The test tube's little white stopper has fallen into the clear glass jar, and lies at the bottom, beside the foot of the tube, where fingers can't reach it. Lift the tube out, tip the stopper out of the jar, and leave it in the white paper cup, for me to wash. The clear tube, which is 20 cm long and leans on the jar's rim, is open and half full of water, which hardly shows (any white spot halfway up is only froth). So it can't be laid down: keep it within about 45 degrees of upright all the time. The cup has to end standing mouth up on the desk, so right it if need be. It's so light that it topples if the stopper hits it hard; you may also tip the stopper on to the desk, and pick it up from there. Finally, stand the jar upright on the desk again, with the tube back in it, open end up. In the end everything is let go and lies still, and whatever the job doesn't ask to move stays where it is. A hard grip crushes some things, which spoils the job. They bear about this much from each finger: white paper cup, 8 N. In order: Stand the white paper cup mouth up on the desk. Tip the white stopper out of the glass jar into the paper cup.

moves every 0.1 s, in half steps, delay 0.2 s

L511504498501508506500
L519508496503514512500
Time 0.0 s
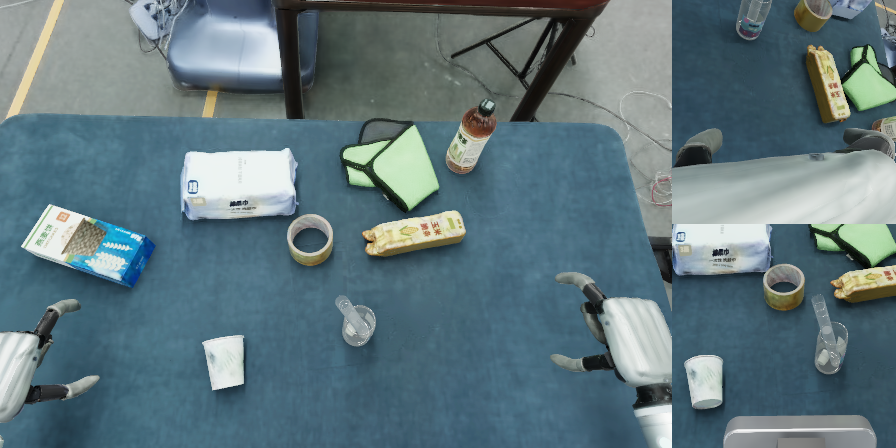C566 R584661287446576536506461592103e612586212 L407670279537581546475461589094e370603204

L531512494503522517500
L538516494503528521500
L540516493504530523500
L542516492504530523500
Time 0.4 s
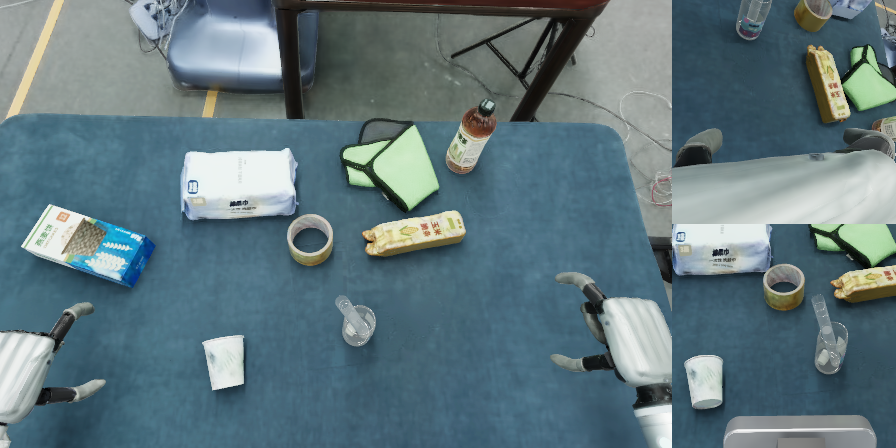C566 R584661287446576536506461592103e612586212 L412672278533584543493457590094e370603206

L542516492504530523500
L540516493504530523500
L539516491504530523500
L539516491504530523500
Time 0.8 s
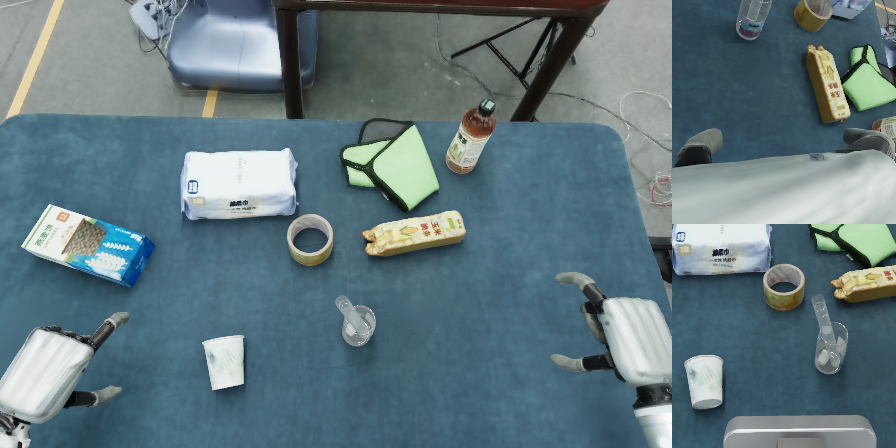C566 R584661287446576536506461592103e612586212 L420676276527588539519455587094e371602211

L539516491505530525500
L540516493503530526500
L540516493502530524500
L539516491504530523500
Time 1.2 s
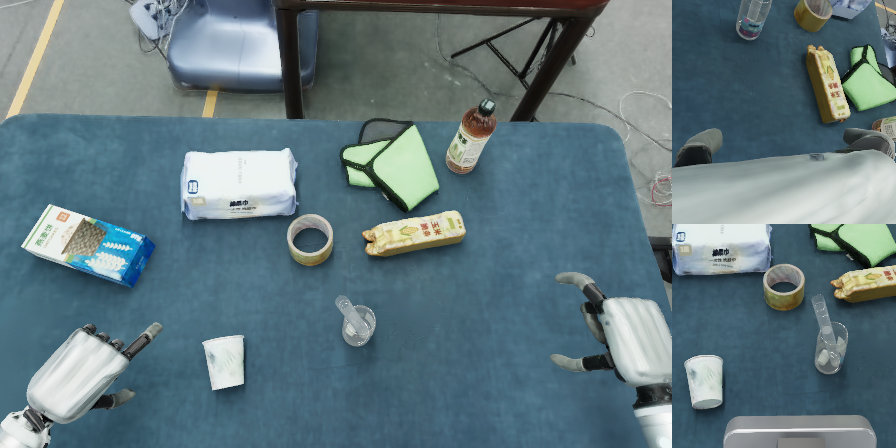C566 R584661287446576536506461592103e612586212 L428679275519591537545458579094e372600217

L539518491504530523500
L541516490504530523500
L539516491504530523500
L539516491502530524500
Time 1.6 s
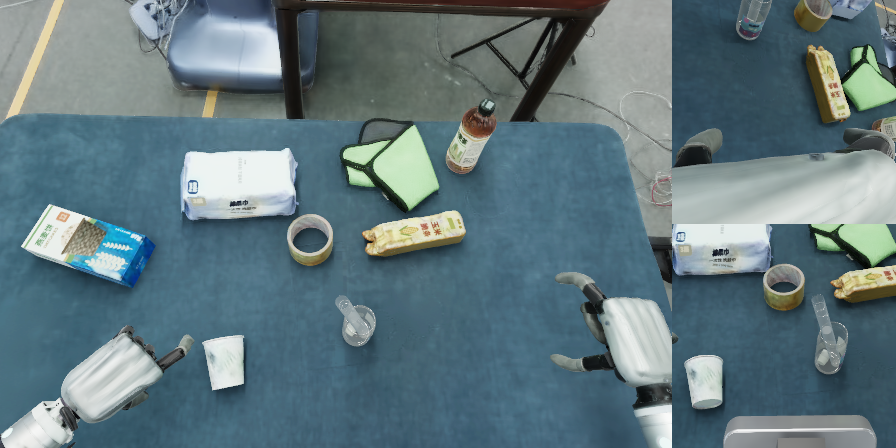C566 R584661287446576536506461592103e612586212 L436682274511592537567465566094e374597224

L539516491502530524500
L539516491504530523500
L537516492505530525500
L537516492504528523500
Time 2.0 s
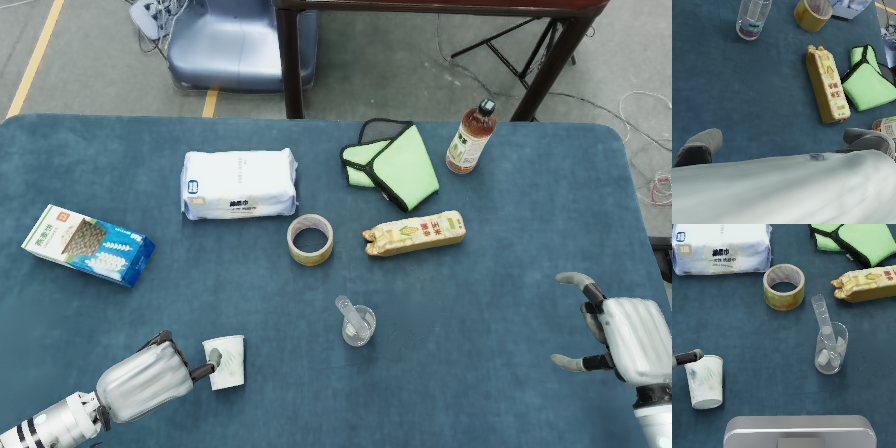C566 R584661287446576536506461592103e612586212 L444686272503592538584477549094e377593231

L523510496501516513500
L519508496501514513500
L520508498504516514500
L522506499503516512500
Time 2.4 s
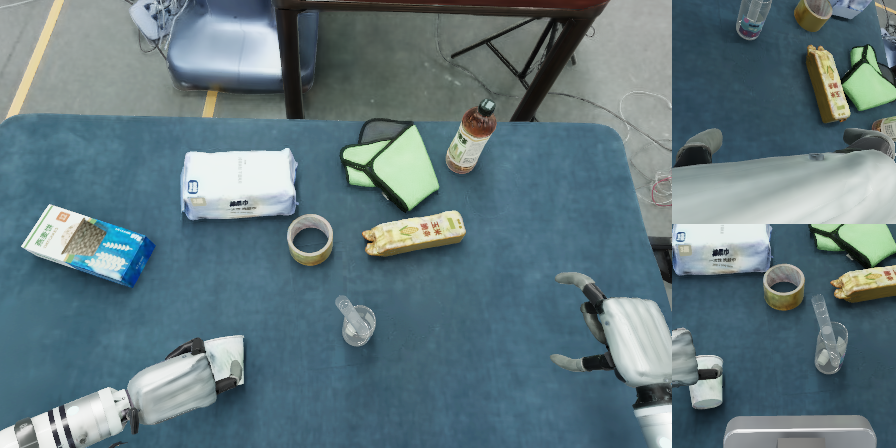C566 R584661287446576536506461592103e612586212 L449689271497592540593488535094e381590236

L515506498501512509500
L515504498501510506500
L514504496502510508500
L516504495502510508500
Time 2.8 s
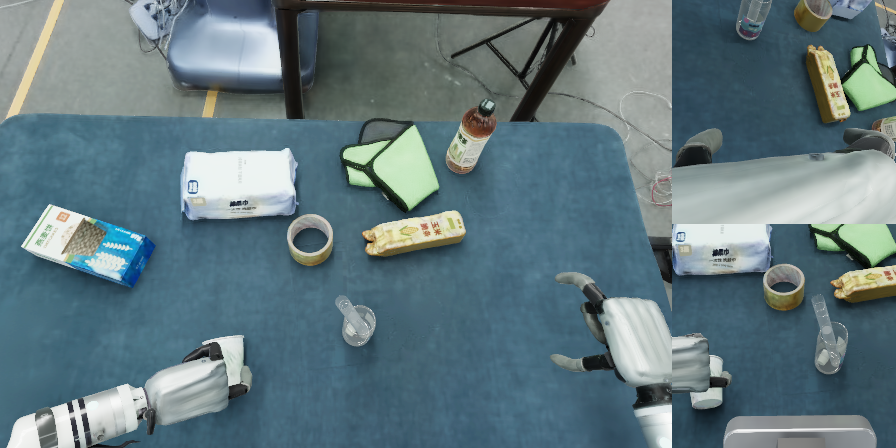C566 R584661287446576536506461592103e612586212 L452690270494591541596494526094e384588240

L515504498502510508500
L513504499500508507500
L509502499
hold
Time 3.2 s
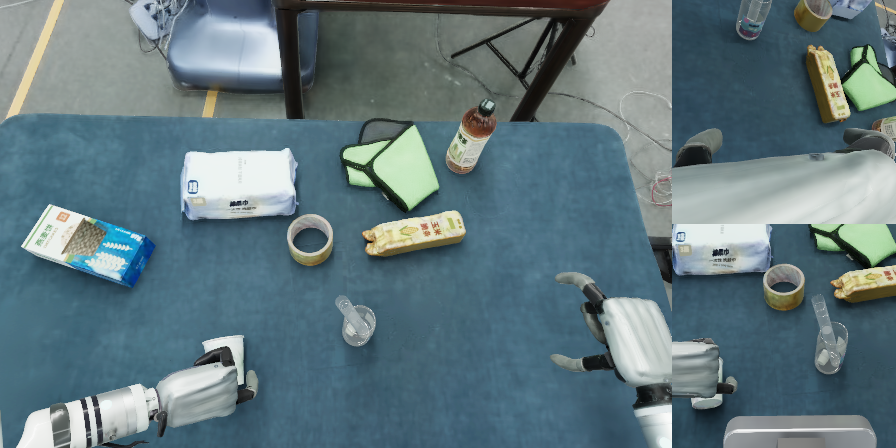C566 R584661287446576536506461592103e612586212 L455691270492590543598500519094e386587242

hold
hold
L501524506
L502548511
L499554510500498500500
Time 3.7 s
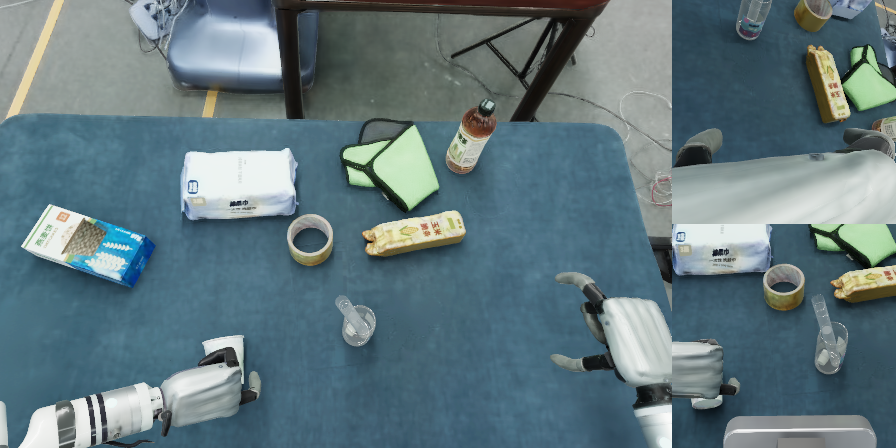C566 R584661287446576536506461592103e612586212 L455693271492590543598500519094e387589243

L498550508
L499542510
L499536510
L499528510
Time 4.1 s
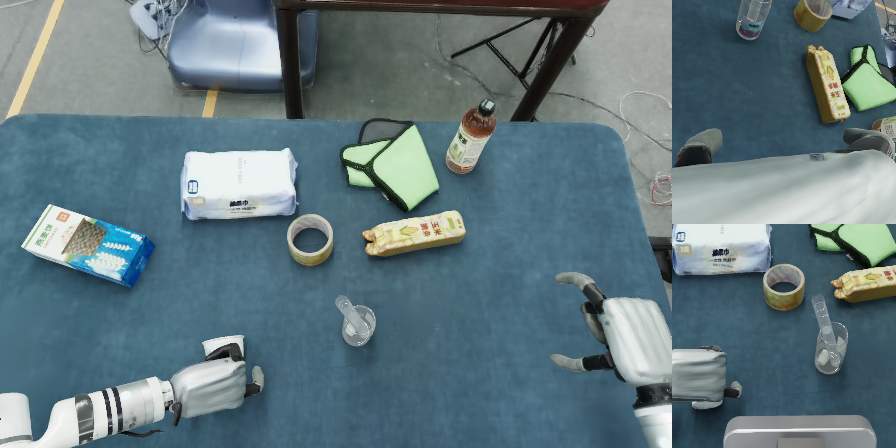C566 R584661287446576536506461592103e612586212 L455703273491590542598500520094e389598244

L500524507
L502512503502500499467
L502504499500500500467
L499500498500498500488
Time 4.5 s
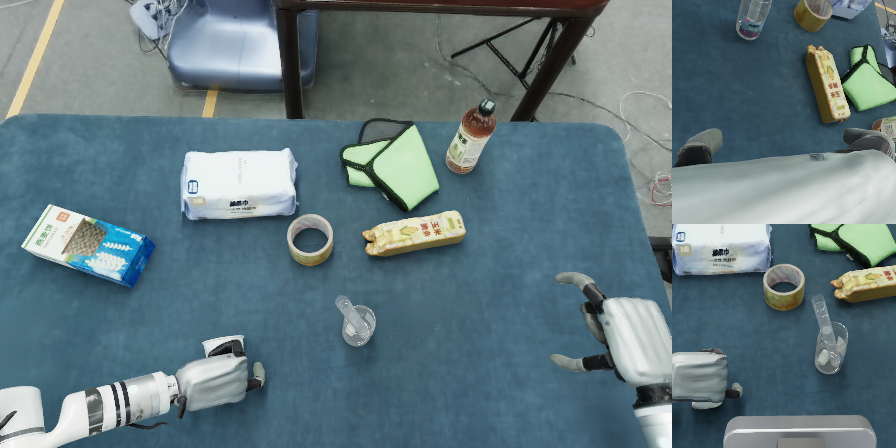C566 R584661287446576536506461592103e612586212 L455708275491590543598500520076e390602245

hold
hold
hold
hold
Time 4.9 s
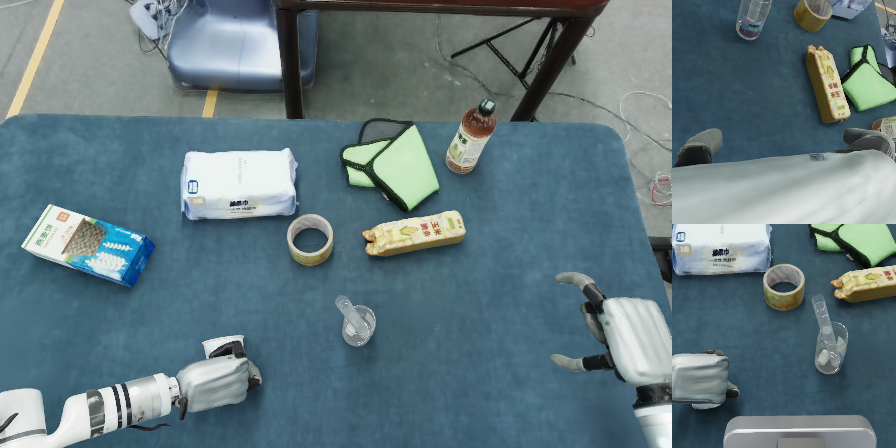C566 R584661287446576536506461592103e612586212 L455708275491590543598500521061e390603245

L500500500500500500494
L500500500500500500494
hold
hold
hold
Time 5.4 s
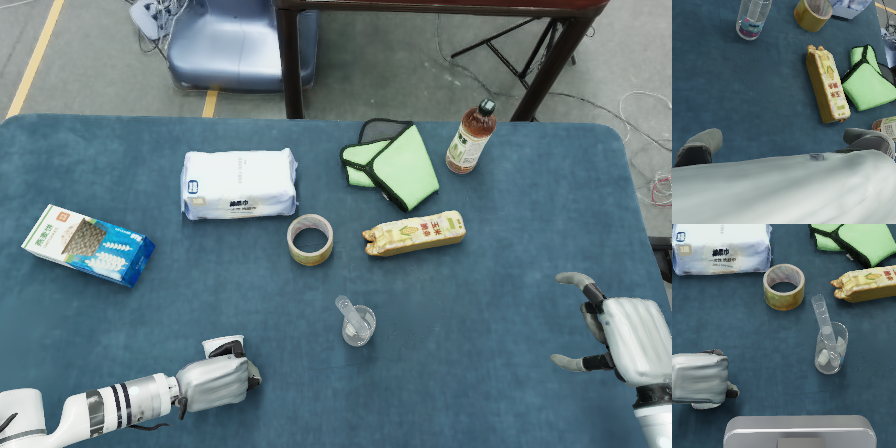C566 R584661287446576536506461592103e612586212 L455708275491590543598500521059e390602245

hold
L501482502500494500500
L502462503500490500500
L503466510499478498500
L501478513500466500500
L499492503496476500500
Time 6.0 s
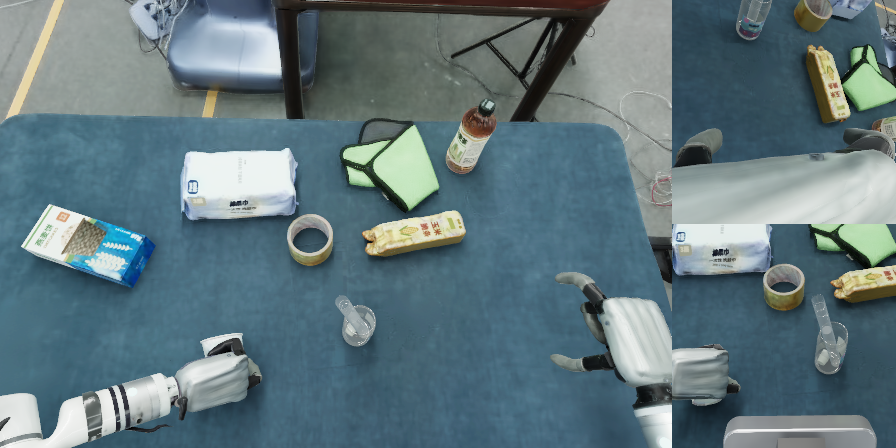C566 R584661287446576536506461592103e612586212 L456702276488589544596500528059e387600242

L498502497494490497500
hold
hold
hold
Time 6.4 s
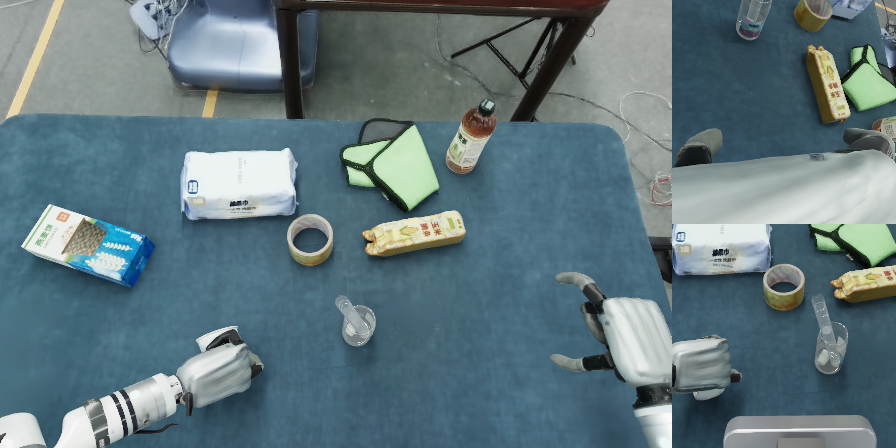C566 R584661287446576536506461592103e612586212 L455701277484590541592500538059e384602238

hold
L503500505500486500500
L504498511500470500500
L508504509494462497500
L505510509493462495500
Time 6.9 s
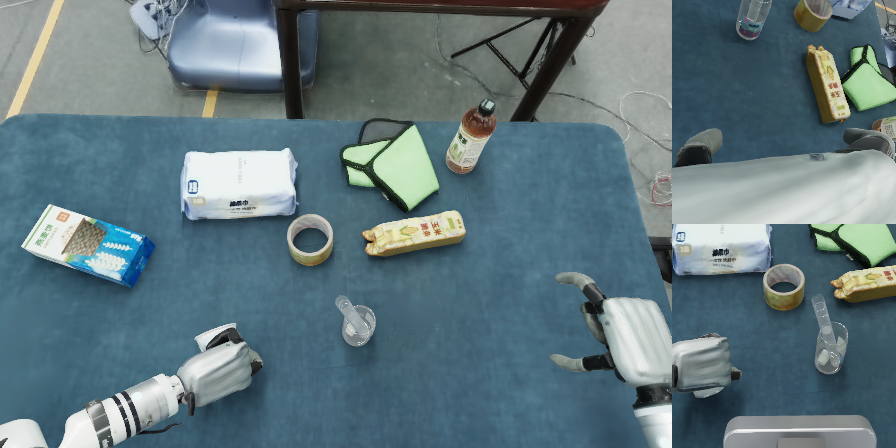C566 R584661287446576536506461592103e612586212 L456701279479588542589500545059e384605237

L503512510495466496500
L504514507498472497500
L503514505499478498500
L504514502500482500500
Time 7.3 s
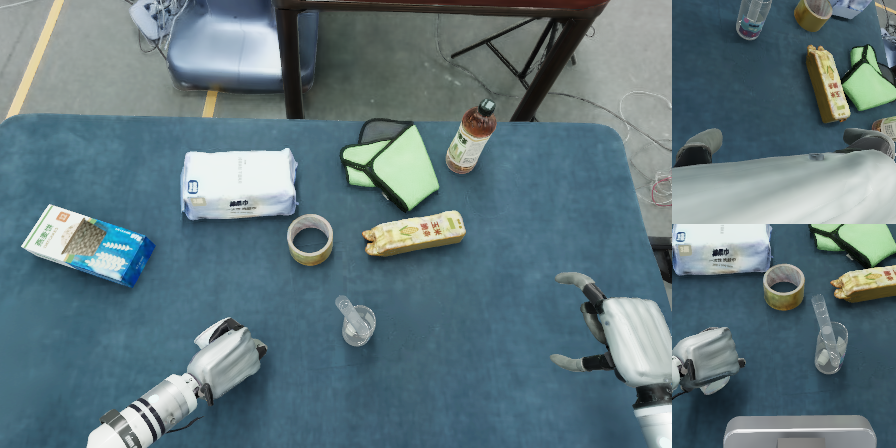C566 R584661287446576536506461592103e612586212 L456703281472590534576499565059e386613236

L501510502498490501500
L502510499
L499512503500496500500
L501514502
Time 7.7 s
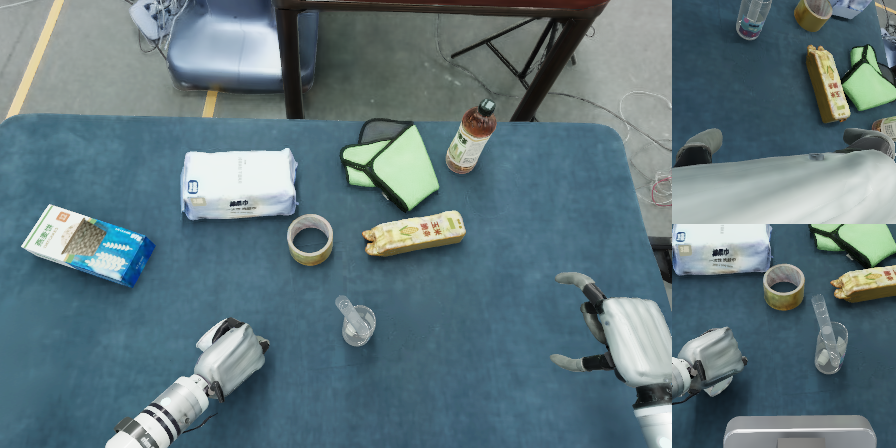C566 R584661287446576536506461592103e612586212 L457705281469590531571500571059e388617236

L500510500
L500504500500500500539
L502502499500500500539
L500500500500500500518
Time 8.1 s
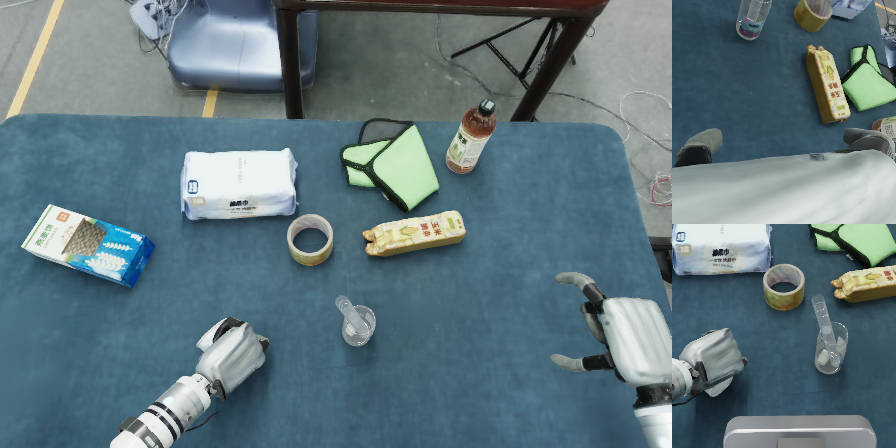C566 R584661287446576536506461592103e612586212 L457707281469590530570500572071e389619236

L498500501500500500505
hold
hold
hold
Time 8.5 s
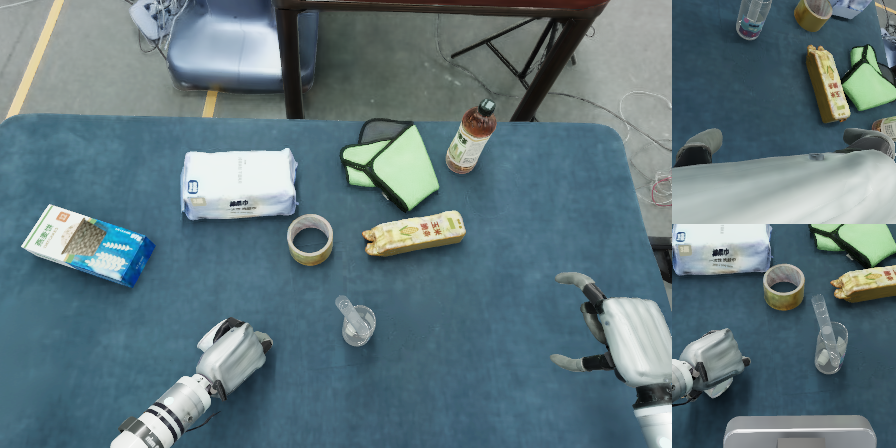C566 R584661287446576536506461592103e612586212 L457707281469590530570500572088e389618236

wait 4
L506480494496500498500
L512458489495500496500
L512454493487498489500
L504464500477496484500
L497474506474496483500
L497480506473498481500
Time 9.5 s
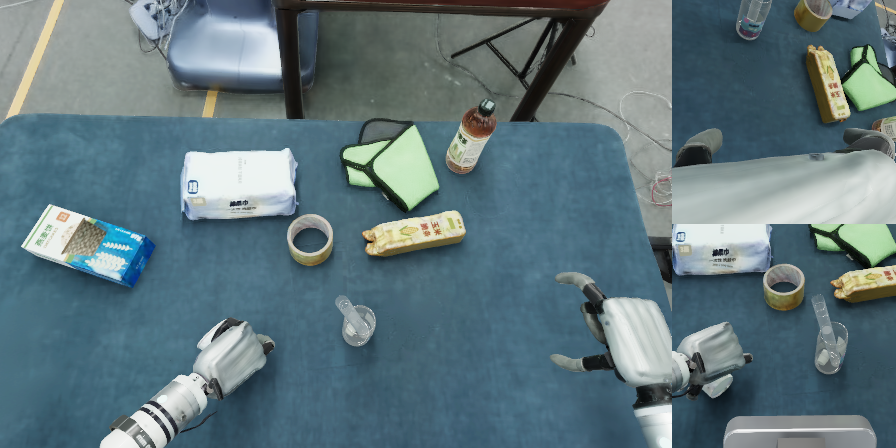C566 R584661287446576536506461592103e612586212 L458700279476595520568502573088e386610238

L492486509473498481500
L487490514476498482500
L486494515475498480500
L484496516473500481500
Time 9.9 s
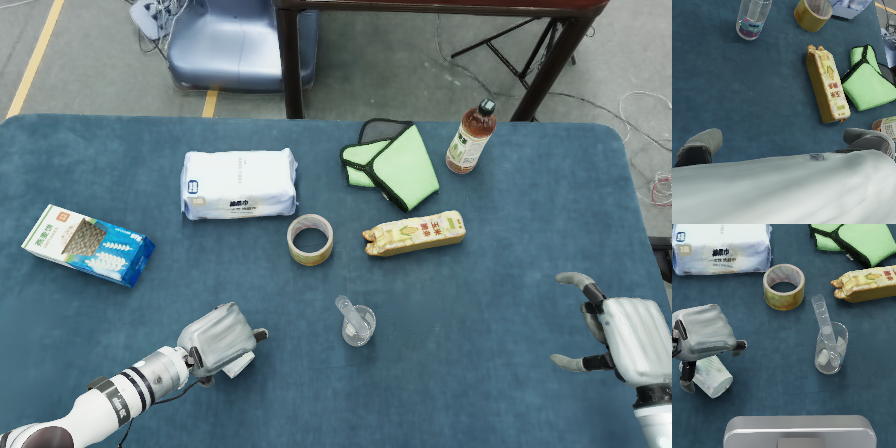C566 R584661287446576536506461592103e612586212 L457697281490600499567507574088e382604234

L483500515473500481500
L489500513474498478500
L497498506483498487500
L500498504486498487500
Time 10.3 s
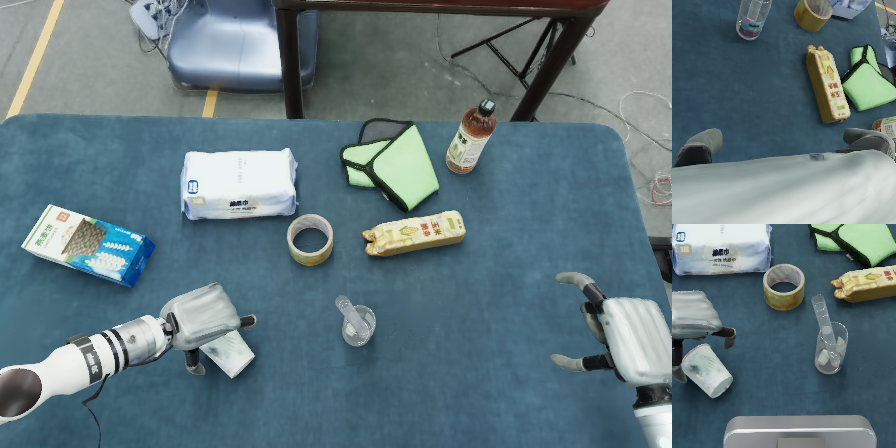C566 R584661287446576536506461592103e612586212 L452697285503598480567513573088e379610227

L498498508485500486500
L494498513483498487500
L503496505490500490500
L503496505491500492500
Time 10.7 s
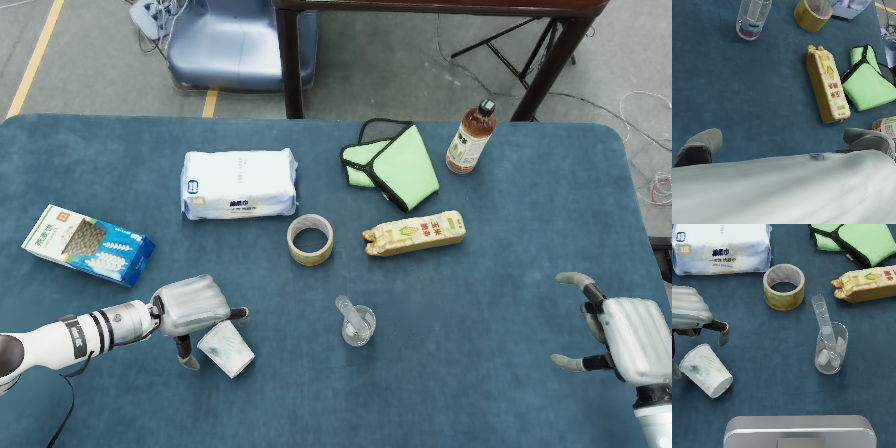C566 R584661287446576536506461592103e612586212 L450697287512595469566516573088e381616227

L500498507487498489500
L496498514486498487500
L503496505492500491500
L508494502
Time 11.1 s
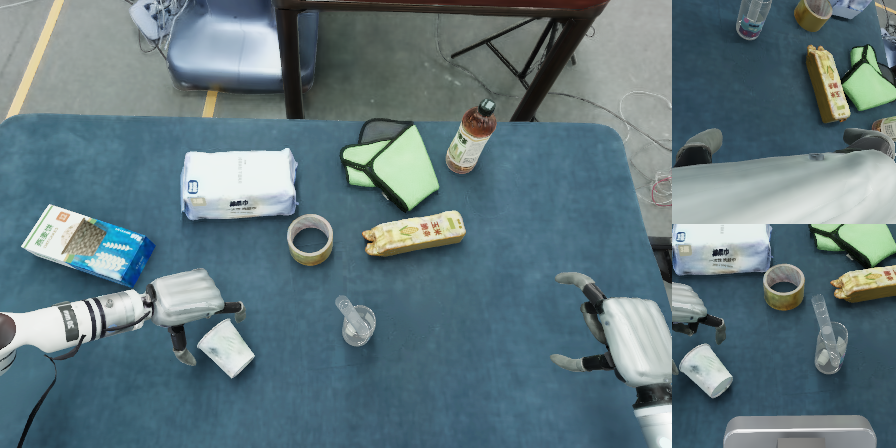C566 R584661287446576536506461592103e612586212 L449698288518591462567518573088e384617230

L507496500
L505498501
L505498501
L505498501
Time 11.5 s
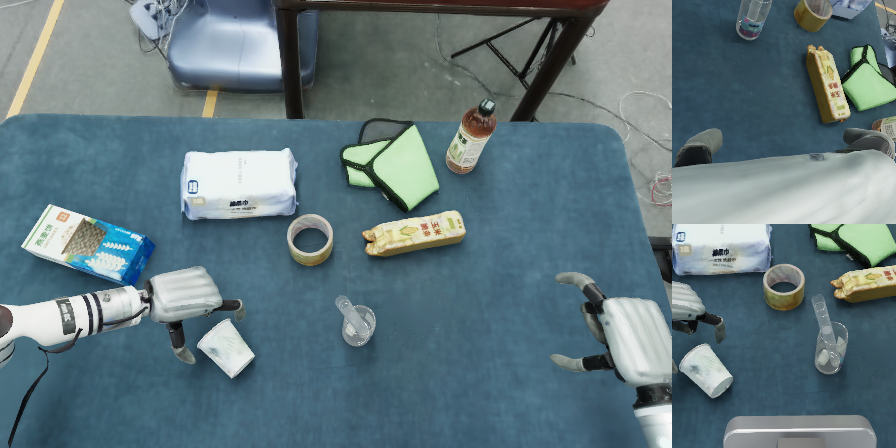C566 R584661287446576536506461592103e612586212 L449697288519590461567517572088e385619231

L503498501
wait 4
L493510516500504500500
L485518530500508500500
L496526516497506499500
L507532496
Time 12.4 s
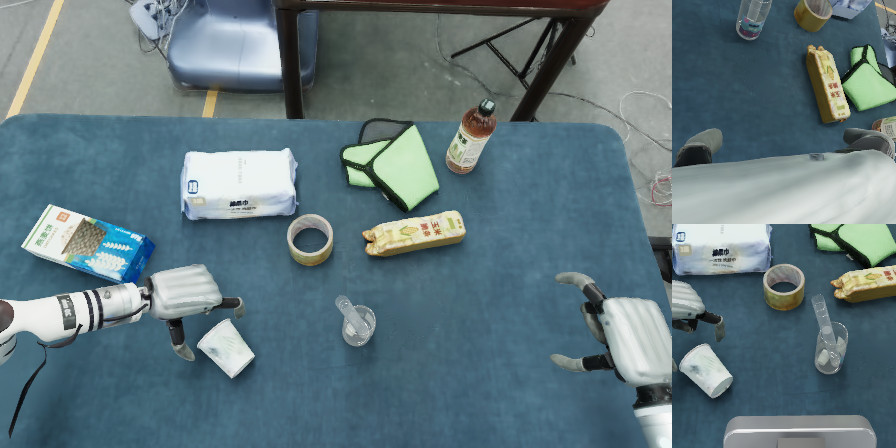C566 R584661287446576536506461592103e612586212 L447700292518590461569517571088e388620233

L508534486500504500500
L505530488
L503524489
L499522491
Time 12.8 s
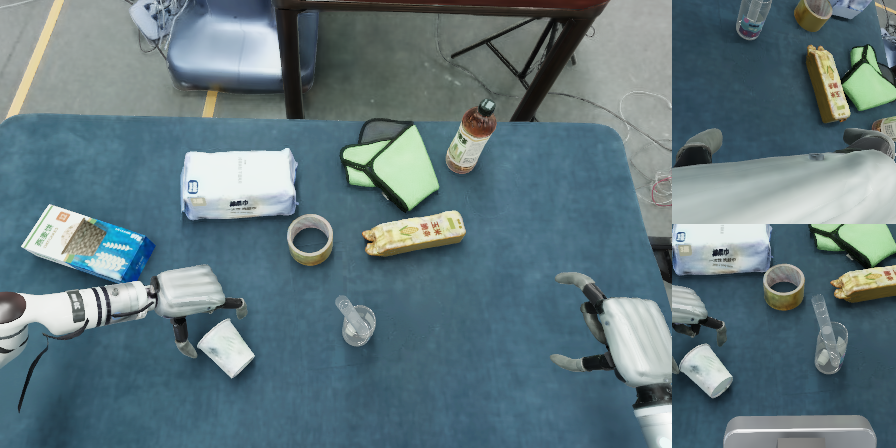C566 R584661287446576536506461592103e612586212 L449706291517590461571516569088e393624236

L500512493497500499478
L500504496497500499478
L500498500500500500490
hold
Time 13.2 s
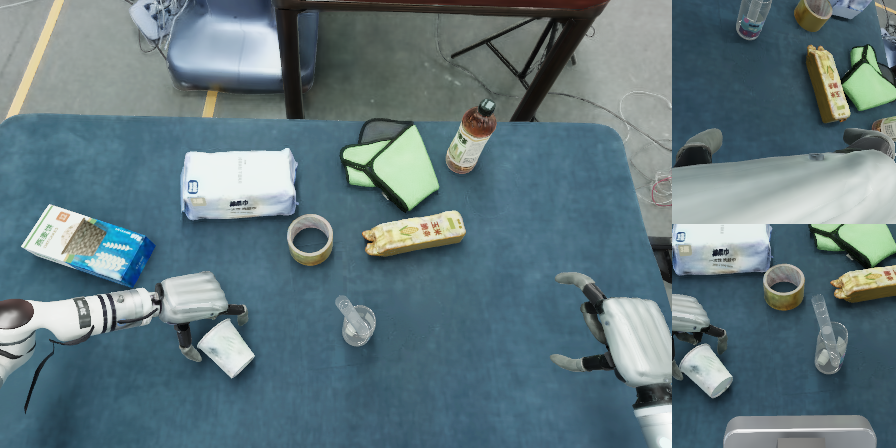C566 R584661287446576536506461592103e612586212 L449708289517590460570517569071e394626236

hold
L496502500
L497502499500500500494
L500500500500500500494
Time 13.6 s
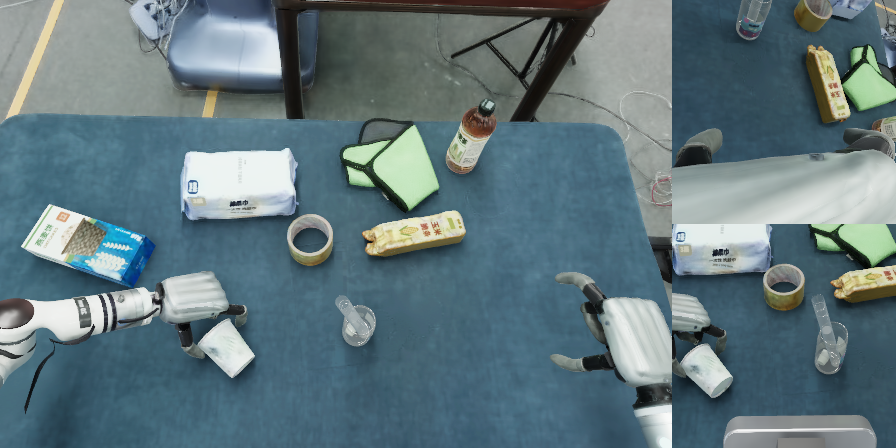C566 R584661287446576536506461592103e612586212 L449708290517590460570517569071e394626236

hold
hold
hold
L501484497505502504500
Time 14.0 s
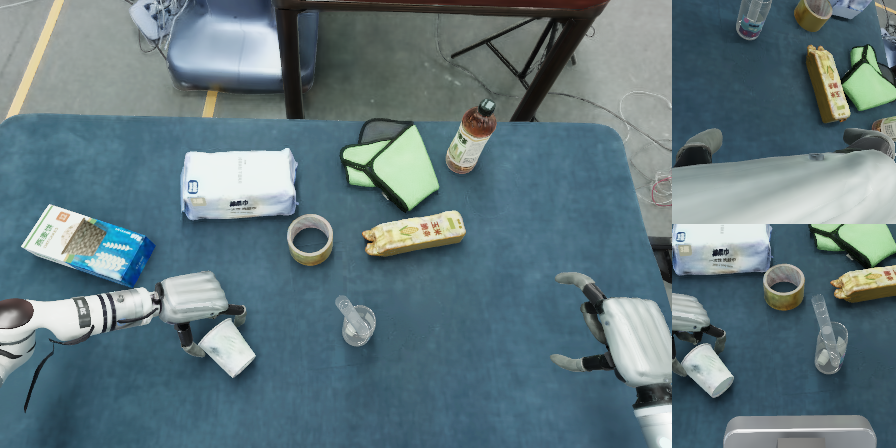C566 R584661287446576536506461592103e612586212 L449708289518590460570517569068e393625235

L502466496510504506500
L499468498520508511500
L496478498527508514500
L499482494531510517500
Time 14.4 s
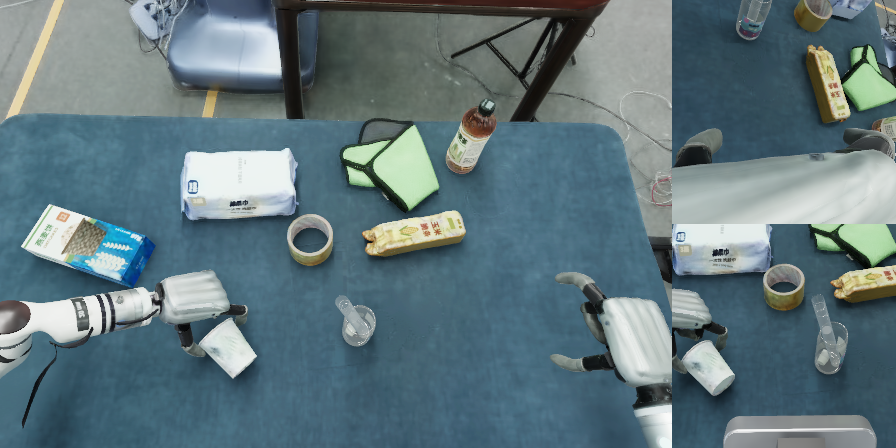C566 R584661287446576536506461592103e612586212 L450703289513593467572514568067e388622232

L497484495532510519500
L500484496531510517500
L500486496532510516500
L498494497519504510500
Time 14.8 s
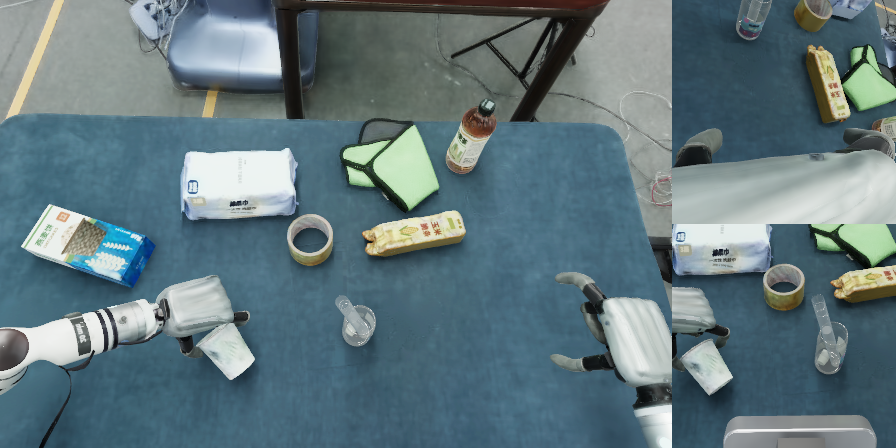C566 R584661287446576536506461592103e612586212 L451699288500599488576508564067e382618226

hold
L497500502
hold
hold
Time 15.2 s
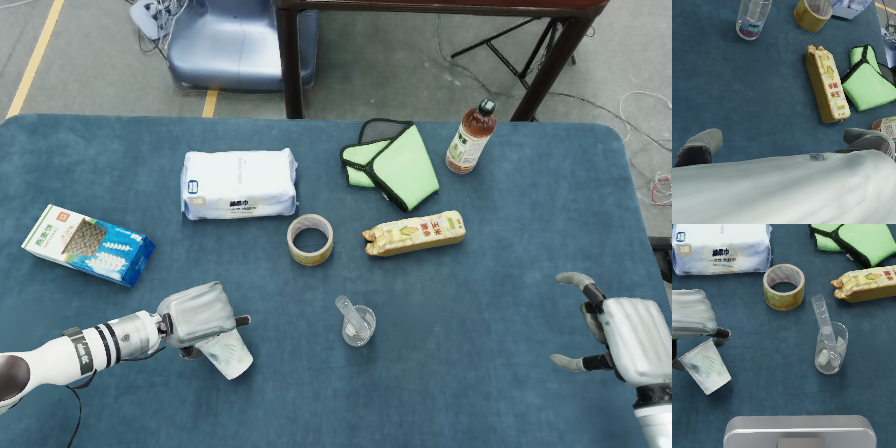C566 R584661287446576536506461592103e612586212 L451698288496600497577506564067e379617222

hold
L502494496513506506500
L506488494527510514500
L504488491531510517500
L501490495531510517500
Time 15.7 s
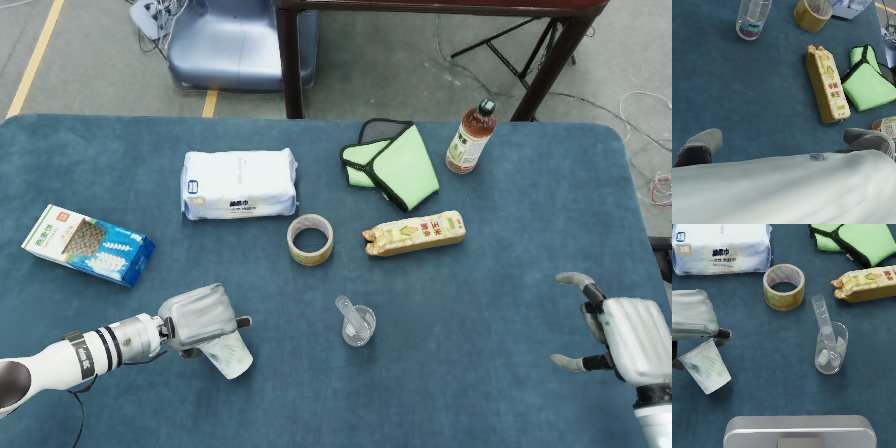C566 R584661287446576536506461592103e612586212 L452696287491599506579503561067e378616222

L501492495532510516500
L503492494532510516500
L503494494531510517500e500474523
L504494495532510516500
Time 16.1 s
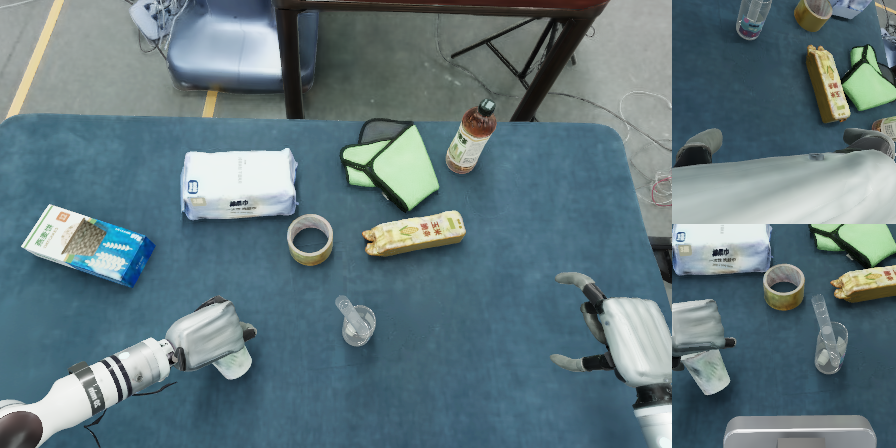C566 R584661287446576536506461592103e612586212 L453695285481594530584500555067e377612221

L506496494531510514500
L507498492530508515500e507514505
L507500492530508515500e509522499
L507502492529510513500
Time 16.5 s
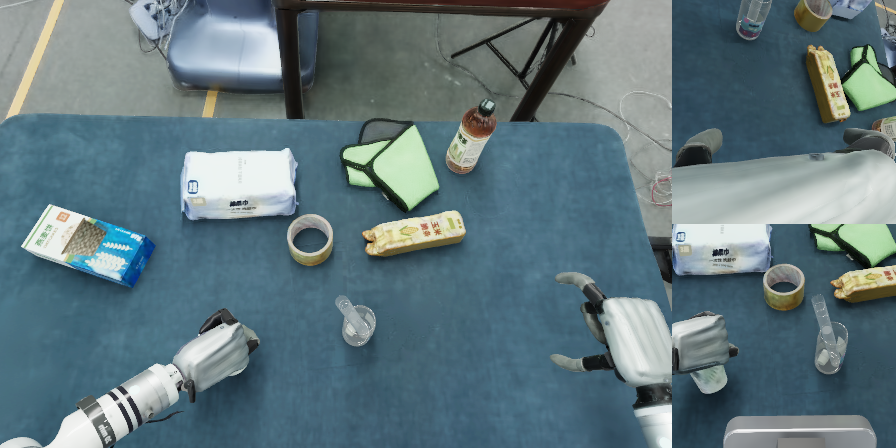C566 R584661287446576536506461592103e612586212 L453693284473580553588499547067e377612222

L505504493529510513500
L504506495528508512500
L504508495522506510500
L502506496520506511500
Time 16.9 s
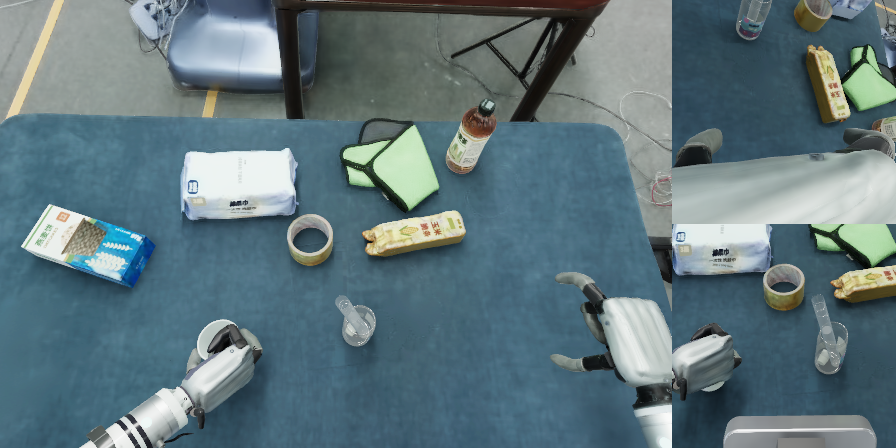C566 R584661287446576536506461592103e612586212 L455694283470564570591498540067e379618220

L502508496517506509500
L502510496515506505500
L502512496509502504500
L503512498506500503500
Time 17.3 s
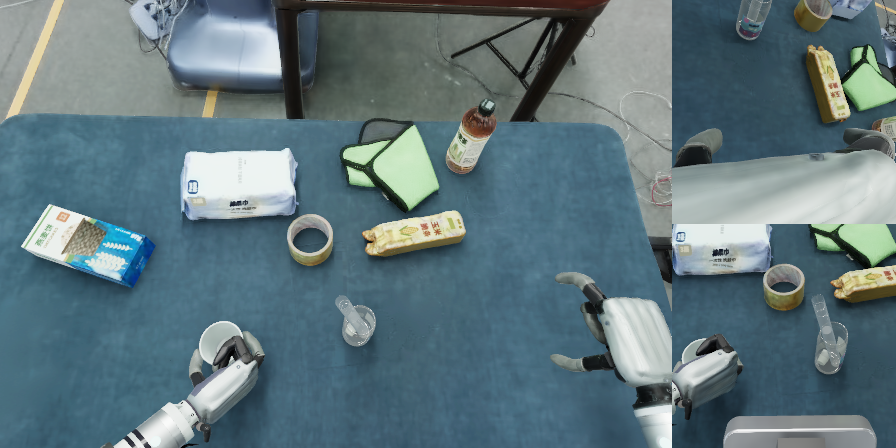C566 R584661287446576536506461592103e612586212 L455696283470553579593500536067e380623217

L502512499
L499506498500500500531e502500508
L500502500500500500531e501496509
L500500500500500500514
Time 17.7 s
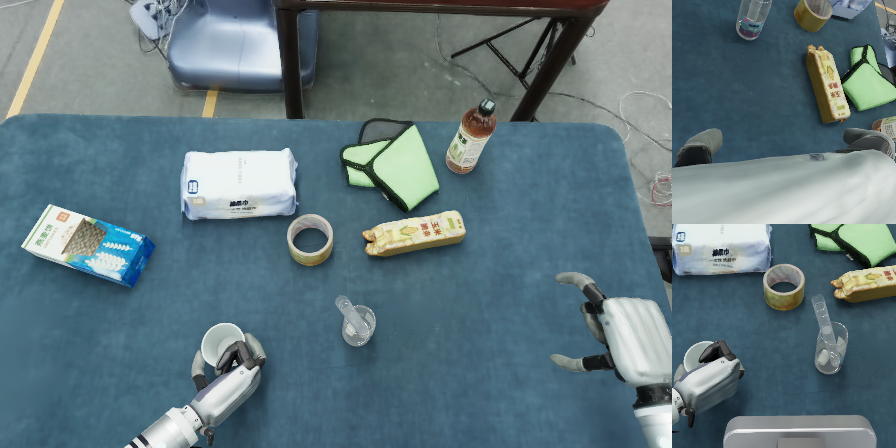C566 R584661287446576536506461592103e612586212 L455698282469550581593500536076e382625216

hold
hold
hold
hold
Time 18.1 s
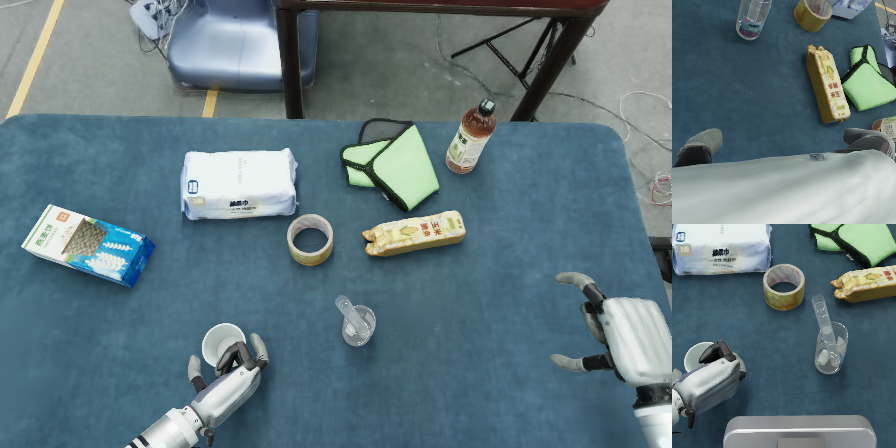C566 R584661287446576536506461592103e612586212 L455698282469550581593500536088e382625216

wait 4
R500500500500500500491 L511490487497498495500
R500500500500500500491 L521480472493496492500
L523484473484492484500
L520492483476490475500
L517492497478488474500
L519492501479490475500
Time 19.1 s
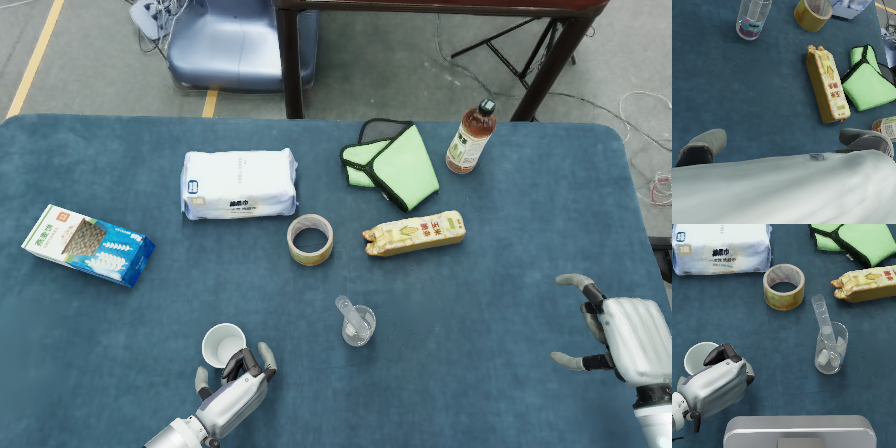C566 R584661287446576536506461592097e612586212 L460695277472562573591493541088e381625215

L522494501478490474500
L521494504478488474500
L522494506478488474500
L526496508478490474500
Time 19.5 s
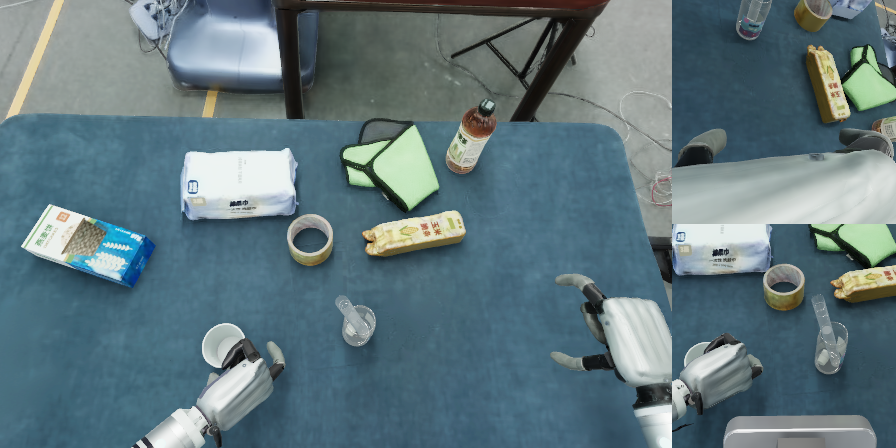C566 R584661287446576536506461592097e612586212 L464694277480578559585483550088e381624216

L528498509479490475500
L527498510479490475500
L528498512478488474500
L527500514478488474500
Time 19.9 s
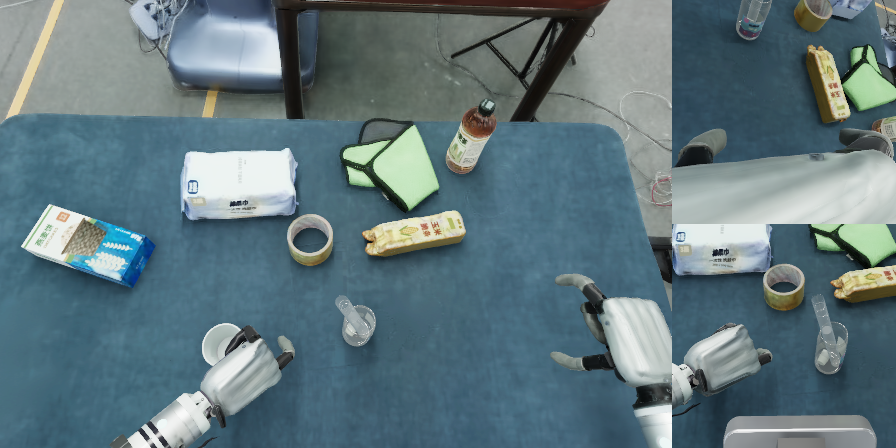C566 R584661287446576536506461592097e612586212 L470693278493590543576477561088e382625218

L529500513478490474500
L528500516479490475500
L531500517479490475500
L531502517478490474500
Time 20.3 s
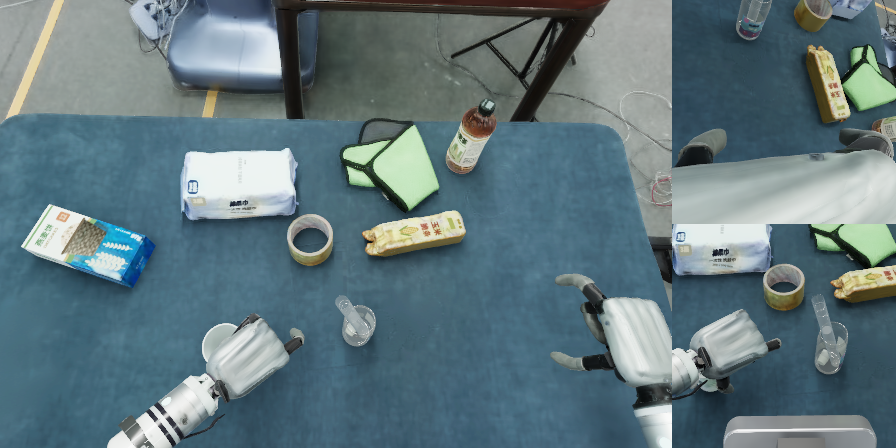C566 R584661287446576536506461592097e612585212 L476693281509596527565474571088e384627220

R474502503493496504466 L529502518478490474500
R448506510487490510466 L530502520480490474500e518510519
R431506512484486512491 L527502519483490480500
R429506513481486511500 L522502515485492483500
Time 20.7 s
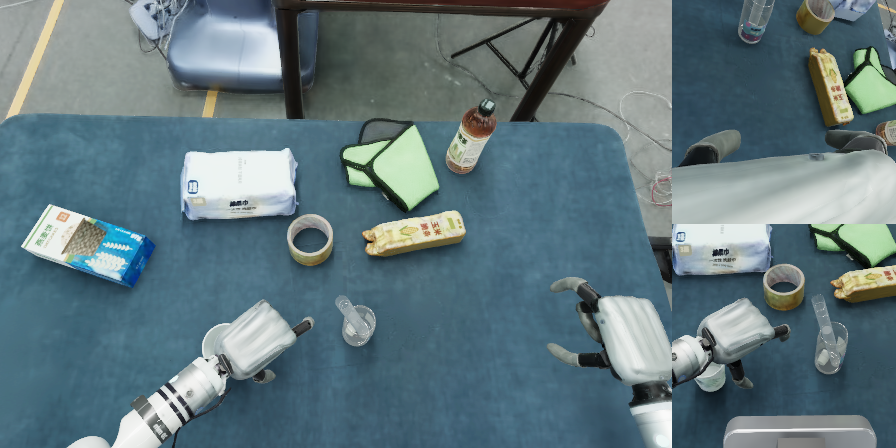C566 R579662288443576531504465594059e612584214 L482694284527596511553476581088e387629222

R433504511484488512500 L520500511484492481500
R433504511484488512500 L520502514488494484500
R431508512482486513500 L522502515486494485500
R429506513484486512500 L521502513486494485500
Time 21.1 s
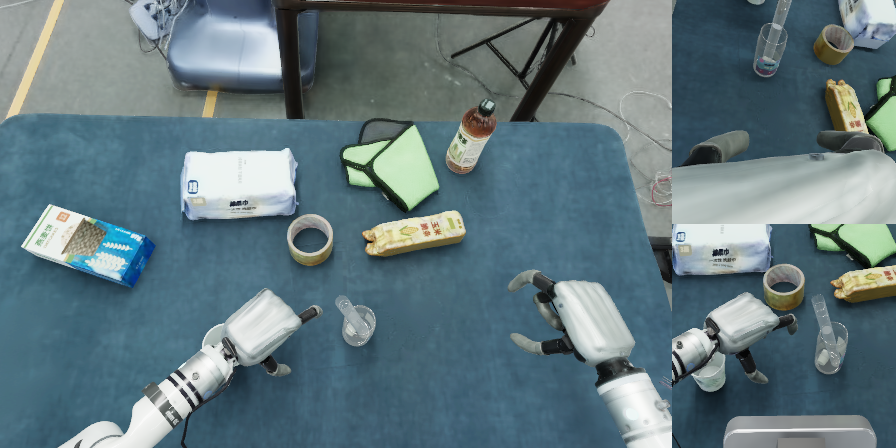C566 R566664290434574516499478597059e609580220 L487694286540592502545479587088e391631225

R429506513483486510500 L521500513485492483500
R426504513482486513500 L520502514485492483500
R429504513484486512500 L522500515487492482500
R432508514483486510500 L521502516488494484500
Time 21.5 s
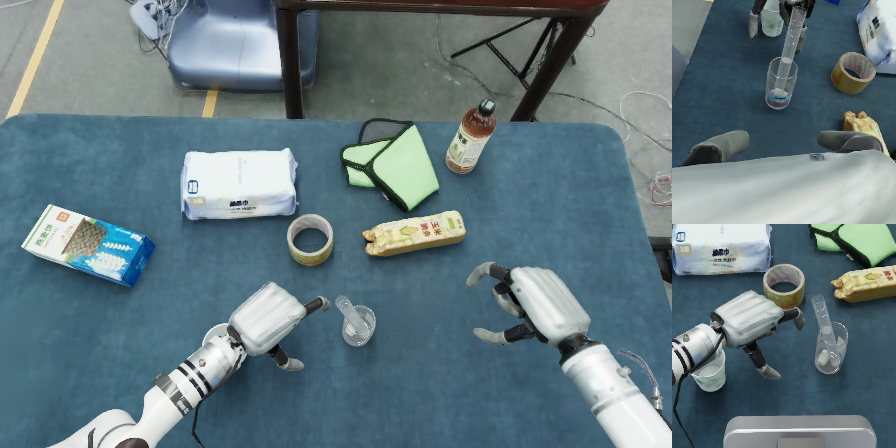C566 R551665293427568500490490599059e606578227 L491695289551586494538484591088e394633227

R429508513483486510500 L522502515485494483500
R428506512484486512500 L521504513486494485500
R428508512484486512500 L522504510485492483500
R433508511484486509500 L520504511486494485500
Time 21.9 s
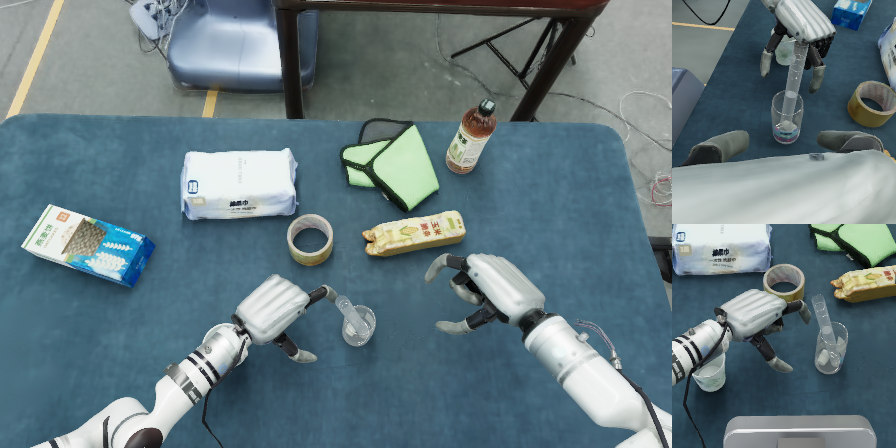C566 R537666295421560485482501598059e601577234 L495695292563577488531490595088e398635230

R442506511486488508500 L517504509489494485500
R458504508491490505500 L513502506494496490500
R466504506493492504500 L512502505494498494500
R471504505493494504500 L510500506494498494500
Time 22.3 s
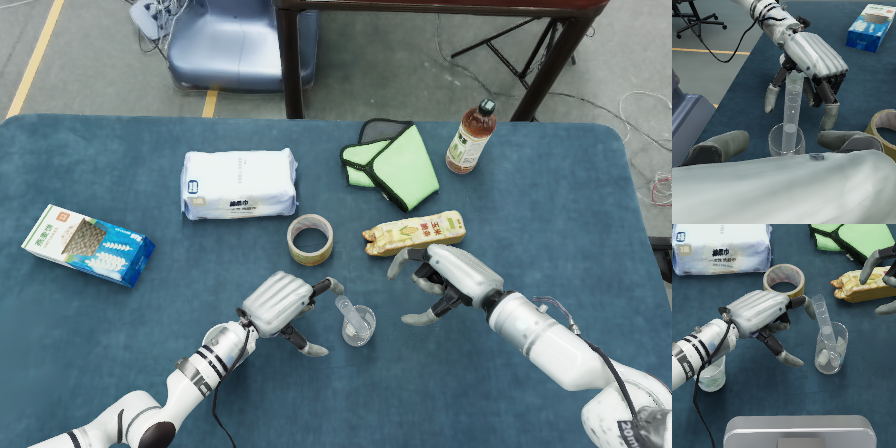C566 R525667297420553473474510596059e598579240 L499696293571568485526495597088e402636232

R472504504495494503500 L507500505493496492500
R477502504496496505500 L506502506497498495500
R481500504498496504500 L506502503498500497500e508496514
R486502504497496502500 L505502501498500497500
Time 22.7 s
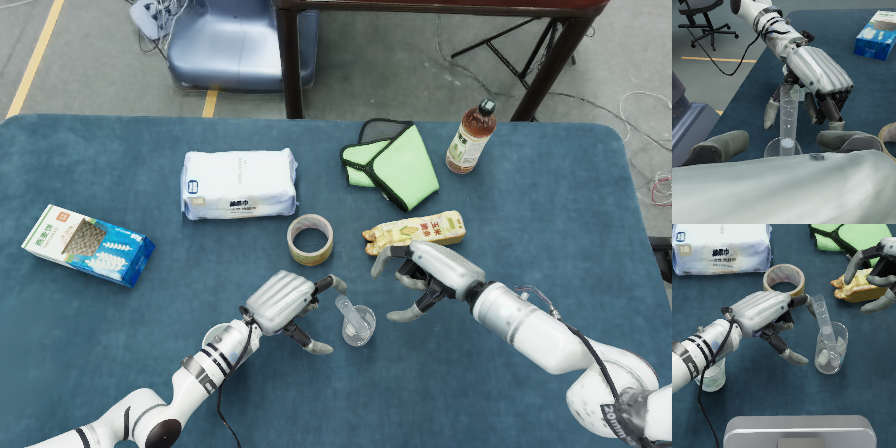C566 R520668298419549468471513595059e596581243 L500696295575564483524498597088e404636233

R483502503 L504502502496498498500
R485502502498496501500 L502502503496498498500
R483500503495496503500 L505500501495498496500
R492502502
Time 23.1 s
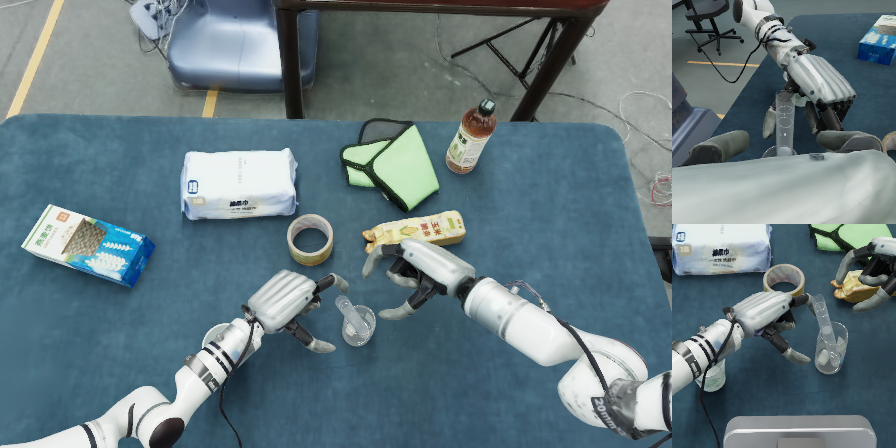C566 R517668298418546465469515594060e595582244 L501696295576562482523500597088e405636234

R497500502
hold
hold
hold
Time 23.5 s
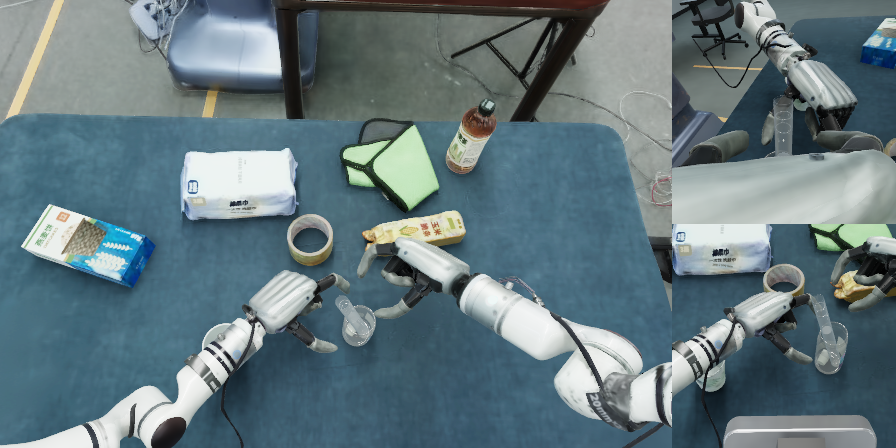C566 R516669299419546464467516593060e594583245 L502696295577562482523500597088e406637234

hold
R482508492 L517512497
R470516485 L529522495
R468514484 L530518492
R477512488 L524514493
R481512490 L519514493
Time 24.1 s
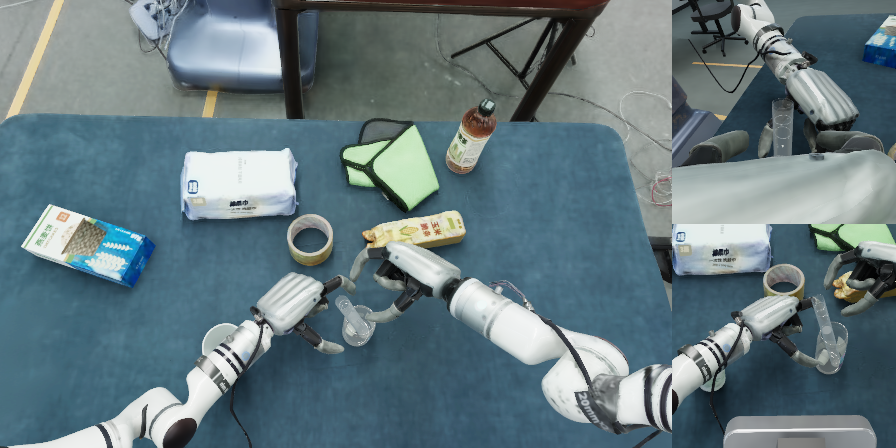C566 R512671297419546464467516593060e593584246 L506699294577562482522501597088e409639234

R482510489 L518512492
R486508492 L513510495e519498512
R492506493 L510506497e512494514
R493506495 L508506498
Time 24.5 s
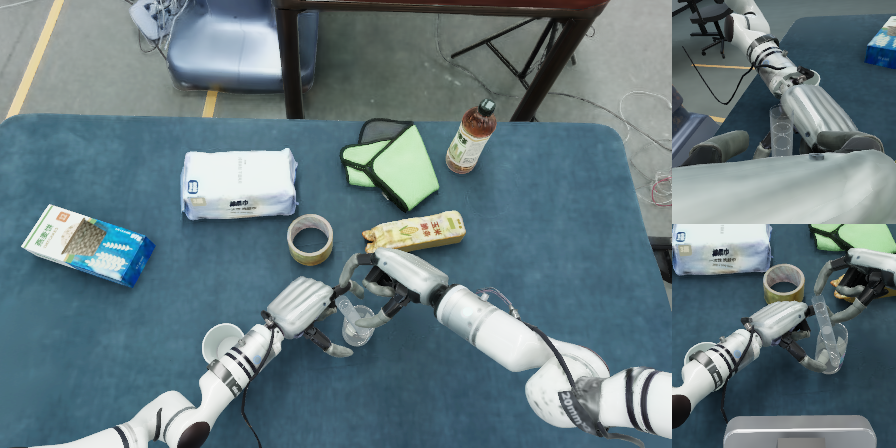C566 R509673296419546464467516593060e591586248 L509702293577562482522500597088e413640234

R490506494 L508508498
R489506493 L511508496
R489506493 L511506496
R495506496500500500460 L507504496502500499460
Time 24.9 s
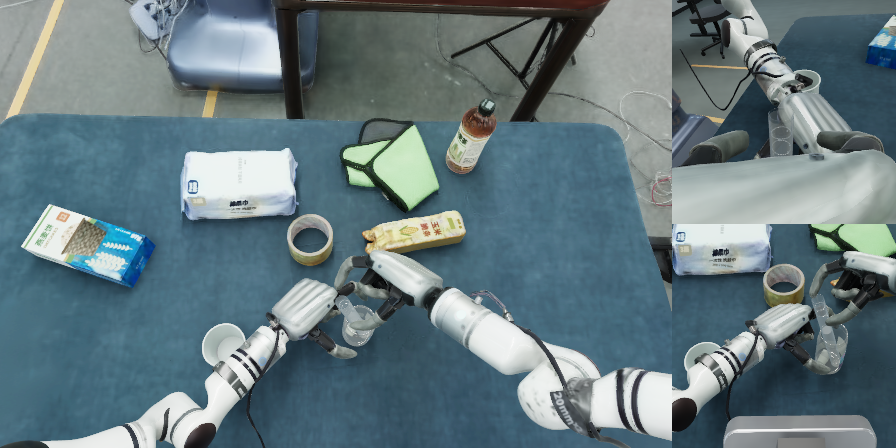C566 R507674295419546464467516593060e590587249 L511703293577562482522501598088e416640235

R498502497500500500460 L502500499502500499460
R501502497499502498468 L499500498500500500460e501494509
R501502497499502498483 L499500498500500500460e501494509
R502502499500500500486 L500500500500500500460
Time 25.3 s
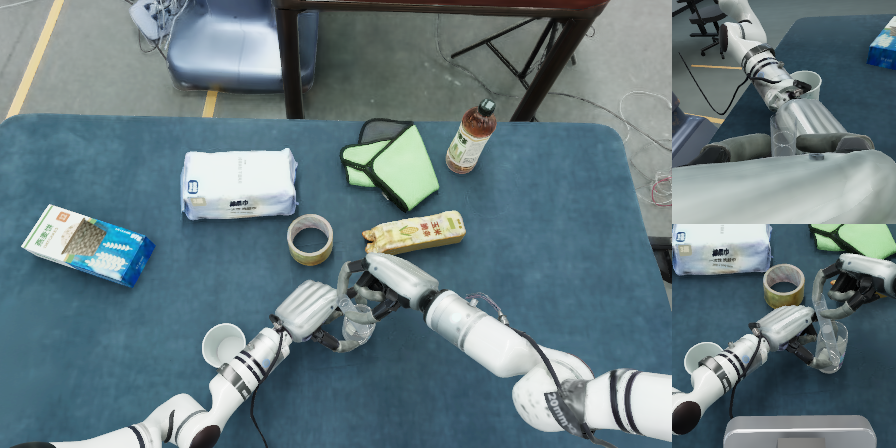C566 R506674294419546464468516593019e589587250 L512704293577561483522500598054e417641235

R503502498500500500486 L500500500500502500460
R502502499500500500486
hold
hold
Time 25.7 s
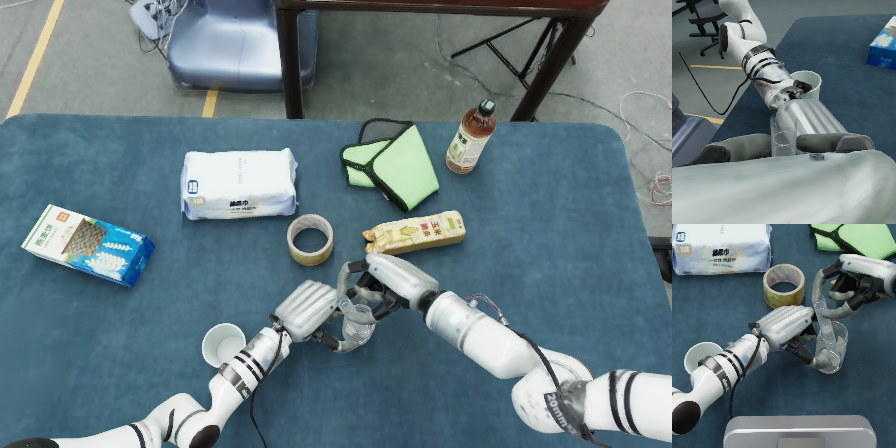C566 R506674294419546464467516593019e589587250 L512704293577561482523500597054e417640236

hold
hold
R502492499
R500482500
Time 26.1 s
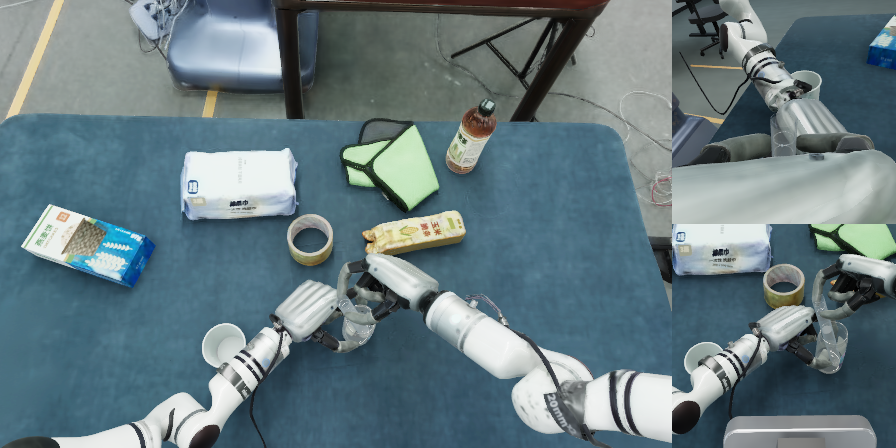C566 R506674294419546464467516593019e589586250 L512704293577561482523500597054e417640237

R498464501
R495450503
R491436505
R489428504
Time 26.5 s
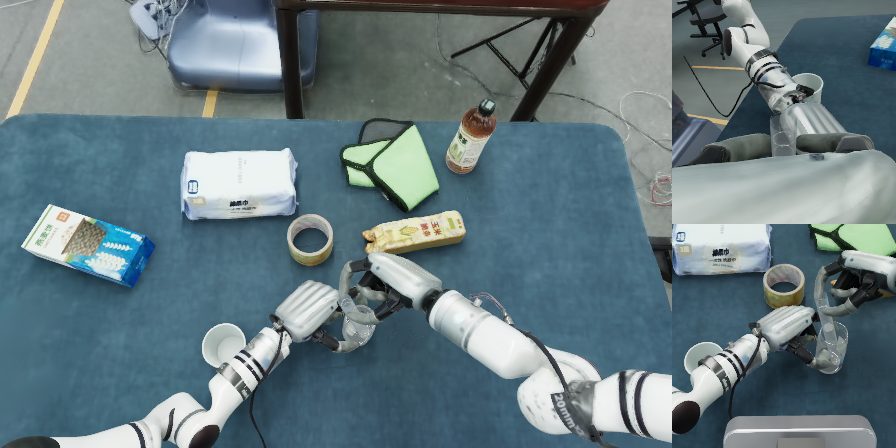C566 R506669294419546464468517593019e589581249 L512704293577561482523500597054e417640237

R484422505
R482422506 Le504492511
R482436506 Le505492513
R486436504
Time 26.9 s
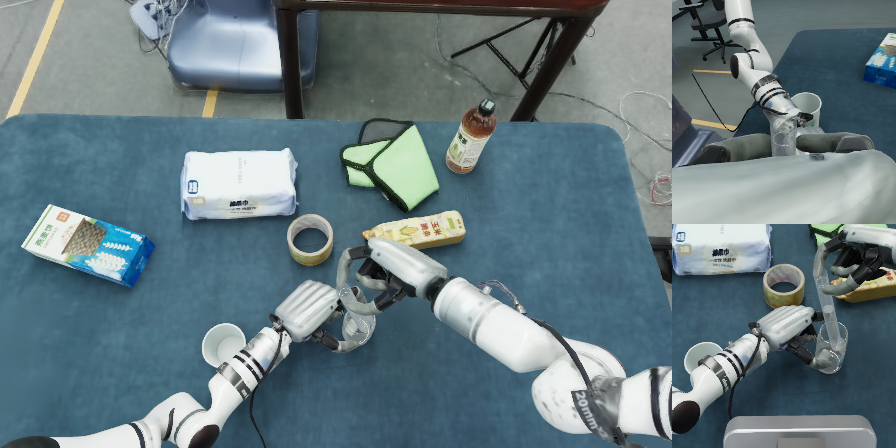C566 R505655295419546464468517593019e588570246 L512704293577561482523500597054e417639237

R487430501
R488436503
R519450496 L484484505502500503490
R548458491 L470466508505502504490
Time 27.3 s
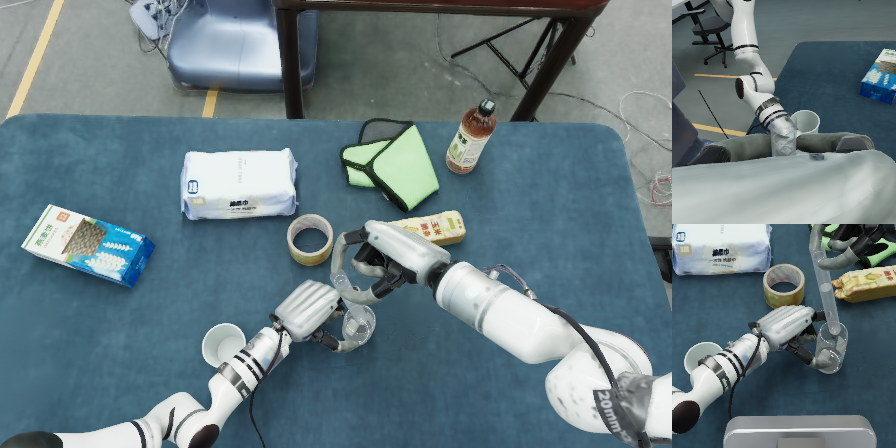C566 R503643295419546464468516593019e589562240 L512704293577561482523500597054e416638239

R561474494 L449462520509502508490e451458524
R554486494 L437470523516506516490e451452524
R544492495 L446476518515506514490
R537494497 L446478515515506514490
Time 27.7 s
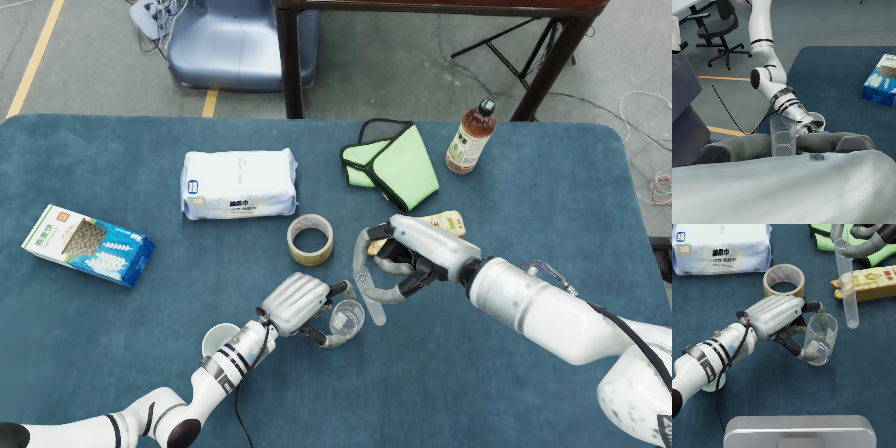C566 R513638293419546463467517593019e599565230 L503697296571568484526495596054e409632241

R536492498 L439478515516508516490
R536492498 L433478520517508518490
R519492501 L434480518519508517490
R504492502 L433482516519508517490
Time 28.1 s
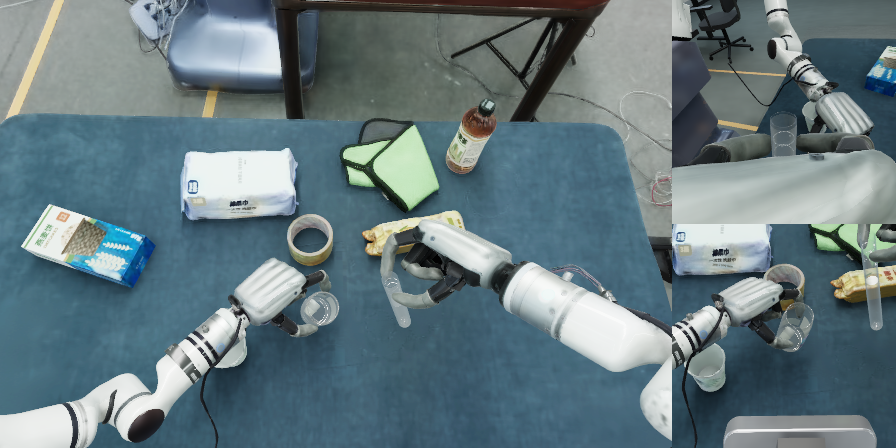C566 R521638292420547463467516593019e608578221 L490693299562577489532487594054e400624243

R497492502 L433484516517508518490
R498494501 L432484514519508517490
R498494501 L431484512520508518490
R498496501 L439488510517508518490
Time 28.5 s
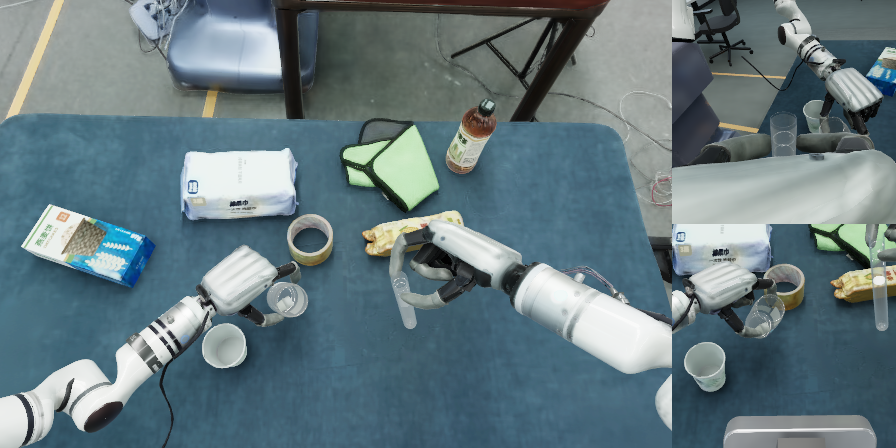C566 R522638292419546464468516593019e610581219 L477689302552585497540479589054e394615243

L441488509520508518490
L435490508524510521490
L450492506515508514490
L455496503517508518490
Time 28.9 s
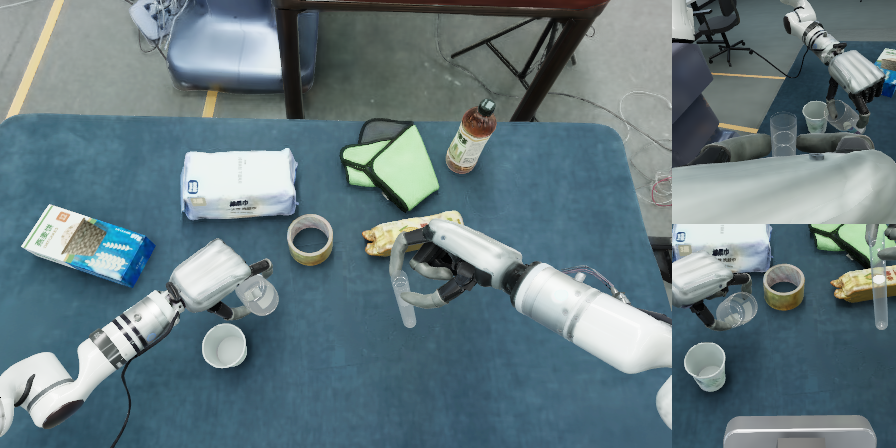C566 R522637292419546464467516593019e610581219 L464687304540592507548473583054e389609242

L452496498525510523490
L467496498514506513490
L472500495514508513490
L468502493521510520490
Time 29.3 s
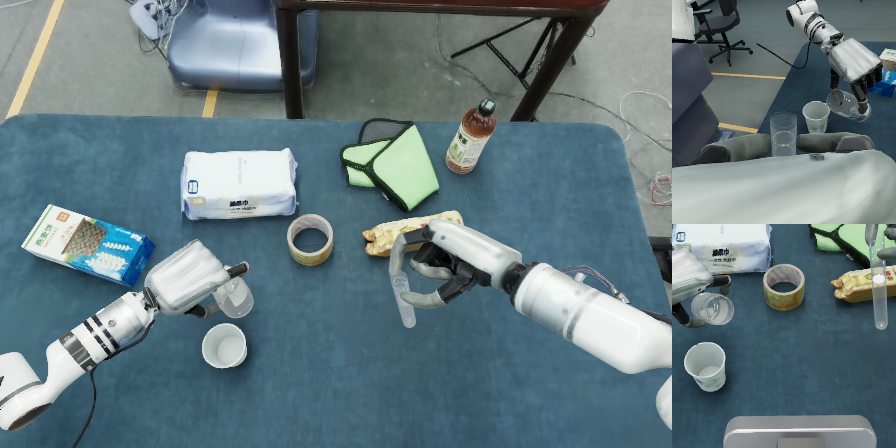C566 R522637292419546464467516593019e610581219 L455687305529594517556469577054e386606240

L474502494515506514490
L483502491513506511490
L482502489516508516490
L481504488514506515490
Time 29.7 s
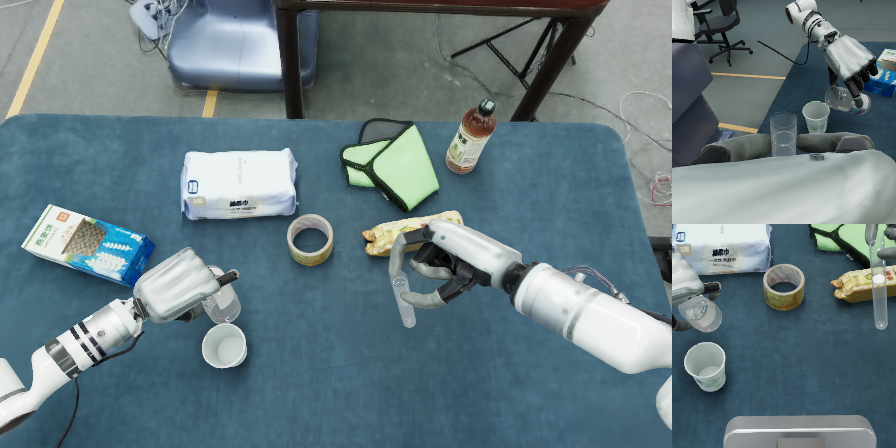C566 R522637292419546464467516593019e610581219 L450687304519594528565467569054e385605238

L489502493508504507490
L492502493507504505490
L490502494509504508490
L491502492510504510490
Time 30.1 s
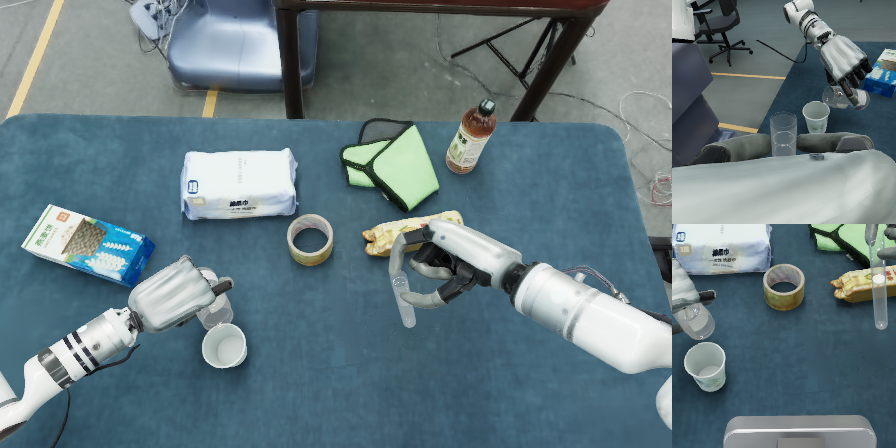C566 R522637292419546464467516593019e610581219 L447688302512593535570467563054e383605237

L489502493510504510490
L489504493509504508490
L495500496505502504490
hold
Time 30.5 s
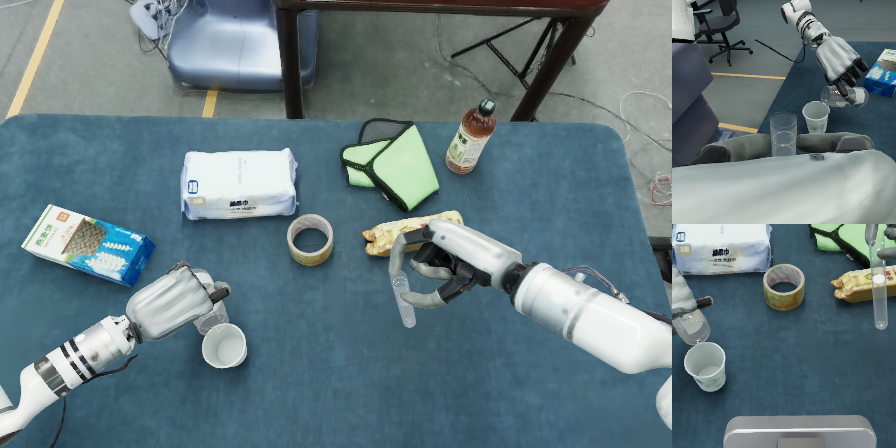C566 R522637292419546464467516593019e610581219 L445689301506591542574468559054e382605235

hold
hold
hold
hold
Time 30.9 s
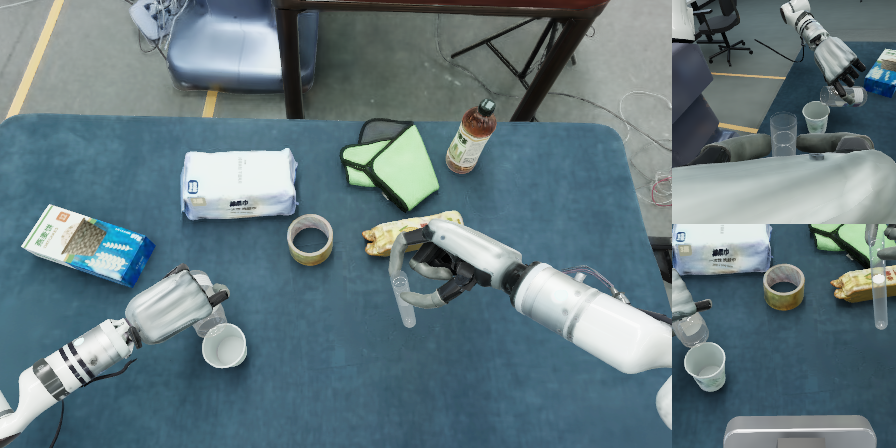C566 R522637292419546464467516593019e610581219 L445689300506591542574468558054e382605235

hold
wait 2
L501498497510500506490
L501494495521500513490
L504496491524500514490
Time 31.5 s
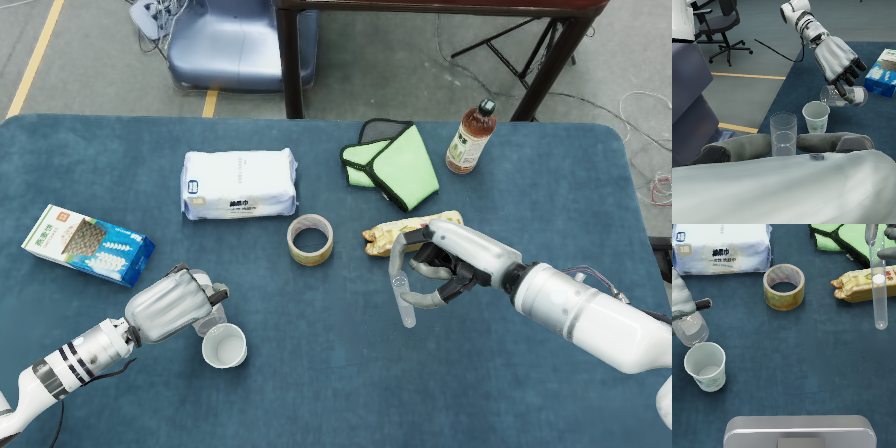C566 R522637292419546464467516593019e610581219 L445688301504589546576467557054e382606234

L505494493524498514490
L504494491525498515490
L506494490526498513490
L506494490526500513490
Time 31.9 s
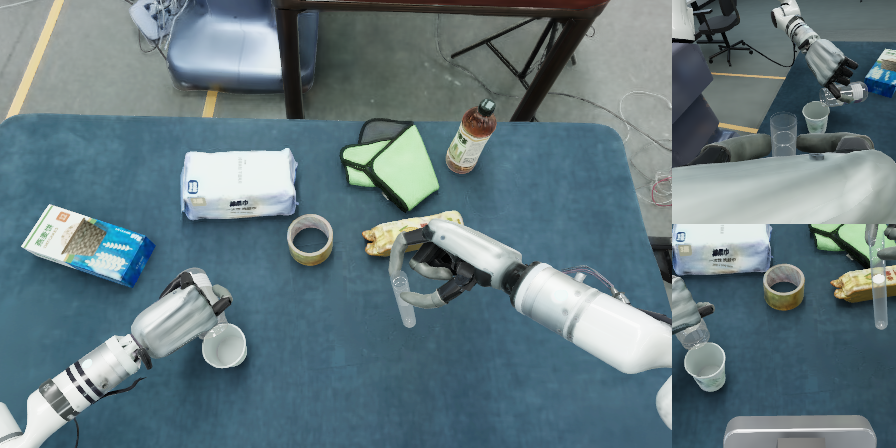C566 R522637292419546464467516593019e610581219 L445687299494578563580466550054e380610229

L508492491527500514490
L508492491527500514490
L509494488524500514490
L507494489524500514490
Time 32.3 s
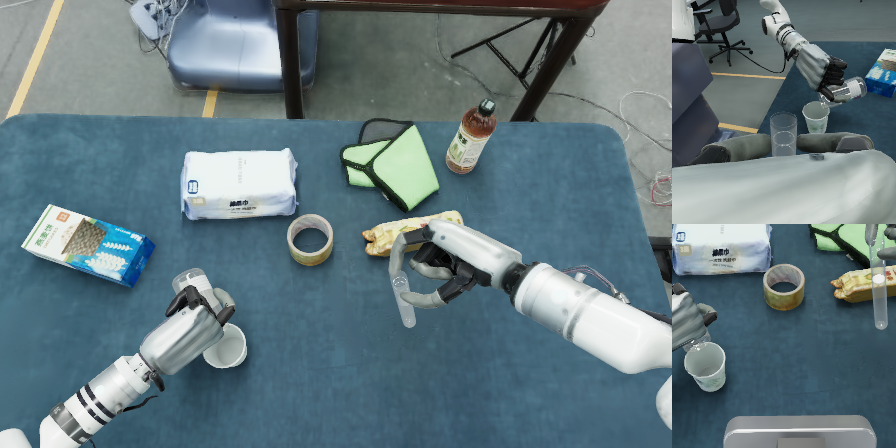C566 R522637292419546464467516593019e610581219 L446685297485562577584467543054e380616223

L507494489523498512490
L507494489522500510490
L507496489519500510490
L507496489520500511490
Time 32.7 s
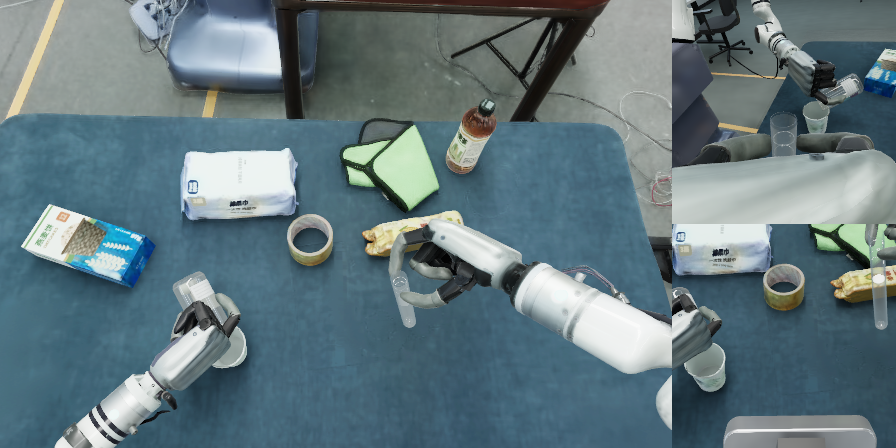C566 R522637292419546464467516593019e610581219 L447684295480546587587468537054e381623219

L510498485520500511490
L508498486520500511490
L508498486520500511490
L509498488520500511490
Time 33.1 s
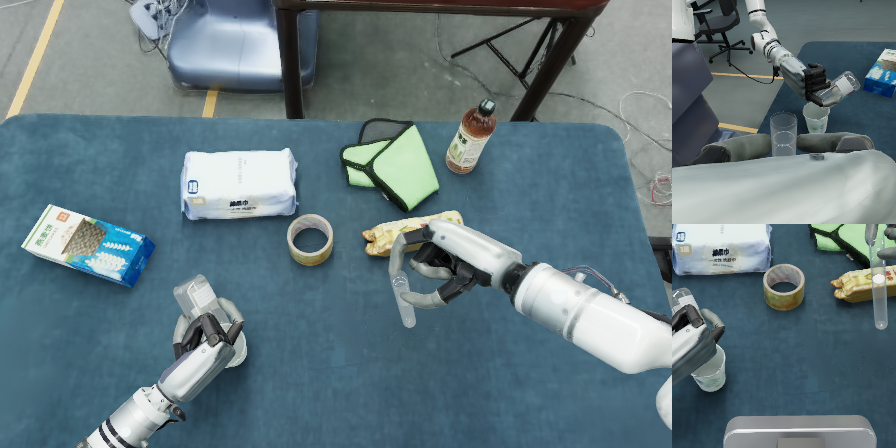C566 R522637292419546464467516593019e610581219 L449683293476529593590471532054e383628215

L509500488518500511490
L509500488517500509490
L506500487517500509490
L509500488517502509490
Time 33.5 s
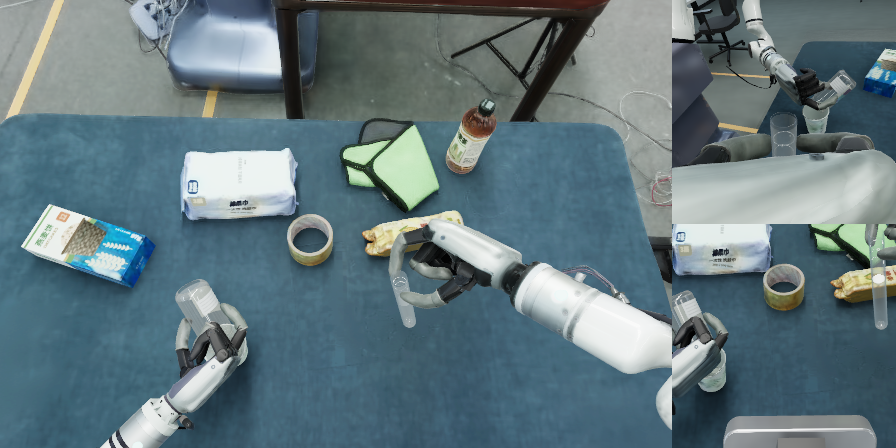C566 R522637292419546464467516593019e610581219 L450682291474514596592475529054e387633212

L507500489514502508490
L507500489514500508490
L507500489514500508490
L508500491513500506490
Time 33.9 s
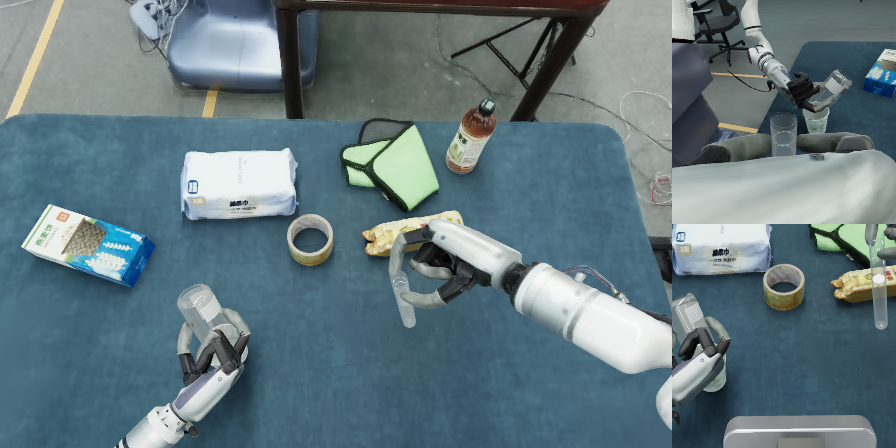C566 R522637292419546464467516593019e610581219 L451682289474501596594478526054e390637211

L507498492511500507490
L507498492510500506490
L505500493510500506490
L503500494506500503490
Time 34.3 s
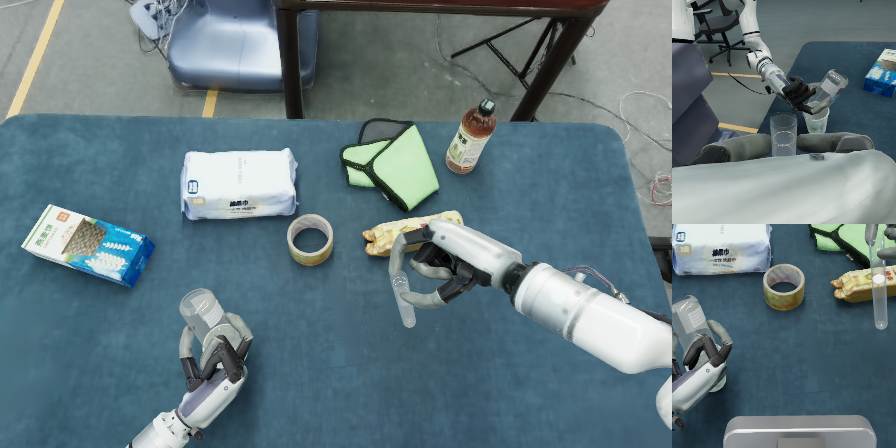C566 R522637292419546464467516593019e610581219 L452682288474491596595481524054e393639210

L502500496
hold
hold
hold
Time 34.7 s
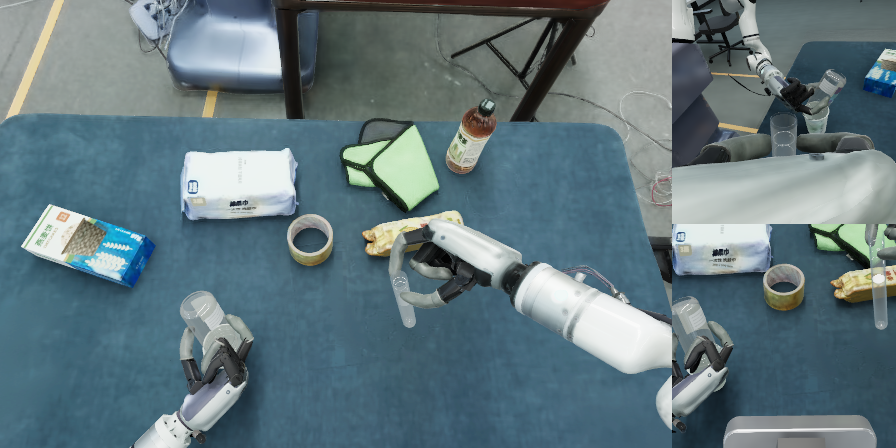C566 R522637292419546464467516593019e610581219 L452682287474488596595481524054e393639210

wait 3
L497498506489500493490
L492494514478500485490
L486492520472500484490
L484492521469500483490
L486492520468500484490
L487494521468500484490
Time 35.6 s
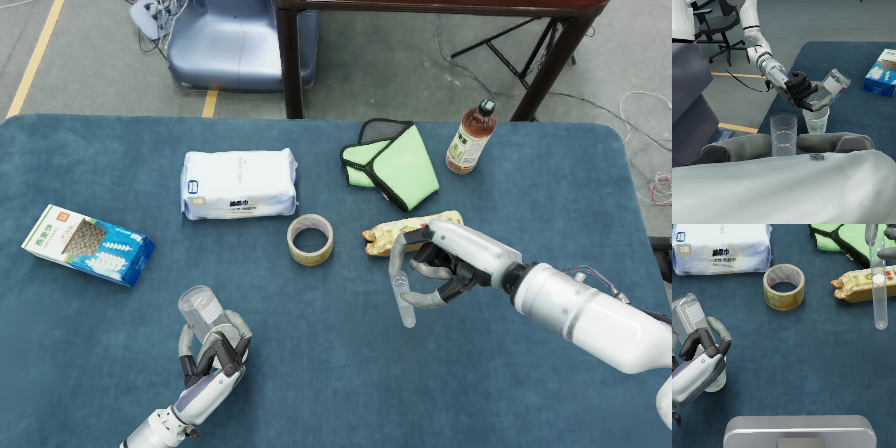C566 R522637292419546464467516593019e610581219 L451681290474511596593474527054e387633211

L487496521468500481490
L486498520469500483490
L492500518469498483490
L497500518470498480490
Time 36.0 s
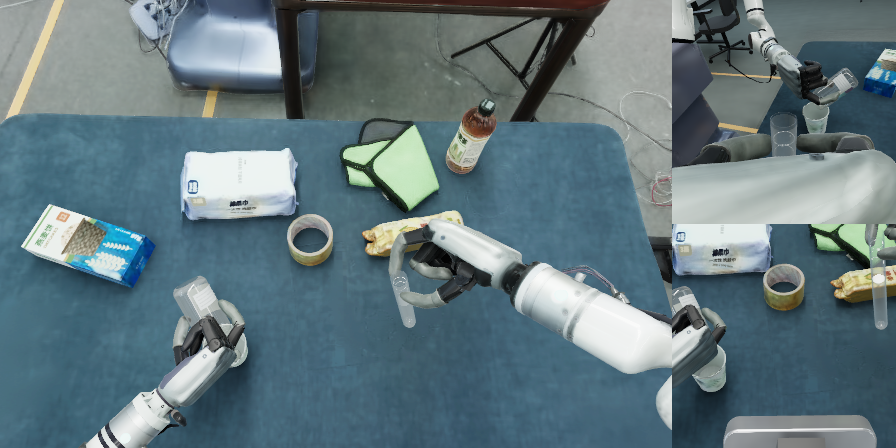C566 R522637292419546464467516593019e610581219 L449680293478537590589469534054e381625215

L519502510472498479490
L540502505475496477490
L555504498473494474490
L553506499473494474490
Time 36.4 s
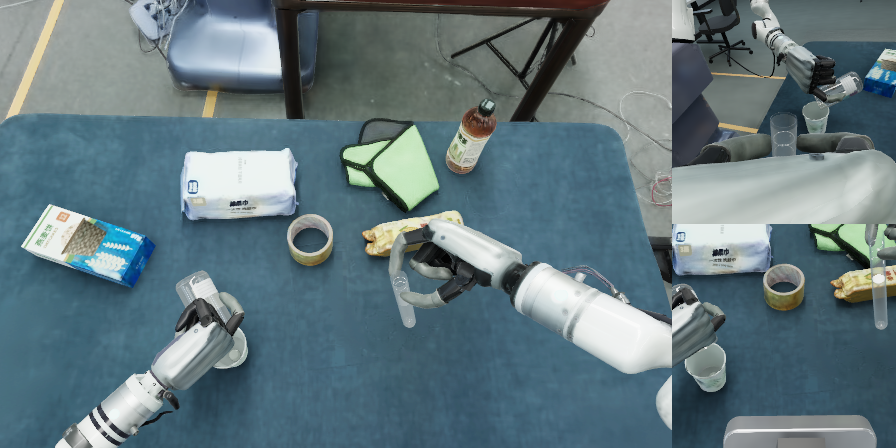C566 R522637292419546464467516593019e610581219 L452681295484558580583464543054e380620219

L553506499473494474490
L554504501473494474490
L556504500472494472490
L553506499473494474490
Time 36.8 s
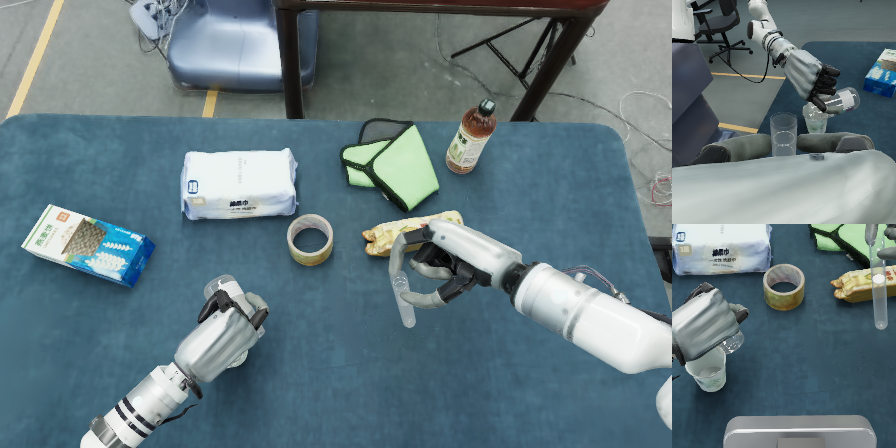C566 R522637292419546464467516593019e610581219 L463683294493575566573459554054e383623221

L553508499473494474490
L553506499473494474490
L553506499473496474490
L552508498473496474490
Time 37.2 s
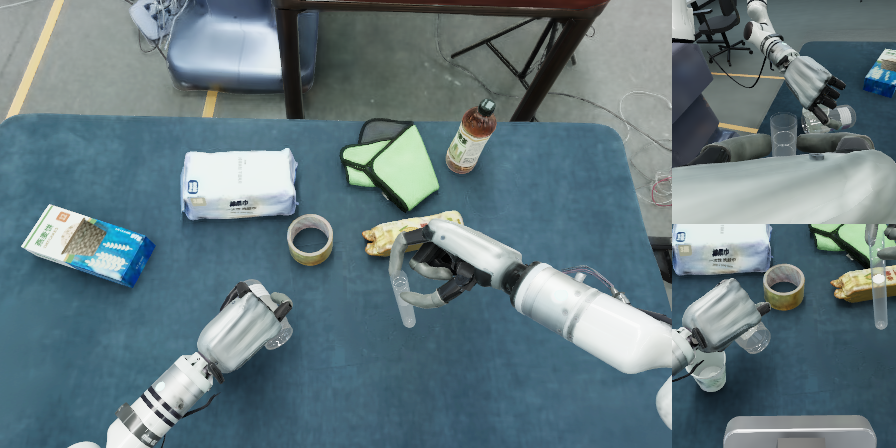C566 R522637292419546464467516593019e610581219 L474684294505586551562458566054e387627224

L550510499474494476490
L550510499473494474490
L548510500472494472490
L547512501473494474490
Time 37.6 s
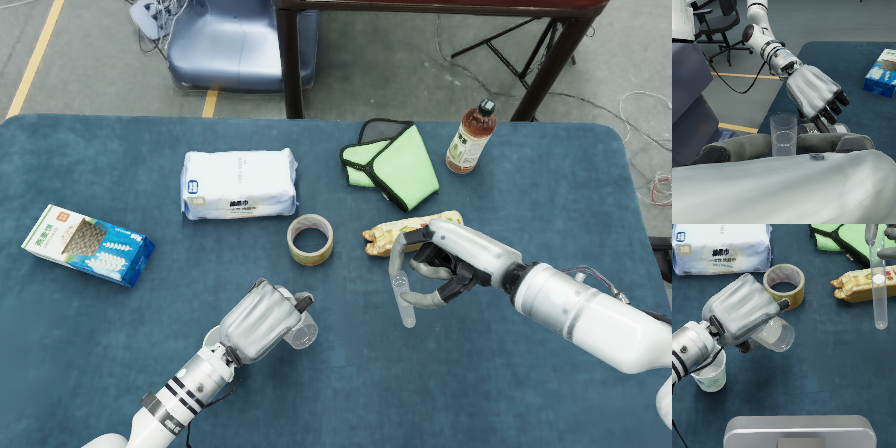C566 R522637292419546464467516593019e610581219 L484686294521592533551461576054e392631226

L548514500474496476490
L547514498474496476490
L543514498474494476490
L541514499473494474490
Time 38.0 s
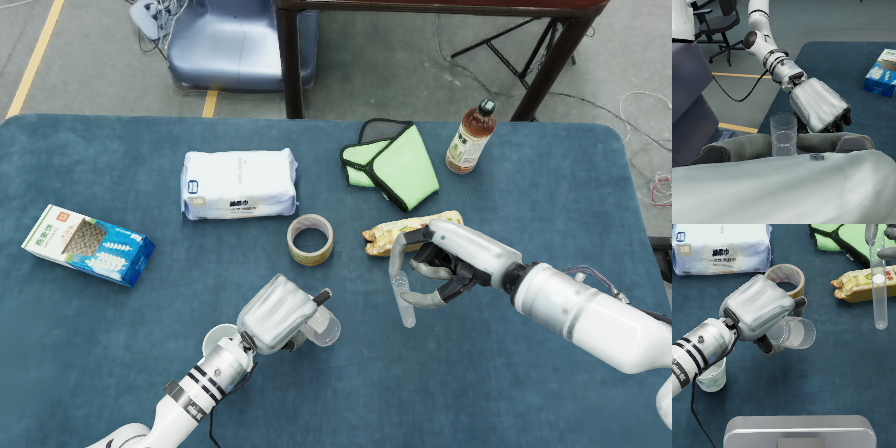C566 R522637292419546464467516593019e610581219 L493690293538591516541468585054e397635228

L541516499473496474490
L539516500474496476490e529506518
L537516499475496477490e528504521
L534518499475496477490
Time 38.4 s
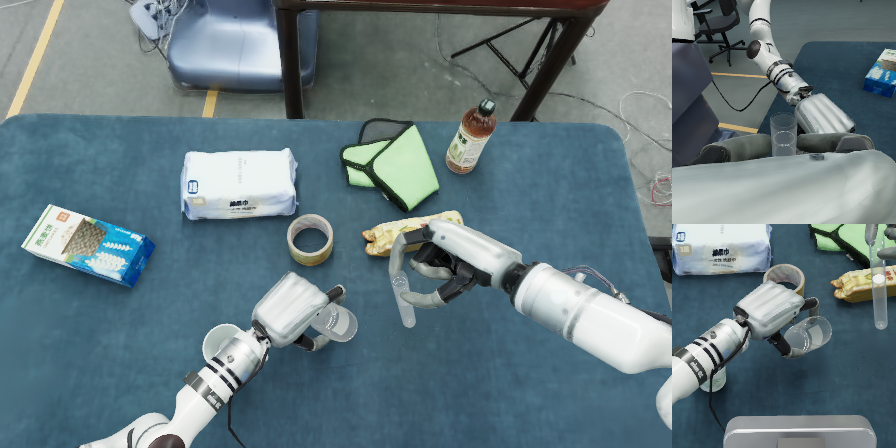C566 R522637292419546464467516593019e610581219 L501693293555584500532479593054e403638230

L529520497478496478490
L526518497479496480490
R483500503 L521516497483498482490
R466500506502500503490 L520516498484498484490e526496522
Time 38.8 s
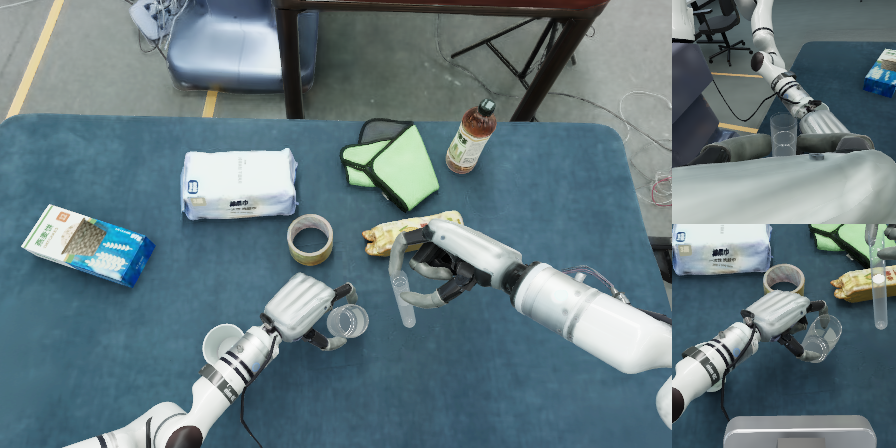C566 R522637292419546464467516593019e609579221 L507697293569572489525491597054e409639233

R449502504505498504490 L518520499489498488490e528496521
R445508504502498503490 L518520499490498490490
R445524504505496504490 L514522496494500494490
R449538509502500508490 L511522498
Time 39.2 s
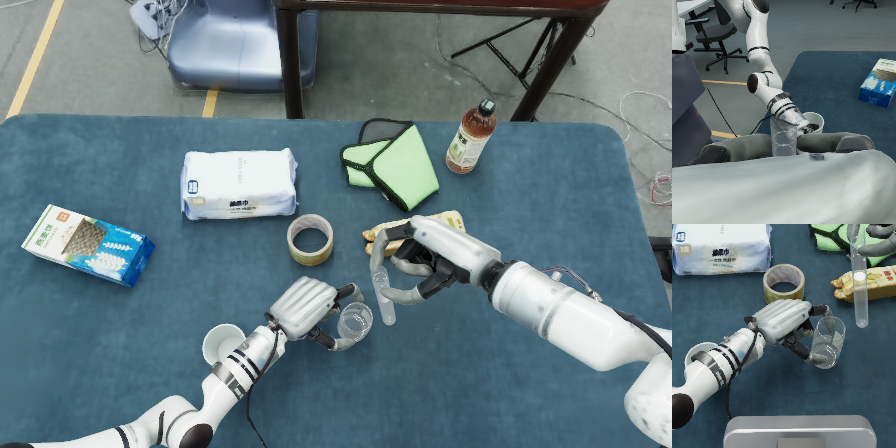C566 R512638293418544464467514593019e603571228 L510701293576563483522499598054e414640235

R469558502499502505490 L506512499
R488566500 L503502498
R502568499
R504564500 Le504490514
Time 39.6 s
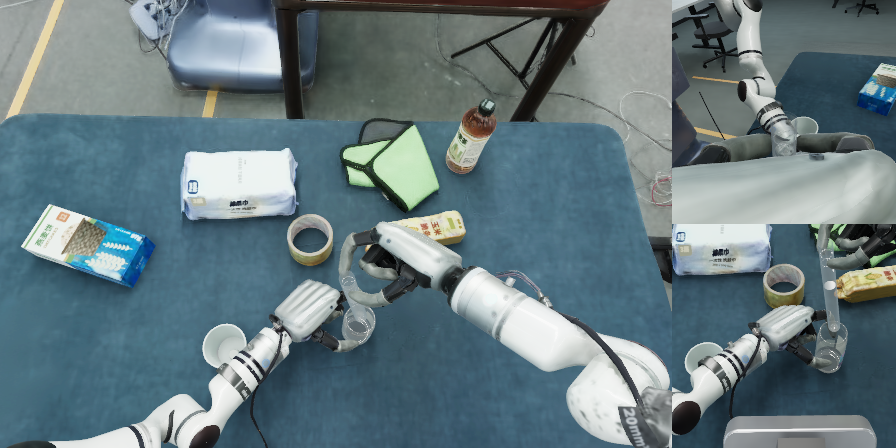C566 R506648294416542465466511593019e595571239 L511703293577562483522499598054e417640236

R507562500 Le505490516
R506558499
R503552498
R503544498
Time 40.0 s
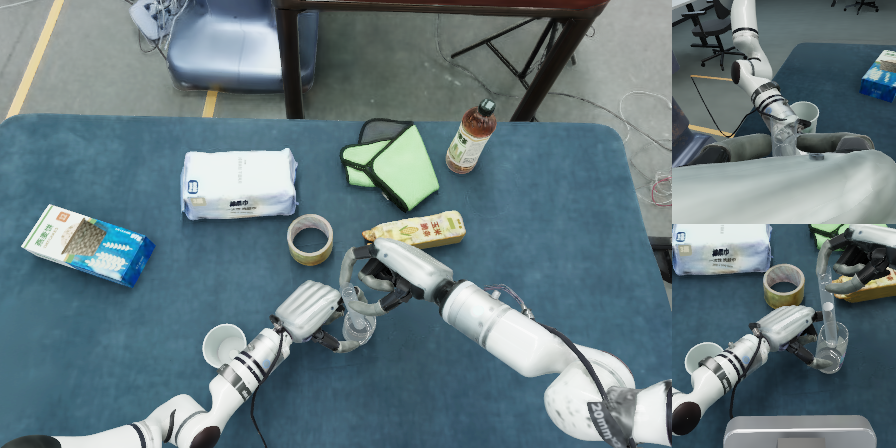C566 R507660294416541465466511594019e595581243 L512703293577562483522499597054e418640237

R502528499
R503524501
R503524501
R503524498 Le504492511
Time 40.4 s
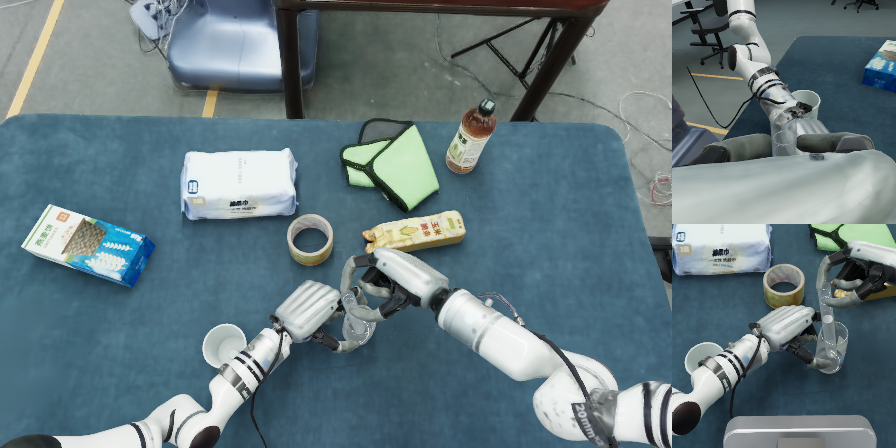C566 R507666294416541465466511594019e596587244 L512703293577562483522500597054e418639237

R502518499 Le505490513
R502516499
R502516499
R502514499
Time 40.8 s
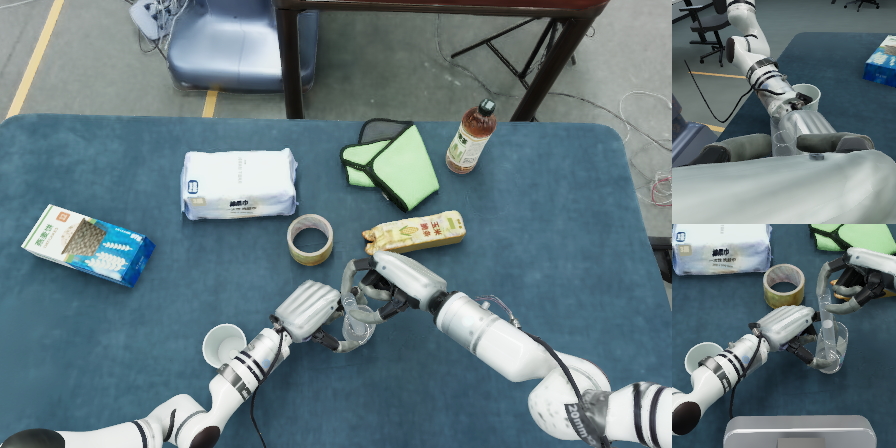C566 R507670294416542465466511594019e596591244 L512703293577562483522500597054e418638239

R502514499
R502514499
R502512499
R500506500
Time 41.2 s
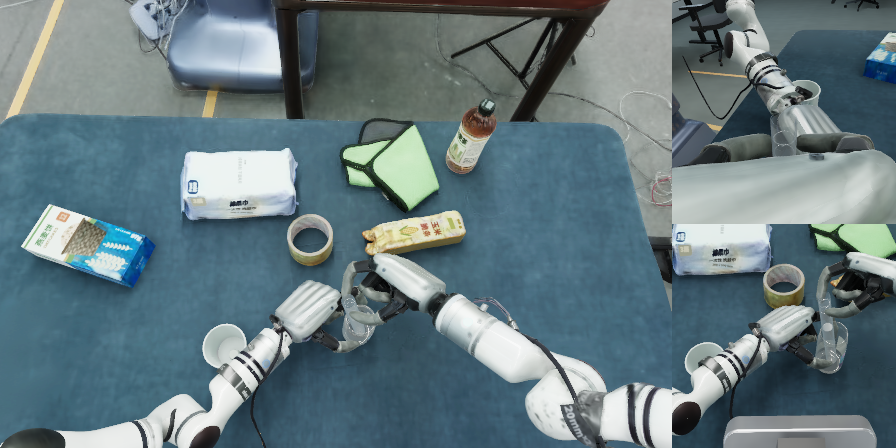C566 R508673294416542465466511594019e596593244 L512703293577562483522500597054e418638239

hold
hold
hold
R500502500498500501540 L500500500500500500536
R500502500498500501540 L500500500500500500536
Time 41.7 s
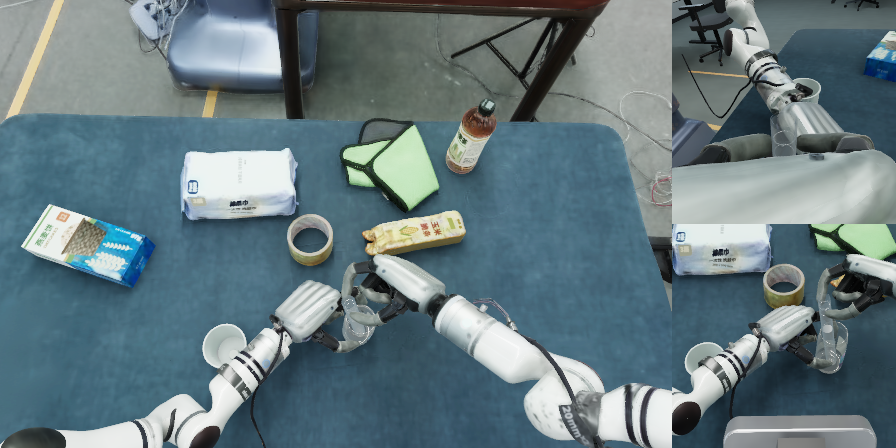C566 R508673294416541465466511594019e596593244 L512703293577562483522500597054e418638239

R500500500500500500526 L500500500500500500524
R500500500500500500508 L501496502499500498506
R499498498500500500505 L501496502
hold
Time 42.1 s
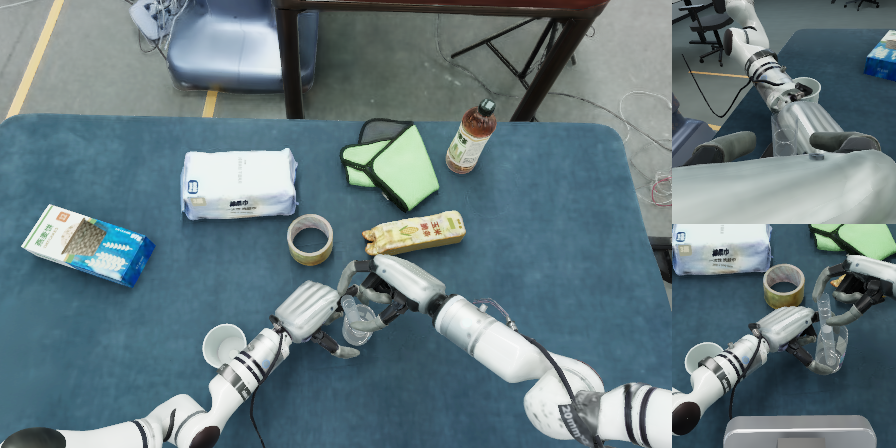C566 R508673294416541465467512594048e596594244 L511704293577562482522500597079e418638239

hold
hold
R519490510 L484482505
R541478518 L464466509
R562464527 L441448518
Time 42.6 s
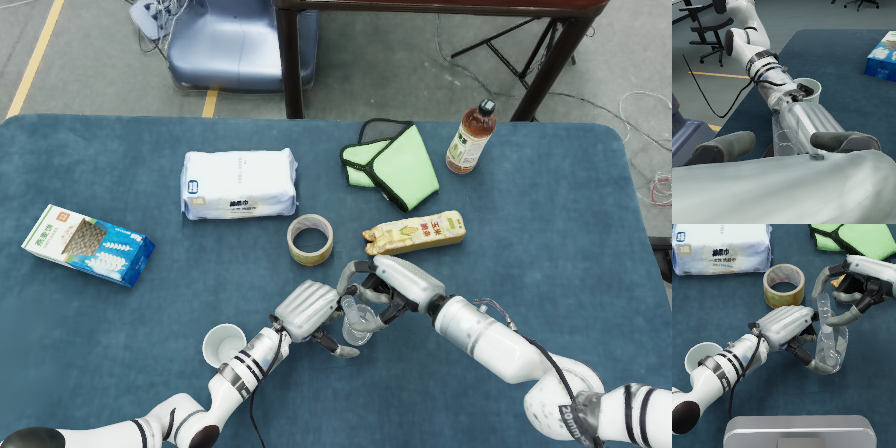C566 R508672294415540464466512593048e596592243 L511702292577561481524500597080e415636240

R567454528 L437436518
R564448527504498495500 L443432517
R557448522504496495500 L448434514
R532470511504496495500 L470464508
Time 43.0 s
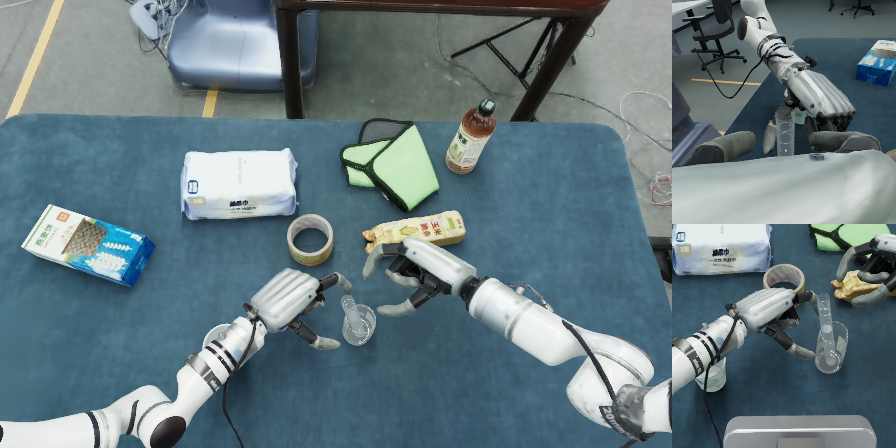C566 R521663299415539465468513594048e598584240 L500690295577562482523500597080e404629241

R511494503504498495500 L489492504
R501504497 L499504498
hold
hold
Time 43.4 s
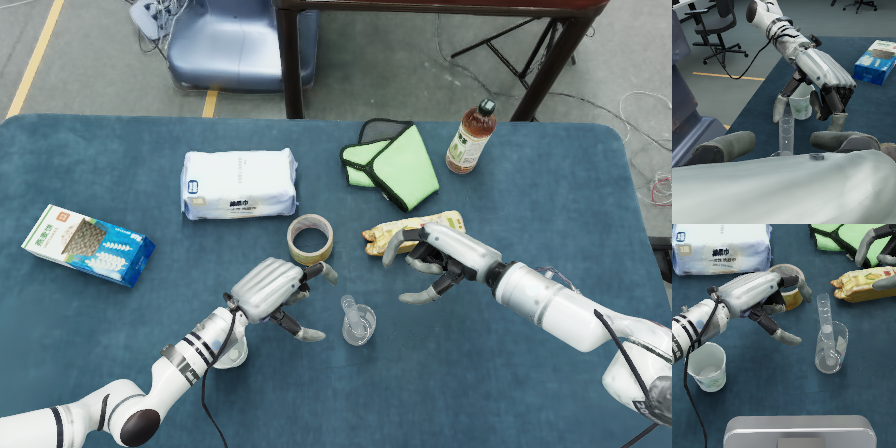C566 R524659301416541465467512594048e598578240 L496685297577561482523500597080e399624242

hold
hold
hold
hold
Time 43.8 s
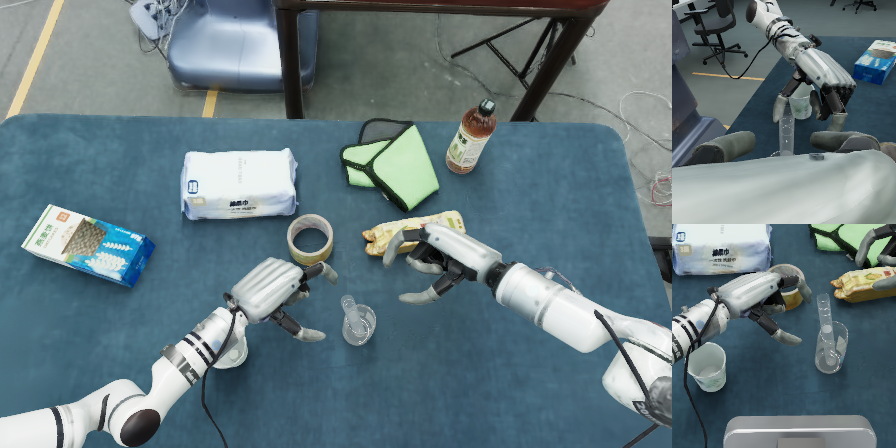C566 R525659301416541465467512594048e598578240 L496685297577561482523500597080e399624242

hold
hold
hold
hold
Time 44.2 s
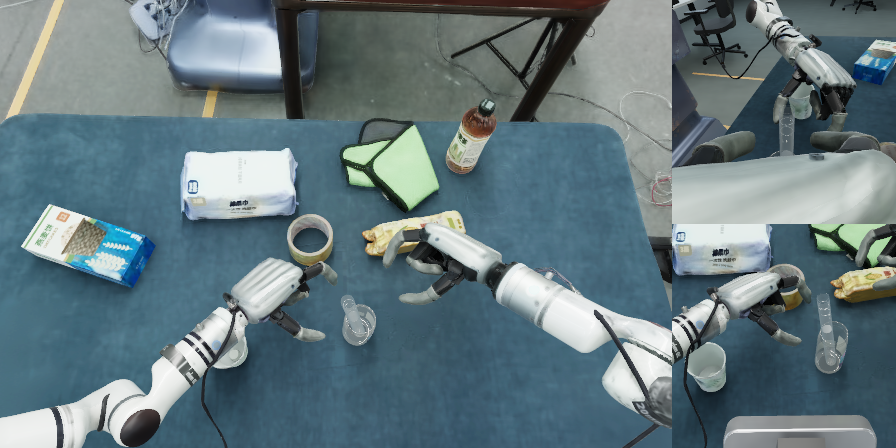C566 R525659301416541465467512594048e598578240 L496685297577561482522500597080e399624242

hold
hold
hold
hold
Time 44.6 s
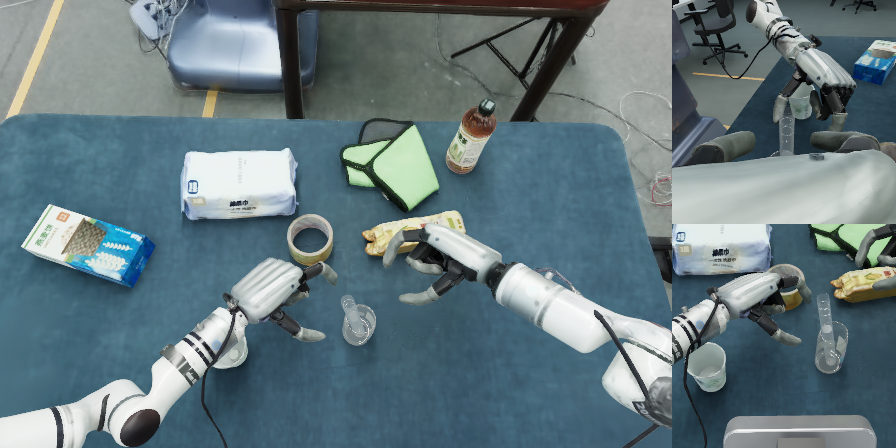C566 R525659301416541465467512594048e598578240 L496685297577561482522500597080e399624242

done
